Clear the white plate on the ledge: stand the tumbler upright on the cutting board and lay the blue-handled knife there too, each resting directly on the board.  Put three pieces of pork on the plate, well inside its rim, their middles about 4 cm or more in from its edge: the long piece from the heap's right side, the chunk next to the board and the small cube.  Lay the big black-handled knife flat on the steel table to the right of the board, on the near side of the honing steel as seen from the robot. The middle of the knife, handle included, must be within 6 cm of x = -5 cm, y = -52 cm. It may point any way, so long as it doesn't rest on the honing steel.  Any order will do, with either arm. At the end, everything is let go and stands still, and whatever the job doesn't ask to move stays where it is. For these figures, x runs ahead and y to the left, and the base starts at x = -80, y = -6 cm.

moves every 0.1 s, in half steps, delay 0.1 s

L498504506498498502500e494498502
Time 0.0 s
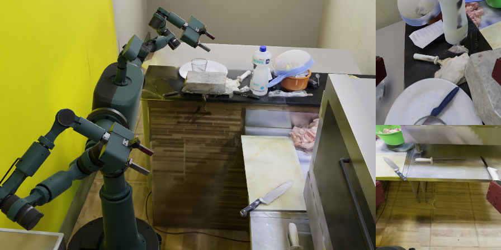C534 R476719516583556495494499400086e378722475 L534725754583555492473527408086e473735814 E500545

L497522518495490512500e479494508
L495540537490480523500e461484513
L488552553486472531500e443474519
L481560562485464537500e431460518
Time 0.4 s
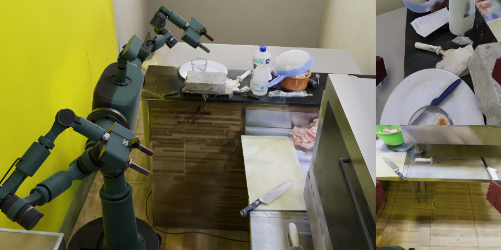C534 R476719516583556495494499400086e378722475 L533730760577563497479521404086e467732816 E500545

L473560566485458539500e427442512
L465552563485452539500e428424502
L462542553487450541500e439404489
L465528537489450539500e452388474
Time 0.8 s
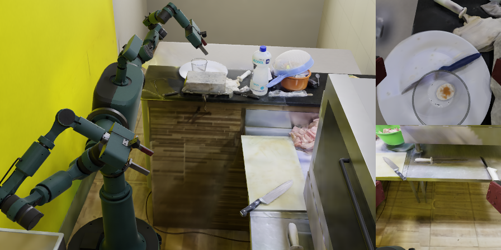C534 R476719516583556495494499400086e378722475 L527741773556582510507508401086e454720817 E500545

L469514519493450533500e473384460
L478508498496454528500e496384446
L488504477498460526500e515388435
L497504460498466524500e532400427
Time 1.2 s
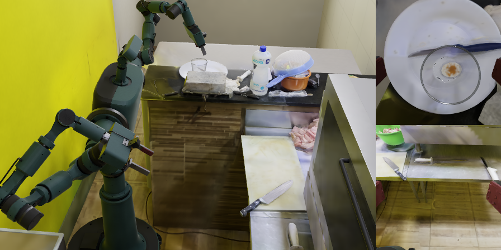C534 R476719516583556495494499400086e378722475 L522743776531593521540508409086e449697808 E500545

L504508448500470520500e544416424
L507512441501476516500e549432428
L508514443501484514500e547450436
L506514453501488510500e538468451
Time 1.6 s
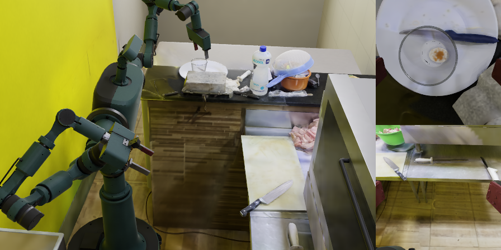C534 R476719516583556495495499400086e378722475 L522744766514596525555514418086e456681794 E500545

L504510470500492506500e524482470
L501506488e511492487
L500502496
hold
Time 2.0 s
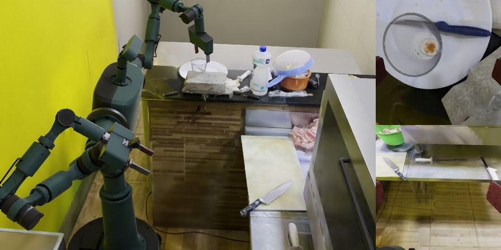C534 R476719516583556495494499400086e378722475 L523745761510596526558516420086e461677788 E500545

hold
hold
L502516502498498500460
L504530506500498500460
L505556512500500500462
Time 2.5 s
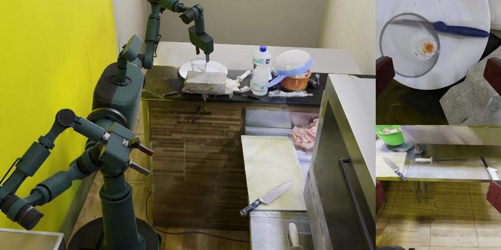C534 R476719516583556495494499400086e378722475 L524747761510596526559515420063e461678789 E500545

L507576515500500500480
L505566514498500502491
L505548512
L503534508
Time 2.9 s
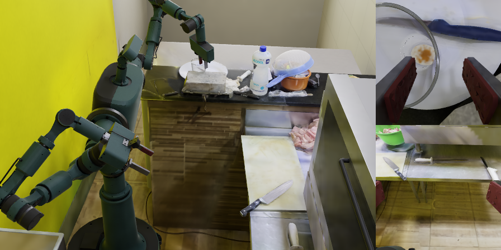C534 R476719516583556495494499400086e378722475 L525760764510596526558515420036e464683794 E500545

L502528506
L502516504500500500465
L500506500500498500465
L500500500500498500480
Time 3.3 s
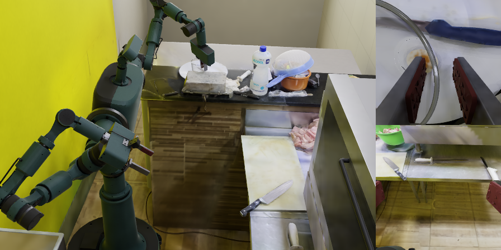C534 R476719516583556495494499400086e378722475 L526764765510596526558516420012e466686795 E500545

hold
hold
hold
L500490498
L500480498
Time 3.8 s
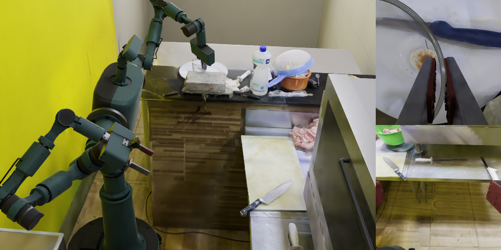C534 R476719516583556495494499400086e378722475 L526764765509596526559516420004e466685795 E500545

L500460500
L500444502
L496418504
L493398509
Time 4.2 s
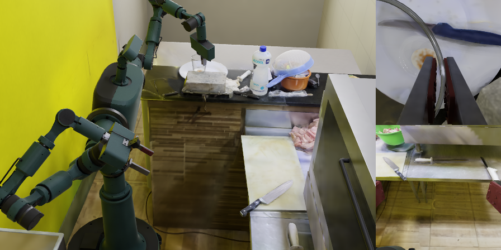C534 R476719516583556495494499400086e378722475 L525755765508596525559516421004e463682793 E500545

L487406515
L483422519
L487448515
L491468509
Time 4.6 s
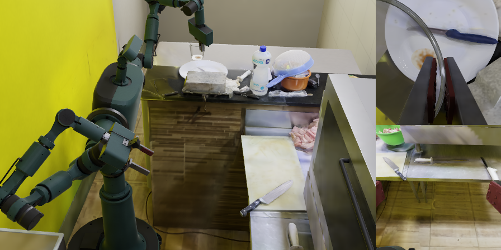C534 R476719516583556495494499400086e378722475 L522738768508596526559516421004e458678791 E500545

L496484504
L498494502
hold
hold
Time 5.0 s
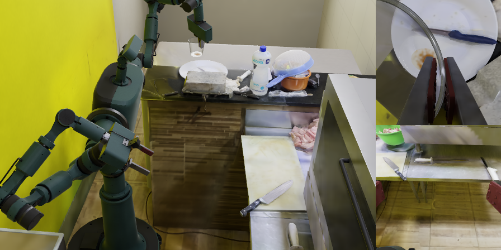C534 R476719516583556495495499400086e378722475 L522735769508596525559516421004e456677790 E500545

hold
B504497501
B507493501
B511490501
B513488502
B514487502
B514487502
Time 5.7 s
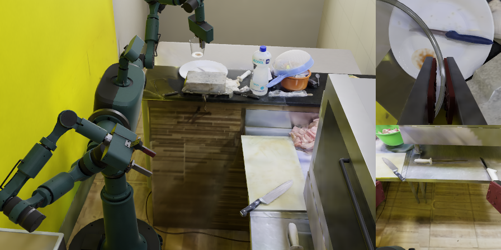C534 R478719514583556495495499400086e380722473 L523735767508596526559516421004e458677788 E500545

B514486502
B514486502
B514486502
B514487501
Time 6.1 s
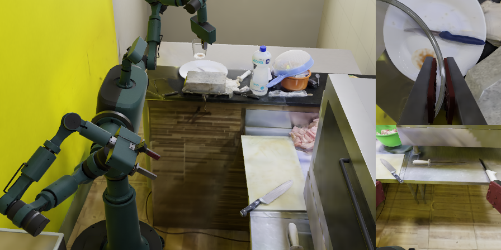C534 R482719510583556495495499400086e384722469 L526735764508596526560516421004e460677785 E500545

B514487501
B514487502
B514487502
B514486502
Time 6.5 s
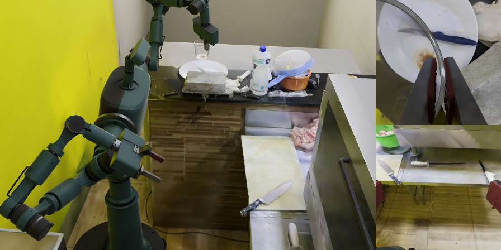C534 R485719507583556496495499400086e388722466 L529735760508596526560516422004e463677781 E500545

B514486502
B514486502
B514486502
B514487502
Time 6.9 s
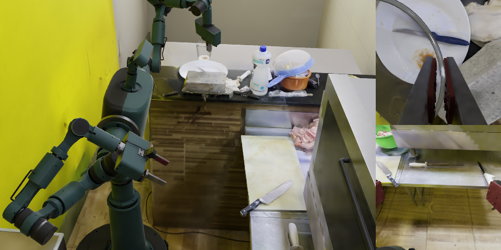C534 R489719503583556496496499400086e392722462 L531735757508596526560516422004e466677778 E500545

B514487501
B514487502
B514487502
B514486502
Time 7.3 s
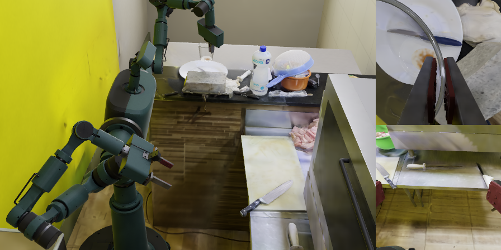C534 R493719500583556496496499400086e395722458 L534735754508596526560516422004e469677774 E500545

B514486502
B514486501
B515487501
B515487502
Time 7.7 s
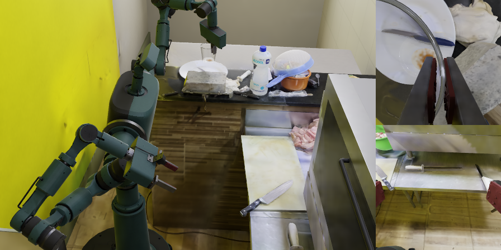C534 R496719496583556496496499400086e399722454 L537735750508596526561516422004e471677771 E500545

B514487502
B514487502
B514486502
B514486501
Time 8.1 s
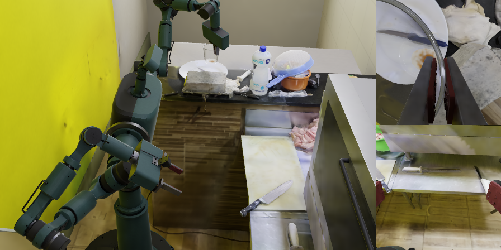C534 R500719493583556497497499400086e403722451 L540735747508596526561516422004e474677767 E500545

B514486502
B514486502
B514487502
B514487502
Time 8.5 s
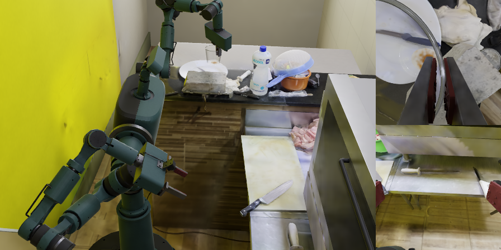C534 R504719490583556497497499400086e407722447 L543735744508596526561516423004e477677764 E500545

B514487502
B514487502
B514487501
B514486501
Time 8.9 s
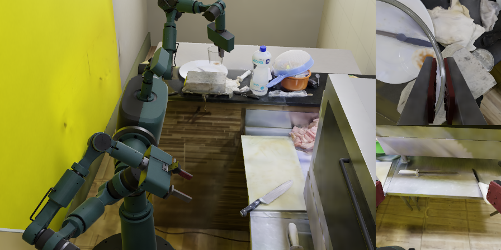C534 R508719486583556497497499400086e411722443 L546735741508596526561516423004e480677760 E500545

B514486502
B514486502
B514486502
B514487502
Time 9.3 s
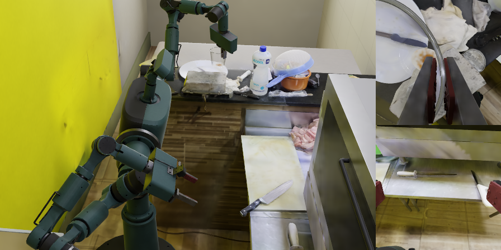C534 R511719483583556498498499400086e415722439 L549735737508596526562516423004e483677757 E500545

B514487502
B514487502
B514487502
B514486501
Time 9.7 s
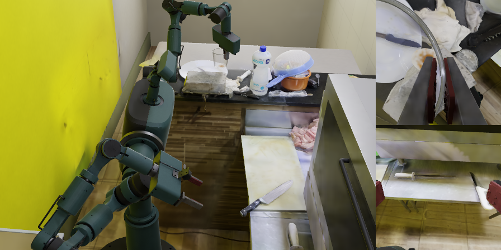C534 R515719480583556498498499400086e418722436 L551735734507596526562516423004e485677754 E500545

B514486501
B514486502
B511490501
B507494501
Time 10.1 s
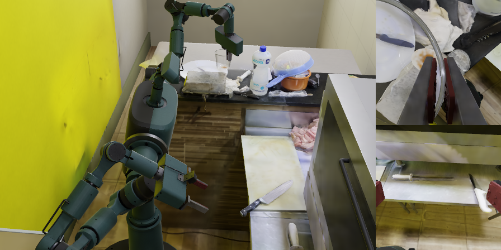C534 R519719476583556498498499400086e422722432 L554735731507596526562516423004e488677750 E500545

hold
hold
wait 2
L497500486500504500497
L495498470500510500497
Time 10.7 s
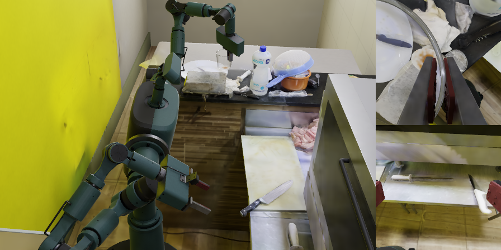C534 R520719476583556498498499400086e423722431 L555735730508596526562516423004e489677749 E500545

L485492437500518500497
L478490411500526500497
L474486387500534500497
L471486371500538500497
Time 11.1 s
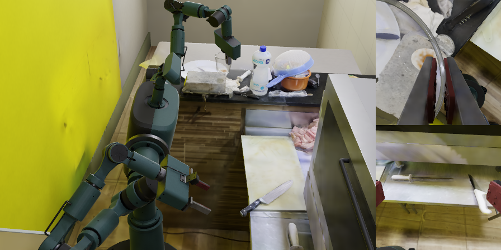C534 R520719476583556498498499400086e423722431 L552732715512596524549515414004e488673743 E500545

L479500363500540500497
L489512362502542500497
L509538372502542500497
L525560381500540500497
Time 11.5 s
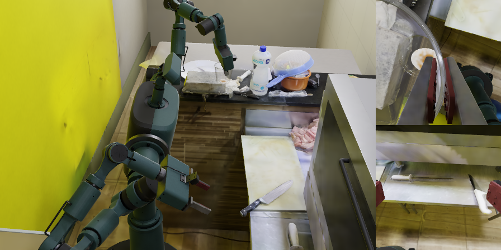C534 R520719476583556498499499400086e423722431 L549734686519596520521515403004e491665729 E500545

L540580396500536500497
L548592406500534500497
L557600420500532502497
L561604430500528502497
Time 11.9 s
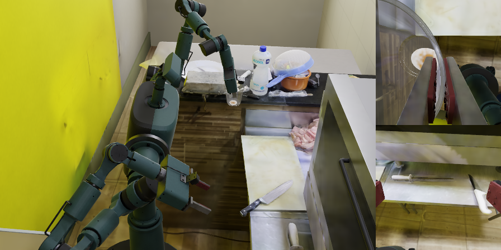C534 R520719476583556498499499400086e424722431 L558750665524596513495515401004e504665716 E500545

L564610438502526500497
L566612441502526500497
L564614444500524502497
L562614446500524502497
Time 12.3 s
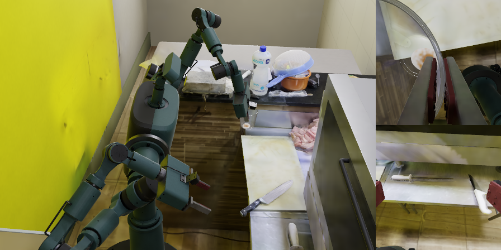C534 R520719476583556498499499400086e424722431 L572773651526596509475516404004e522672703 E500545

L556618450500522502497
L552622452500520502497
L533614469500514500497
L515606483500508500497
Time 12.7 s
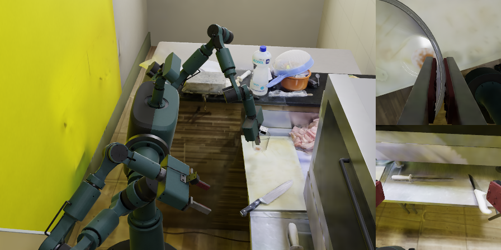C534 R520719476583556498499499400086e424722431 L584797641527596504461515409004e537685691 E500545

L506576494
L498552498
L500532500
L500522500
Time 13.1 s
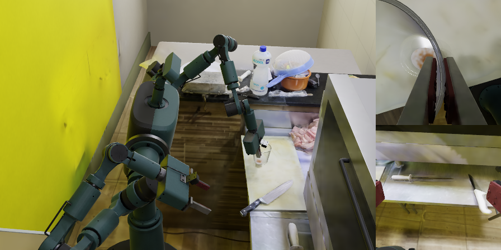C534 R520719476583556498499499400086e423722431 L585811640527596504458516410004e542692685 E500545

L500512498
L500504500
L500500500500500500529
L500500500500500500529
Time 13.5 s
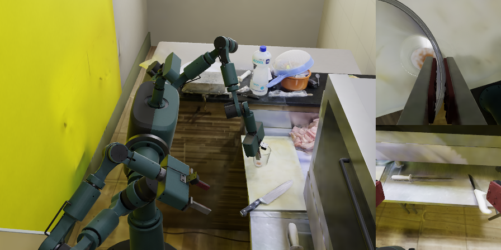C534 R520719476583556498499499400086e423722431 L585813639527596504458516411009e543693684 E500545

L500500500500500500518
hold
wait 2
R506508512500498502500 L496486500
R511516524500494504500 L492472498
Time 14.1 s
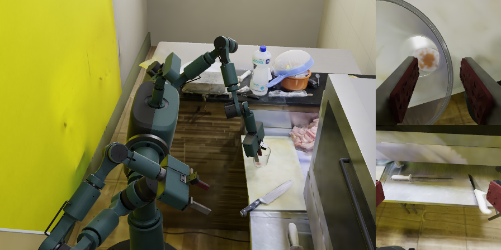C534 R520719476583556498499499400086e423722431 L585813639527596504458516411032e543693684 E500545

R517528535500492508500 L484444497
R524534545500490510500 L478420497
R535552567499484516460 L492418502498496498507
R543566586497480520460 L506426508498490498507
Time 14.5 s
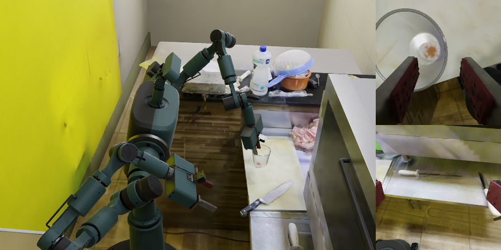C534 R525726485579561505507500400079e425714434 L582801639527596504459515410034e539687688 E500545

R548574594497478522473 L545456526494478494500
R550576596495478522491 L580482541492468490500
R550578598495478522500 L604508554492462490500
R548578598493478522500 L618526555490460488500
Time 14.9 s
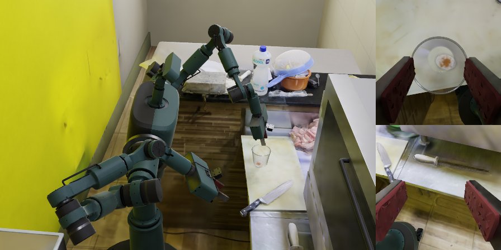C534 R535740505567572516523500403047e435687444 L594793645531595505476513404038e538686693 E500545

R548578596491478522500 L620540559491460486500
R550578598491476520500 L618546557493460486500
R550580598491476520500 L616548557494460488500
R548580598491476520500 L616548557494460488500
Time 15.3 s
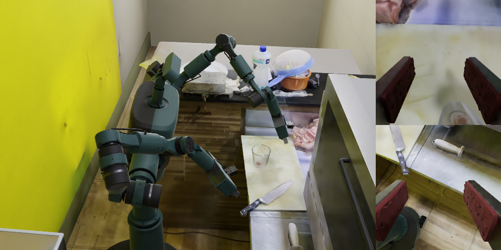C534 R546757526552582522539500408045e462663465 L620800657539592509507507401038e545696692 E500545

R548580598491476520500 L602544550496466488500
R548580598489478520500 L588542543498470490500
R548580596489478518500 L559530530500478494500
R546582596489478518500 L533522519500488496500
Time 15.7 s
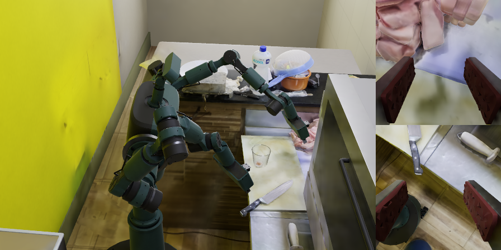C534 R557772547537590523554500416045e496661485 L641807668543588517531503405038e552711688 E500545

R546584594489478518500 L514510507
R546586594489480516500 L502504502
R541586586489482514500
R537586579488484512500
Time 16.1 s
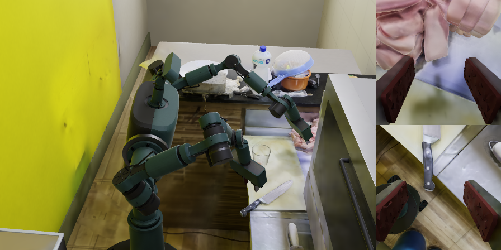C534 R567789566523595519566499425045e524676500 L644809669544588518535502406038e553715686 E500545

R526582551494490508500
R515578529
R509558514
R504538508
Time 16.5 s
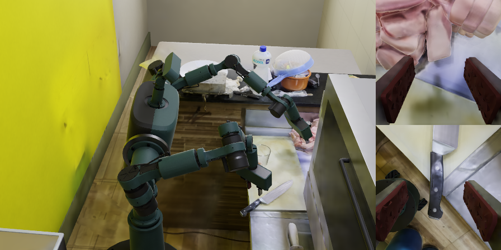C534 R573806576517597517571500429045e537690511 L644809670544588518535502406038e553715687 E500545

R502518504
R500506500
hold
hold
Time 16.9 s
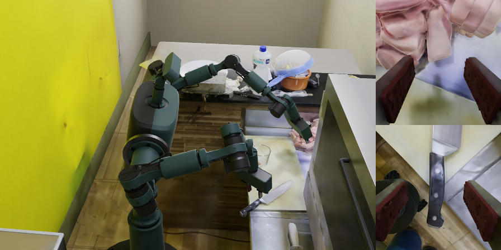C534 R573809577517597517571500430045e538693513 L644809670544588518535502406038e553716687 E500545

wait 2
R504512504 L508510502
R506526506 L514522506
R510552510 L522542509
R512570514 L528558511
R508562512 L520554509
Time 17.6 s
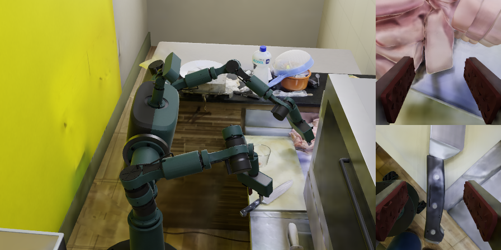C534 R575817578517597517571500429045e540697516 L648815672545588519536502407038e555722686 E500545

R506546508 L512542508
R506534506 L510530506
R504528504 L508526504
R502514502500502500460 L504514502500498502461
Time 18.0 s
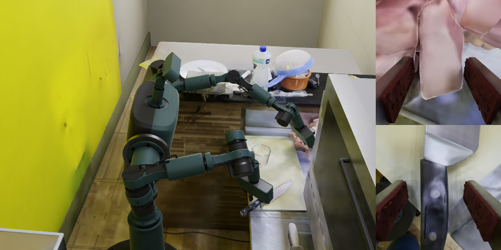C534 R576826580517597517571500430045e543704520 L651822673544588519536502407038e556733684 E500545

R500504500500502500460 L500508500500498502461
R500502500500500500469 L498504498500500500469
R500502500500500500477 L498502500500500500471
R498500500500500500477 L500500500500500500471
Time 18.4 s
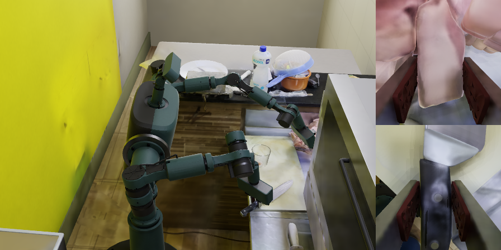C534 R576827580517597517570500429023e543705521 L652823673544588519536502407030e556736684 E500545

R500500500500500500477 L500500500500500500471
hold
R500494500 L490494496
R500488500 L482484493
R500482500 L476478491
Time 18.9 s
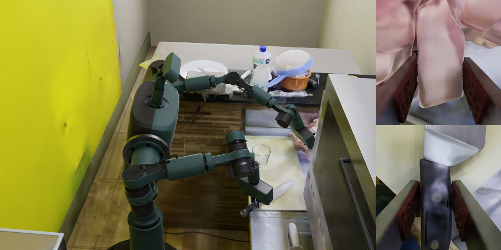C534 R576827580517597517570500429023e543705521 L650823672543588519536502407029e556733684 E500545

R500474500 L476470491
R500472500 L472468489
R500472500 L470466489
R500474500 L450452494500494500490
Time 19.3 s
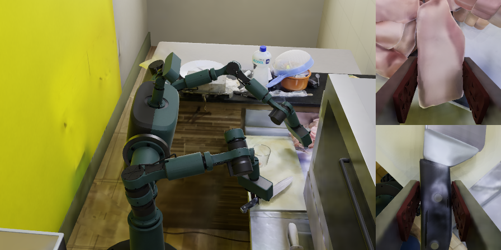C534 R576822580517597516571500429023e542702519 L644818670543588519536502407029e554720685 E500545

R500472502 L430440496500486500490
R500472494500506500490 L412422503500480498490
R502470488500512500490 L398412510500474500490
R501472480500522500490 L392406516500470500490
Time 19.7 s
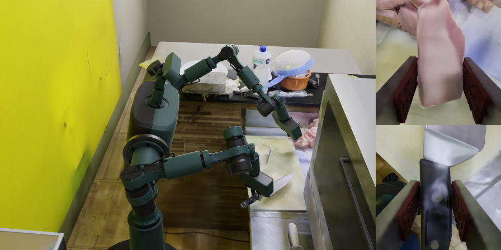C534 R576816580517597516569500427023e540698518 L627806670540589523548502412029e547701685 E500545

R499476472500532500490 L391410520500466500490
R499480462500540500490 L393410522500466500490
R500482456500544500490 L393410526500466500490
R500488454498546498490 L397408534500468500490
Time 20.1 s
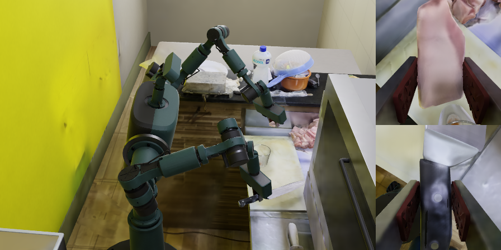C534 R576811572520597511547500412023e536691518 L603788674532589533568502427029e532681685 E500545

R498492454498548498490 L399408538500470500490
R496494454500550500490 L404406548500470498490
R498494452500550500490 L408404553498470498490
R498496452500548500490 L416402561498474498490
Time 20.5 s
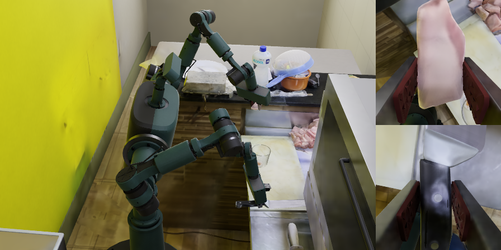C534 R575810562523597502511500401023e530685521 L582769683523589539583502445029e515667692 E500545

R498498454500548500490 L422404569498476500490
R498500454500550500490 L429406577498476500490
R498502452500550498490 L433406583498478498490
R498502452500550498490 L431418591500478498490
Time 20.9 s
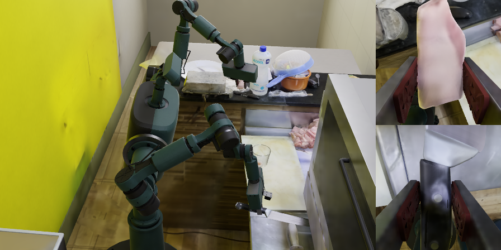C534 R575810553522597495478500402023e527683524 L567752696517590541591502459029e499660703 E500545

R498502452498548500490 L428430599500474498490
R496506452498548500490 L424450607500470498490
R498506454500550500490 L422466611500468498490
R498510454500550500490 L422488613500466500490
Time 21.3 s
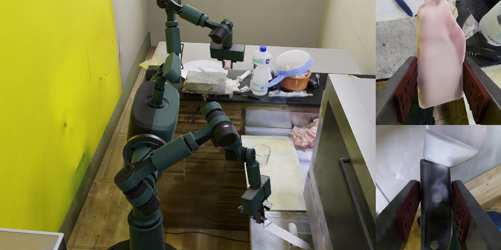C534 R574811542518597485440499420023e526683526 L550737720507590544598502480029e480659718 E500545

R498512454500550500490 L422506615500466500490
R496518456500544500490 L422526613502466498490
R497520462500540500490 L424538611502464498490
R497528470500532500490 L428548609502464500490
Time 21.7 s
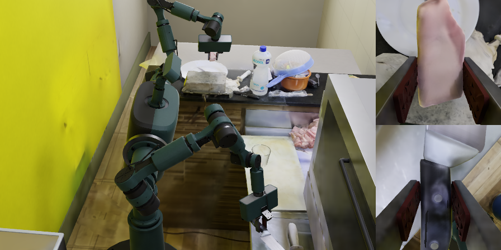C534 R574814532513597480416499445023e528685526 L533740745496589545600502506029e468663730 E500545

R499534476500524500490 L430554607502466500490
R500542488500512500490 L436566597502470500490
R500546496 L441576588502470500490
R498536500 L464582553500482500490
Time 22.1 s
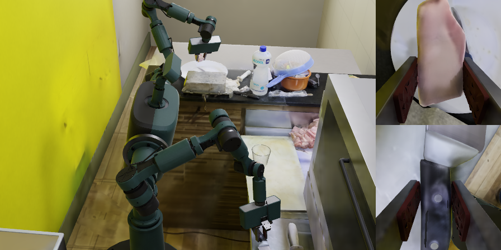C534 R573822528509597478409499459023e531690527 L519752767484588544595502531029e461667739 E500545

R498526500 L483584523500494500490
R500520500 L494564506
R500518500 L498546500
R500514500 L500532498
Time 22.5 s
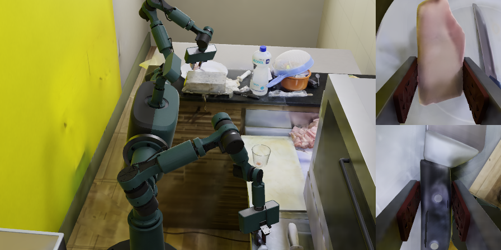C534 R573827528509597478409499458023e533694529 L515767772481588544593501537029e464669743 E500545

R500512500 L500524498
R500506500500500500523 L500512500500500500516
R502500500500500500523 L500502500500500500516
R500498500500500500516 L500500498498500500511
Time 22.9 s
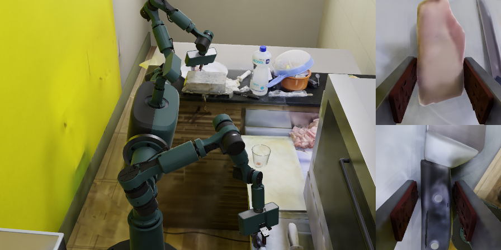C534 R573829528509597478409499458037e534696530 L515771772482588544593501536039e466669744 E500545

hold
hold
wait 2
R500490502 L502484494
R498478504 L504470490
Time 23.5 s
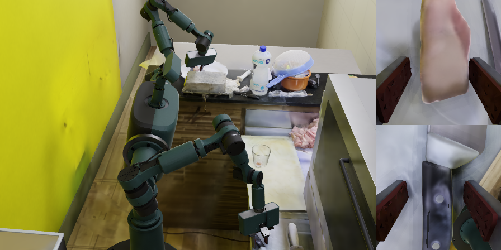C534 R573829528509597478409499458045e533695530 L515771771481588543593502537045e466669744 E500545

R496456508 L509440482
R496438512 L513414475
R496414512 L531428475494496494493
R494398512 L547452476486494491493
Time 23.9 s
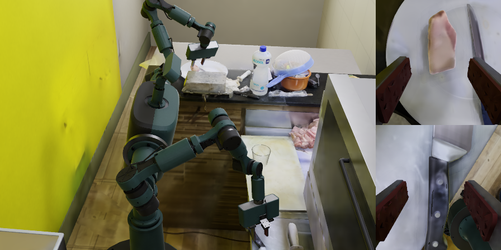C534 R573818531510597478409499458045e529688528 L517758768481589542593502537043e464668742 E500545

R498406510 L567498484476494489500
R500418506 L582534491469492485500
R500444504 L564538494476494487500
R500466502 L540526495484496493500
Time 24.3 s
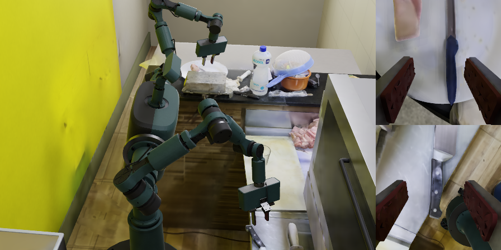C534 R572800532510597477409499458045e522678524 L531758765488596526591500542039e469671747 E500545

R498484502 L518512497492498496500
R500494500 L506504500
R500500500
hold
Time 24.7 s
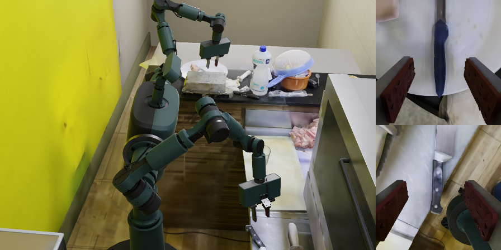C534 R572797532510597478409499458045e520676523 L535760764490597520590500543039e471674750 E500545

hold
L500512504
L498524506500502500500
L496546512
L497564516
L496556512
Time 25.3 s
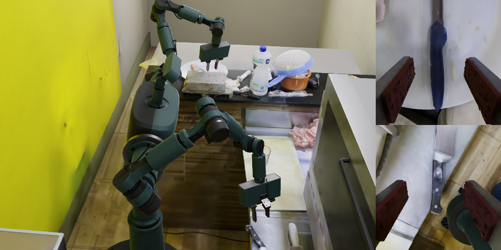C534 R572797532510597478409499458045e520676523 L535767766491597521591499542039e472675752 E500545

L496540508
L496530506
L498524504
L500512502500502500461
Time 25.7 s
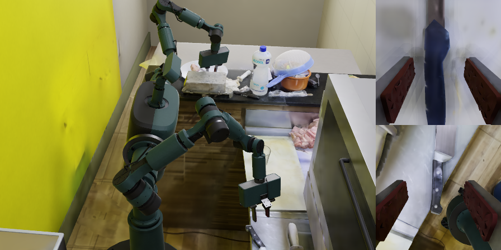C534 R572797532510597478409499458045e520676523 L535775768491597521591499542039e474676753 E500545

L500504500500502500461
L500502500500500500476
L500500500500500500481
L500500500500500500482
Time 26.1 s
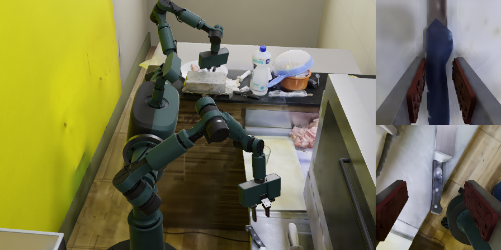C534 R572797532510597478409499458045e520676523 L535776768491597521591499541019e474676753 E500545

L500500500500500500482
L500486500
L500474500
L500446500
L500420500
L502394492502502500490
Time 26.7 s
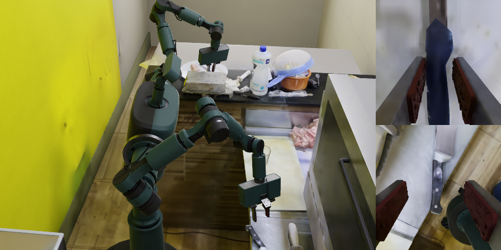C534 R572797532510597478409499458045e520676523 L534769768491597521591500541019e472675752 E500545

L503376484502504500490
L508390446506514502490
L515408411508526504490
L518438385512534506490
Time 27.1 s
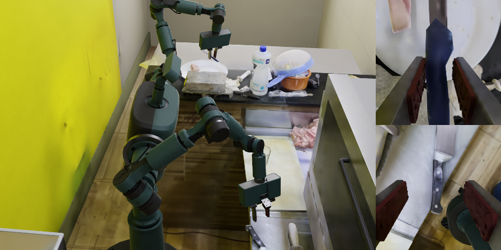C534 R572797532510597478409499458045e520676523 L536745760492597524594499534019e469670745 E500545

L521462371514538503490
L525484367514540504490
L527496367512540502490
L531514367508542502490
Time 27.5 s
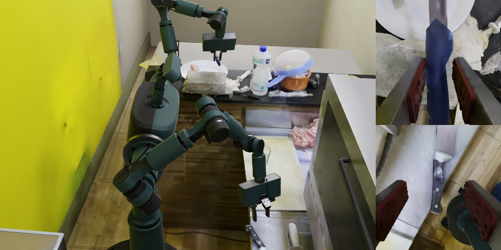C534 R572797532510597477409499458045e520676523 L541738733499594534600499506019e474663732 E500545

L535526369506542502490
L538542373502542502490
L540554377500544502490
L542566382496542502490
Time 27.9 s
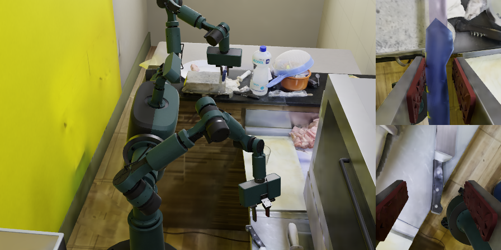C534 R572797532510597477409499458045e520676523 L549744706510593536597499475019e483659718 E500545

L544572386494540502490
L548580394494540504490
L551588400494542506490
L559596418494540506490
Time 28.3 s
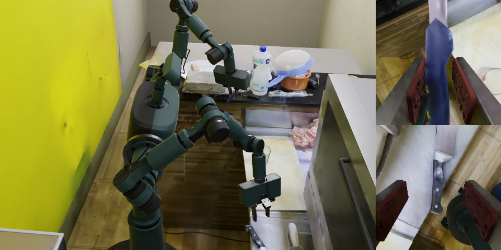C534 R572797532510597477409499458045e520676523 L559760682518594527585499447019e499661708 E500545

L566602432494538506490
L575610459496534506490
L581614483496530506490
L584610511496524506490
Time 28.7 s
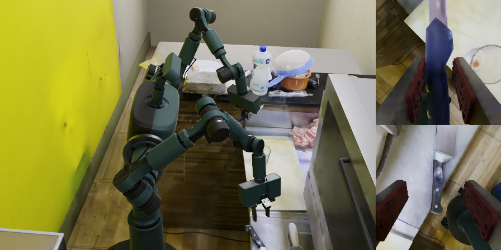C534 R572797532510597477409499458045e520676523 L575781670521596518567499426019e519670702 E500545

L583608531496518506490
L577614537498514504490
L571618537498514504490
L547612524498510504490
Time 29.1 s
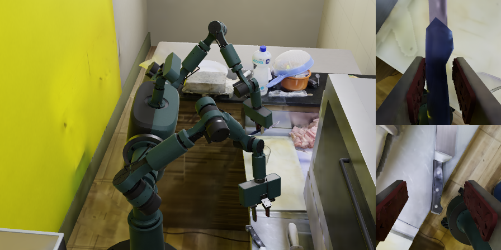C534 R572797532510597477409499458045e520676523 L593804675520597513556499417019e537685703 E500545

L522604513
L508576506
L500550500
L498532500
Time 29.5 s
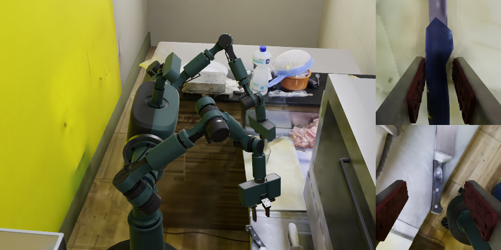C534 R572797532510597477409499458045e520676523 L598822678519597512553500415019e546698702 E500545

L498524498
L500512500500502500521
L500504500500502500521
L500500500500500500515
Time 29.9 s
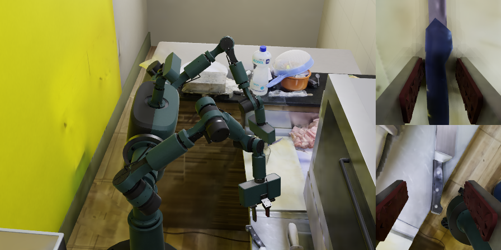C534 R572797532510597477409499458045e520676523 L598826678519597512553500415032e548700700 E500545

hold
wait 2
L498486498
L494472496
L492446494
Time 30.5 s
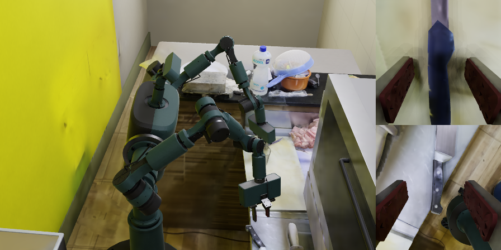C534 R572797532510597477409499458045e520676523 L598824678520597512553500415039e547699700 E500545

L488426492
L514428499508502494500
L538438511514504488500
L579460527521506477500
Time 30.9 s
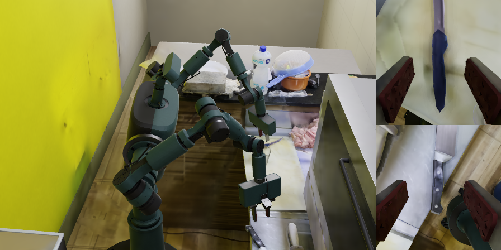C534 R572797532510597477409499458045e520676523 L598811678522596515553501415039e543692701 E500545

L611478538529506471500
L624496544531506469500
L628506546531508467500
L611510540529508471500
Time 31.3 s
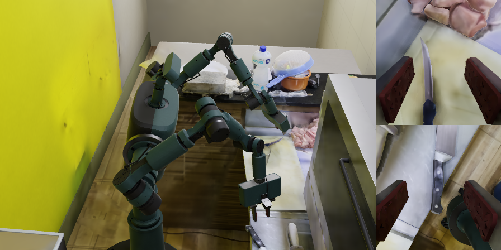C534 R572797532510597477409499458045e520676523 L622807686543584532550508414039e544695688 E500545

L595510535525508475500
L565508524517506483500
L538506513510504490500
L518502505504500496500
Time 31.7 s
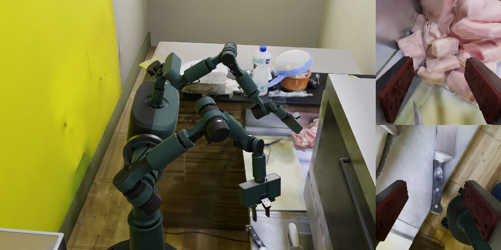C534 R572797532510597477409499458045e520676523 L639808693557571542548513413039e548705677 E500545

L504500502
hold
hold
hold
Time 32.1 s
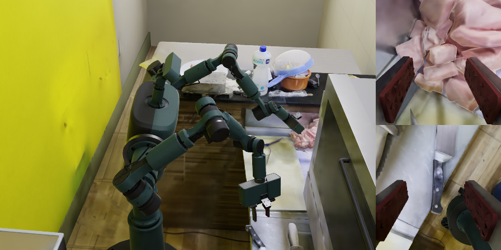C534 R572797532510597477409499458045e520676523 L641808693558569543548514413039e549707677 E500545

L506510504
L512520508
L523536515
L533546521
L527542519
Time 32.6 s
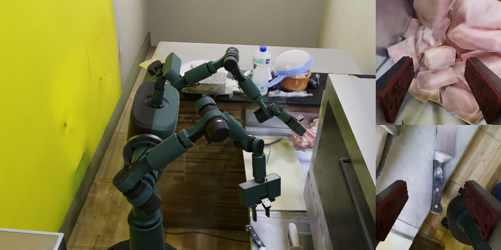C534 R572797532510597477409499458045e520676523 L645812695558569543548513413039e551712678 E500545

L519534515
L512526512
L512520510
L508512506500500500460
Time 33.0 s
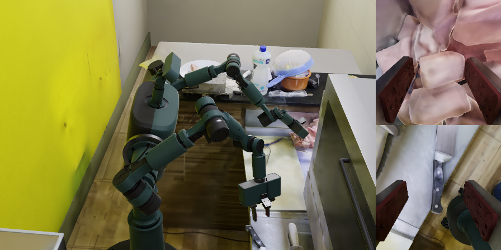C534 R572797532510597477409499458045e520676523 L649819699558569543548514413039e554720680 E500545

L500508502500500500460
L500502500500500500470
L500500500500500500471
L500500500500500500471
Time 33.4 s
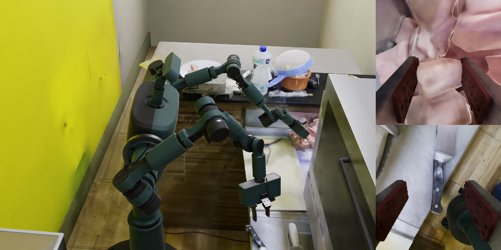C534 R572797532510597477409499458045e520676523 L650819699558569543548514413030e554721681 E500545

hold
L496490496502498498490
L494478492502498494490
L494468486504496492490
L492462486506496490490
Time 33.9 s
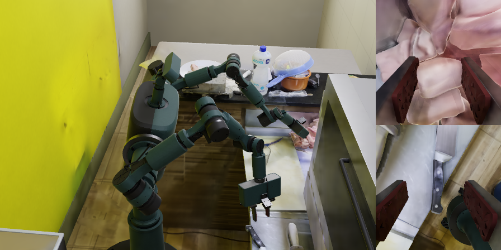C534 R572797532510597477409499458045e520676523 L649817698559567544550513414030e553719678 E500545

L487462484506494490490
L485460484508494492490
L465452473508490492490
L443446466506484492490
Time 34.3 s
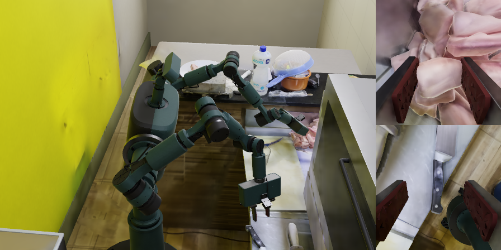C534 R572797532510597477409499458045e520676523 L645808695561561551555513418030e550713670 E500545

L414442453504478494490
L392444448504474496490
L382448446502474498490
L378452448502474498490
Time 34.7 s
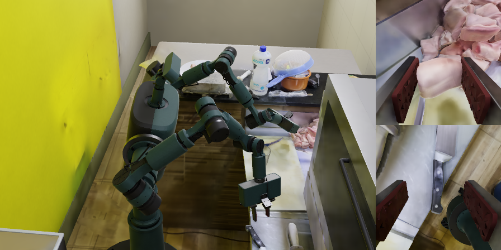C534 R572797532510597477409499458045e520676523 L626797685554557562569513429030e541703660 E500545

L377444464500474500490
L377436482498476502490
L388418506498478502490
L397408526498480502490
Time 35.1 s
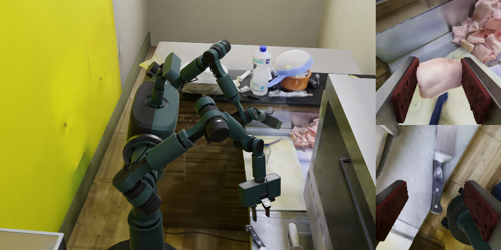C534 R572797532510597477409499458045e520676523 L599785679541558570581513442030e529690657 E500545

L410400543496482500490
L420396555494484500490
L430394567494488500490
L437396572494490502490
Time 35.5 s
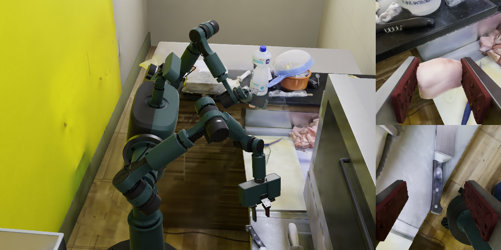C534 R572797532510597477409499458045e520676523 L580765689531561573587512453030e515672668 E500545

L439402582496488502490
L439408590496486500490
L440420600498484498490
L438430606498482498490
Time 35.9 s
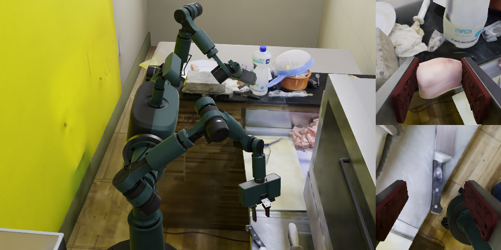C534 R572797532510597477409499458045e520676523 L567746707523563574591513460030e500660687 E500545

L436448614500480498490
L436462620502478498490
L441478624504476498490
L441492626506474498490
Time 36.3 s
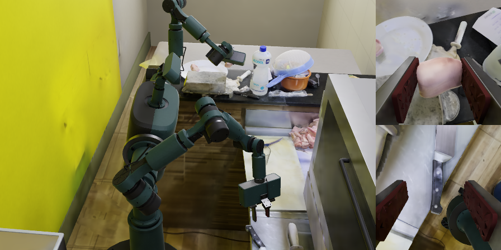C534 R572797532510597477409499458045e520676523 L553736732512562577596513475030e487657704 E500545

L443508626506472498490
L445520628508472498490
L449530628508474500490
L449536626508474500490
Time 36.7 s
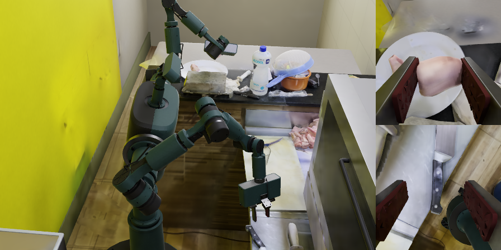C534 R572797532510597478409499458045e520676523 L541738759496558582599512496030e485658717 E500545

L449544622510472502490
L450552620510472502490
L458566602506478502490
L465578585504482502490
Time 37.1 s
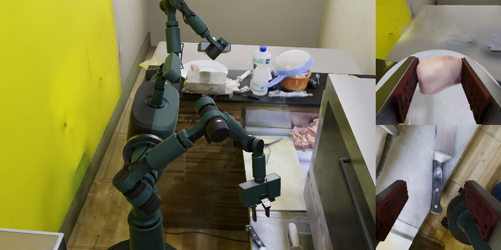C534 R572797532510597478409499458045e520676523 L531748785480552583598512516030e490663729 E500545

L482582547502490502490
L495582514
L498562500
L498542500
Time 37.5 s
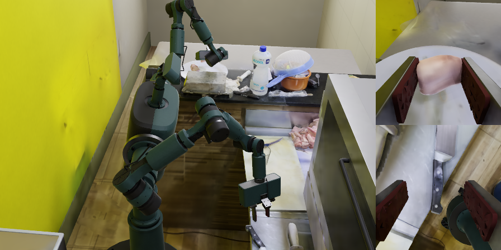C534 R572797532510597478409499458045e520676523 L528764794475551582597511523030e500669738 E500545

L500528500
L500522500
L500510500500500500519
L500502500500500500519
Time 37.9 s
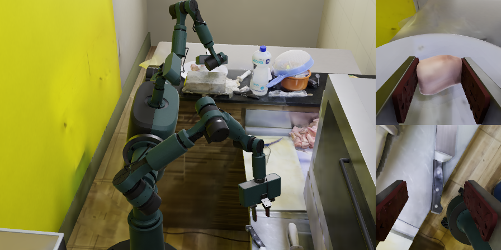C534 R572797532510597478409499458045e520676523 L528769794475550583597512523032e504672740 E500545

L500502498500500500513
hold
hold
hold
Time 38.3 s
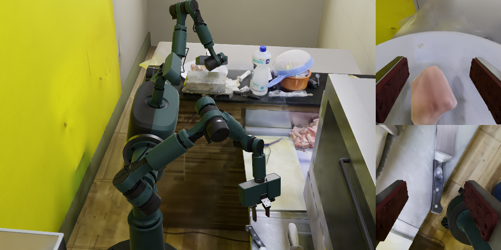C534 R572797532510597478409499458045e520676523 L528769794475550583597512523048e505673740 E500545

hold
L502486494
L504474490
L509446478
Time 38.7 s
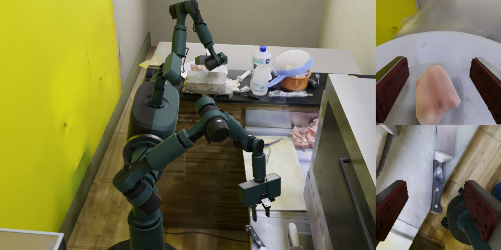C534 R572797532510597478409499458045e520676523 L527768793474550582596512523048e503671739 E500545

L511424468
L524414441498508498515
L537414415496516498515
L546428396494524500505
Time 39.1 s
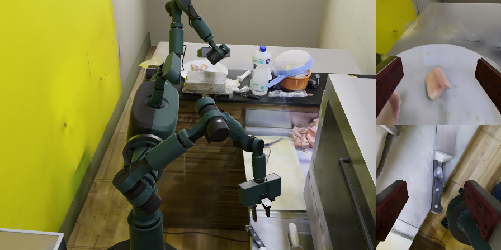C534 R572797532510597478409499458045e520676523 L530755785476551583597512521057e497666732 E500545

L552444386494528500500
L556456380492532500500
L558464378490534500500
L560478376490534502500
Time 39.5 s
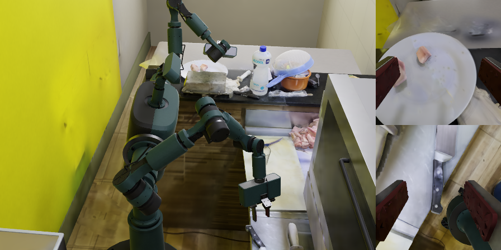C534 R572797532510597478409499458045e520676523 L542741758495557582599514496063e490660719 E500545

L564490376492536502500
L566510378492536504500
L568522380492536504500
L568540384490534506500
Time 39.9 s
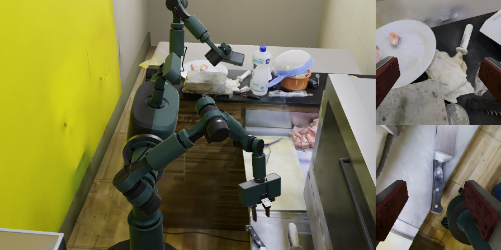C534 R572797532510597478409499458045e520676523 L556740732515562577594514470063e492659709 E500545

L568552388492534506500
L566564394492532506500
L566572398492530508500
L567578404494530508500
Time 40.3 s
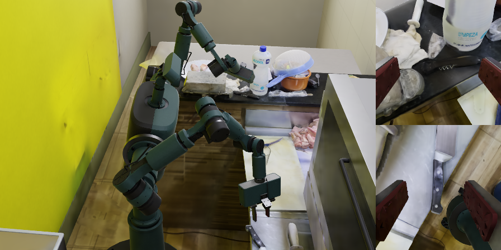C534 R572797532510597478409499458045e520676523 L571751709530567567583515447063e504662700 E500545

L567584408494530508500
L573588415496530508500
L577592421496530508500
L582596433496532508500
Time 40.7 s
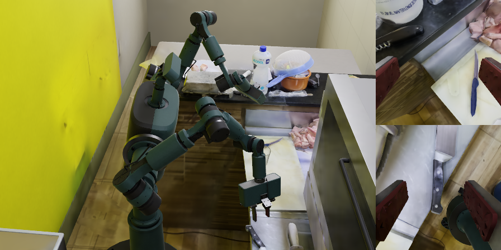C534 R572797532510597477409499458045e520676523 L586768690541572557569517429063e520670691 E500545

L586598443496532510500
L591598461496530510500
L595600477496530508500
L598600495498528508500
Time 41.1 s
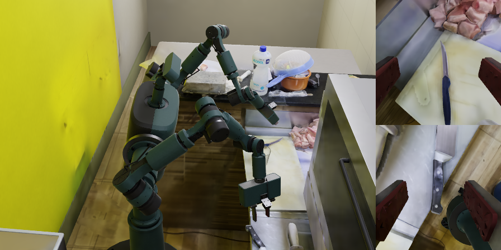C534 R572797532510597477409499458045e520676523 L606788679548576544549518415063e535684687 E500545

L600598506498528508500
L588588511498524506500
L576578511500520506500
L552556506500514506500
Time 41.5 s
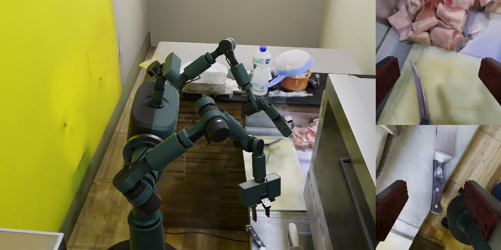C534 R572797532510597477409499458045e520676523 L626806679552579533530519407063e547699690 E500545

L530538503498508504500
L512516502
L502506502
hold
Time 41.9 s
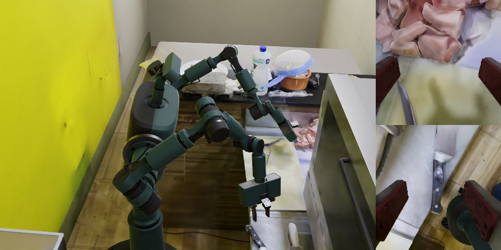C534 R572797532510597477409499458045e520676523 L632813681552580530525520405063e551707692 E500545

hold
L506510502
L512520506
L522538513
L531552519
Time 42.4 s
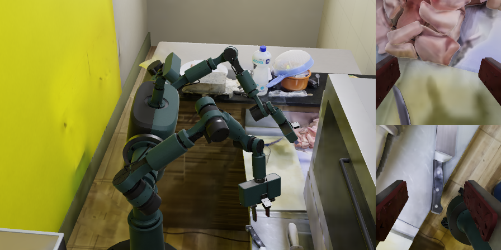C534 R572797532510597477409499458045e520676523 L635815681552580530525519405063e552710692 E500545

L525546515
L516534511
L514526508
L510522508
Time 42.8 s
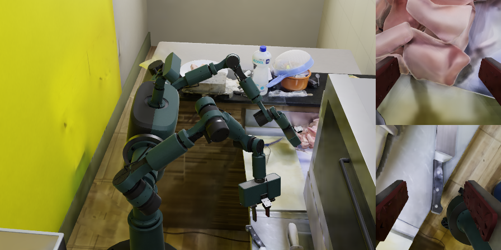C534 R572797532510597477409499458045e520676523 L640823684553580530524520405063e554718692 E500545

L504512504500500500460
L502504500500500500460
L500502500500500500460
L500502500500500500460
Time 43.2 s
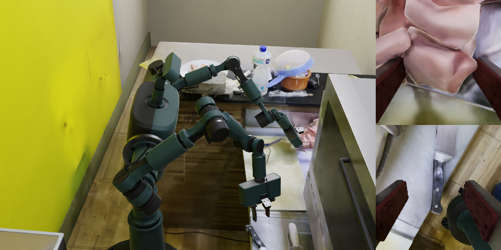C534 R572797532510597477409499458045e520676523 L642824685553579530524520405053e555720692 E500545

L500502500500500500460
L498502500500500500460
L498502500500500500460
hold
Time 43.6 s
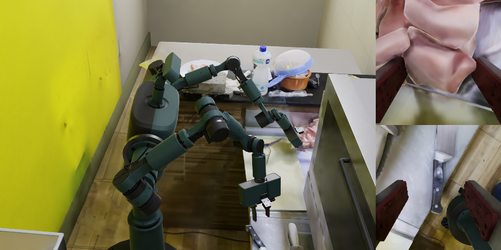C534 R572797532510597477409499458045e520676523 L642824685553579530524520405051e555720691 E500545

hold
L496492494
L490482488
L485472484500500500460
L483468481500500500460
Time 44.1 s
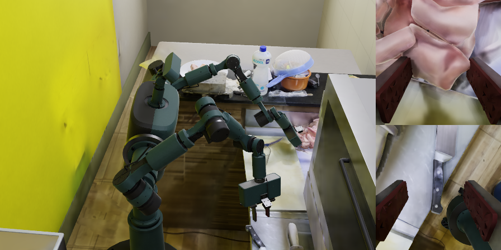C534 R572797532510597477409499458045e520676523 L640822684553579531524521405039e554718691 E500545

L481464481500498500466
L479464483500498500472
L463448485500494500482
L448434488500488500500
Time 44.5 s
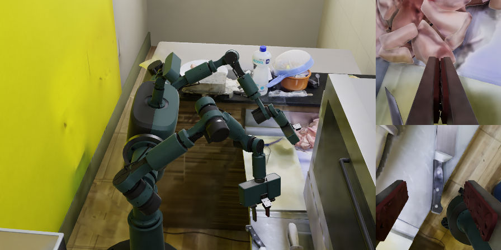C534 R572797532510597477409499458045e520676523 L635815680552580532526521406000e552711690 E500545

L428414492500482500500
L500500500500500500500
L500500500500500500500
L472496503500494504500
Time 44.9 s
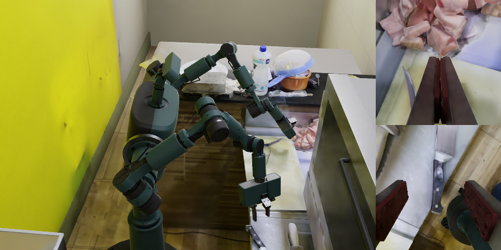C534 R572797532510597478409499458045e520676523 L627808679550580534531520407000e548702690 E500545

L492482496
hold
hold
hold
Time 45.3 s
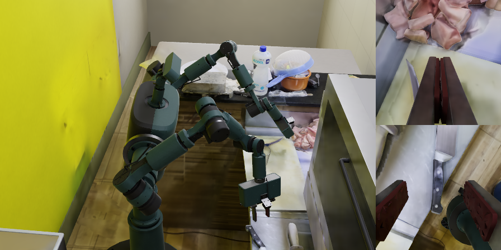C534 R572797532510597478409499458045e520676523 L625806678549580534533520408000e548701690 E500545

L504504502500502498540
L510508504498504498540
L524518505494510498540
L534528507492516496529
L538538511494516498511
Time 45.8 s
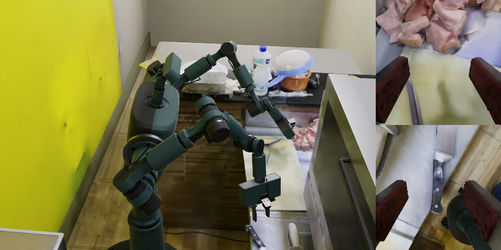C534 R572797532510597478409499458045e520676523 L629809679552580529528517405051e549703693 E500545

L540544513494512498500
L530538511496506498500
L518530509
L514524508
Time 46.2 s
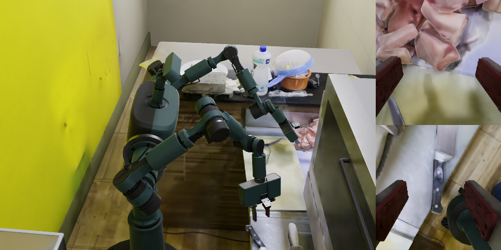C534 R572797532510597478409499458045e520676523 L636816681555581523521513403058e552709696 E500545

L514522506
L510518504
L508514504
L504508502
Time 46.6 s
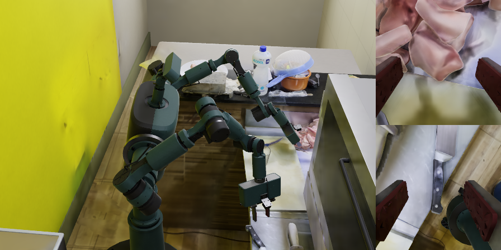C534 R572797532510597478409499458045e520676523 L639820682555581523521513403058e553713696 E500545

hold
hold
hold
L504504500498496500500
L506510502494492500500
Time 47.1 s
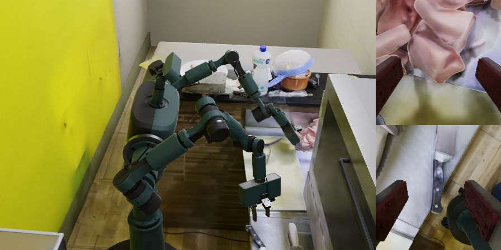C534 R572797532510597478409499458045e520676523 L639821683555581523521513403058e554715696 E500545

L508518504496492500500
L510520506498494498500
L504514504
L500504500
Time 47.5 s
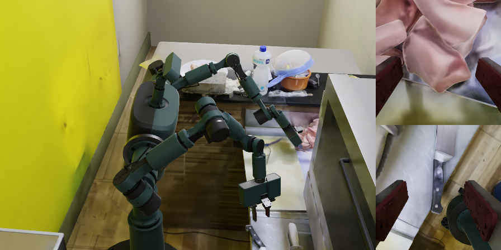C534 R572797532510597478409499458045e520676523 L641824683554581524526511404058e555718696 E500545

hold
hold
L504506502
L508512504
L506512504
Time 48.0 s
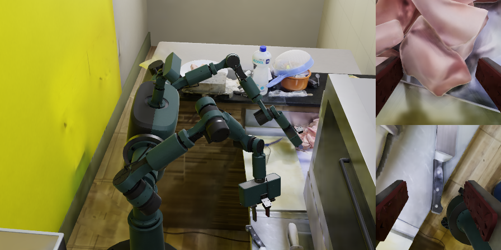C534 R572797532510597478409499458045e520676523 L642825684554581524526510404058e555719695 E500545

L504510502
L504504500500500500460
L502502500500500500460
L500500500500500500460
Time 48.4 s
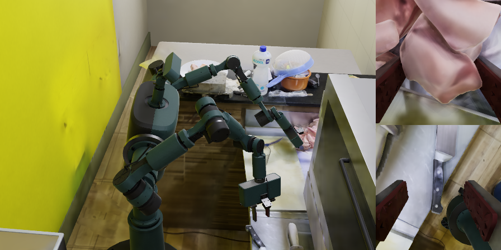C534 R572797532510597478409499458045e520676523 L643827684554581524526510404051e555721695 E500545

L498500500500500500460
L500500500500500500460
L500500500500500500460
L494490496
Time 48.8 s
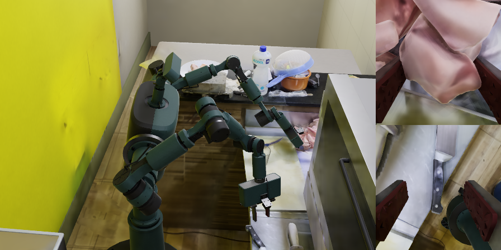C534 R572797532510597478409499458045e520676523 L643827684554581524526510404050e555721695 E500545

L488478494
L484468495
L482464495
L478460493
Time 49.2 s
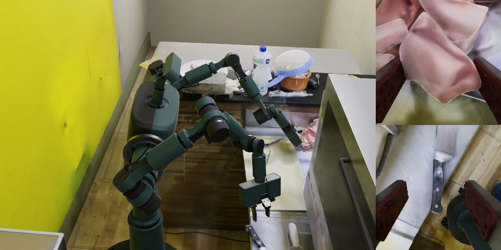C534 R572797532510597478409499458045e520676523 L640823683554581524526511404050e554716696 E500545

L476458493500496500490
L458442493500486500490
L438428492500478498490
L420412491500470498490
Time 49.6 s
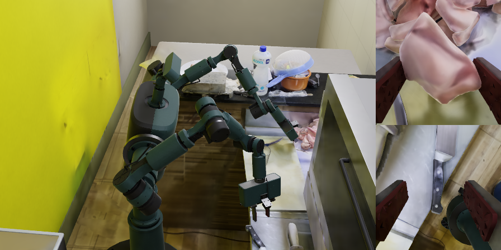C534 R572797532510597478409499458045e520676523 L632813682552581528533511406050e550706695 E500545

L408402493502462498490
L402398493502458498490
L398400496502456498490
L400400506502456498490
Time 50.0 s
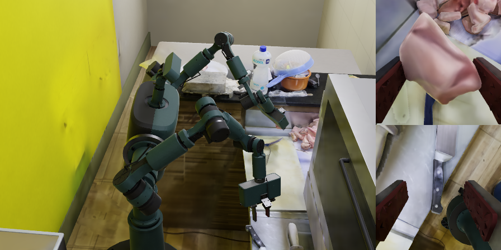C534 R572797532510597478409499458045e520676523 L612793681542580542559511420050e541690692 E500545

L402400515500458498490
L405400529500460498490
L407400537500462500490
L414400549498466500490
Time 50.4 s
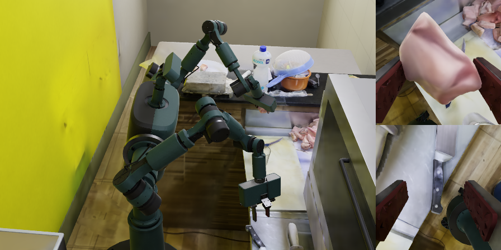C534 R572797532510597478409499458045e520676523 L591773685528580553581510442050e528676692 E500545

L418402559496468500490
L424404569496470500490
L427406575496472500490
L429412585496470500490
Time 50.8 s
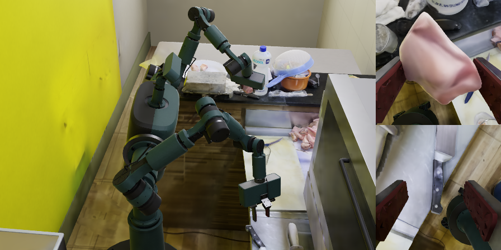C534 R572797532510597478409499458045e520676523 L573753698515581556592510462050e514667703 E500545

L429420593496468500490
L430436603496462500490
L430450611496458500490
L434474618498454500490
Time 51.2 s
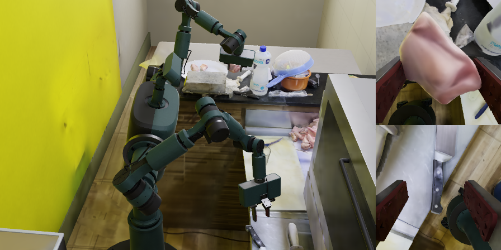C534 R572797532510597478409499458045e520676523 L558738718499583556599510486050e500663717 E500545

L440494622500450500490
L449518624502446500490
L453536626502444500490
L456552622502446502490
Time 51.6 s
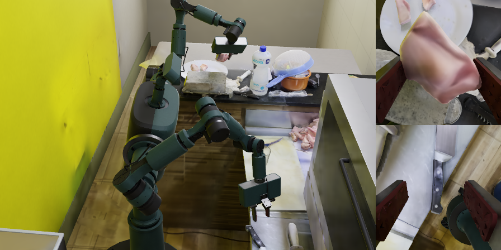C534 R572797532510597478409499458045e520676523 L546739745478583552596510524050e495666731 E500545

L460562616502448502490
L466580599502456502490
L471594585502462502490
L484596549502478500490
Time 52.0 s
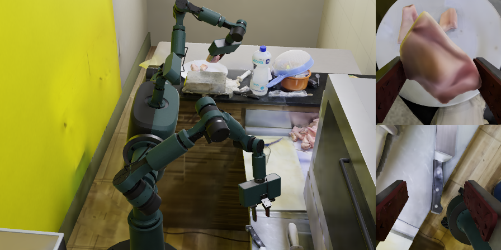C534 R572797532510597478409499458045e520676523 L538753767460582542582510557050e497673743 E500545

L493596516500494500490
L498572502
L498550500
L500532500
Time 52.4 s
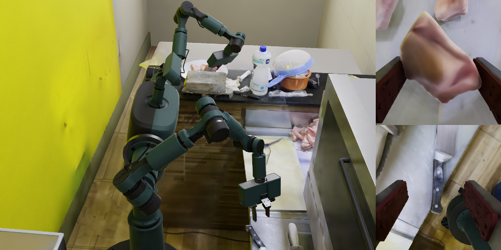C534 R572797532510597478409499458045e520676523 L536771772458581540578510562050e502680749 E500545

L498522500
L498510500500500500514
L500502500500498500514
L500498500500498500510
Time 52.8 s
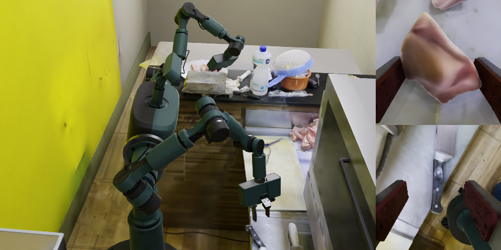C534 R572797532510597478409499458045e520676523 L536774772458581540578510562058e503681750 E500545

L500500500
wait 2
L506486496
L512472490
L521442479
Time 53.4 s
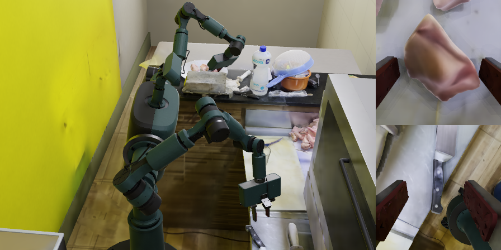C534 R572797532510597478409499458045e520676523 L537773771457581539577510563064e503680749 E500545

L529416473
L527400475
L521392479
L514420488
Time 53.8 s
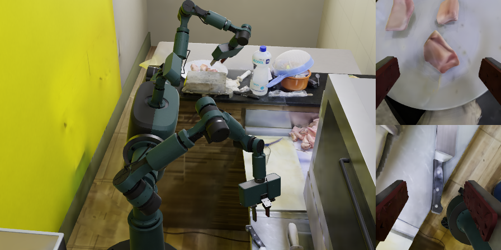C534 R572797532510597478409499458045e520676523 L542754767457581539577510563064e504676743 E500545

L508450494
L502478498
L500494500
hold
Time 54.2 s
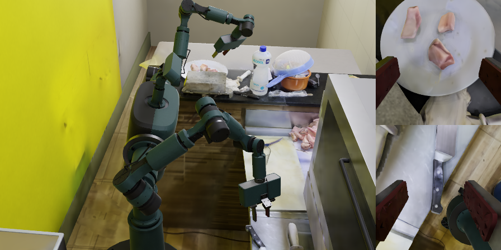C534 R572797532510597478409499458045e520676523 L544745765457581539577510563064e503673739 E500545

hold
hold
hold
hold
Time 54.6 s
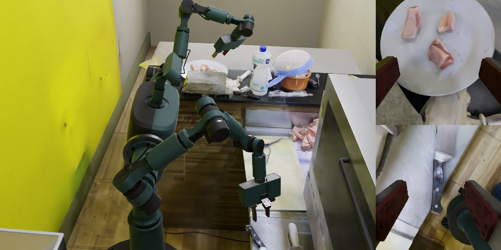C534 R572797532510597478409499458045e520676523 L544745765457581539577510563064e503673739 E500545

hold
hold
hold
hold
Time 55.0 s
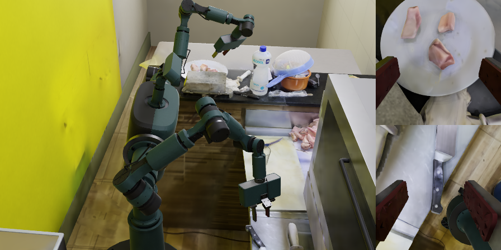C534 R572797532510597478409499458045e520676523 L544745765457581539577510563064e503673739 E500545

hold
hold
hold
hold
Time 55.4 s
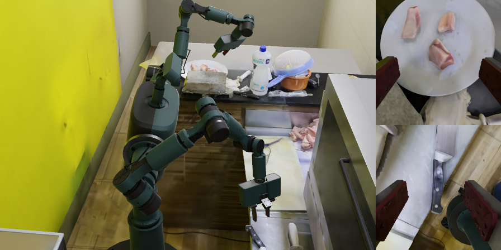C534 R572797532510597478409499458045e520676523 L544745765457581539577510563064e503673739 E500545

done
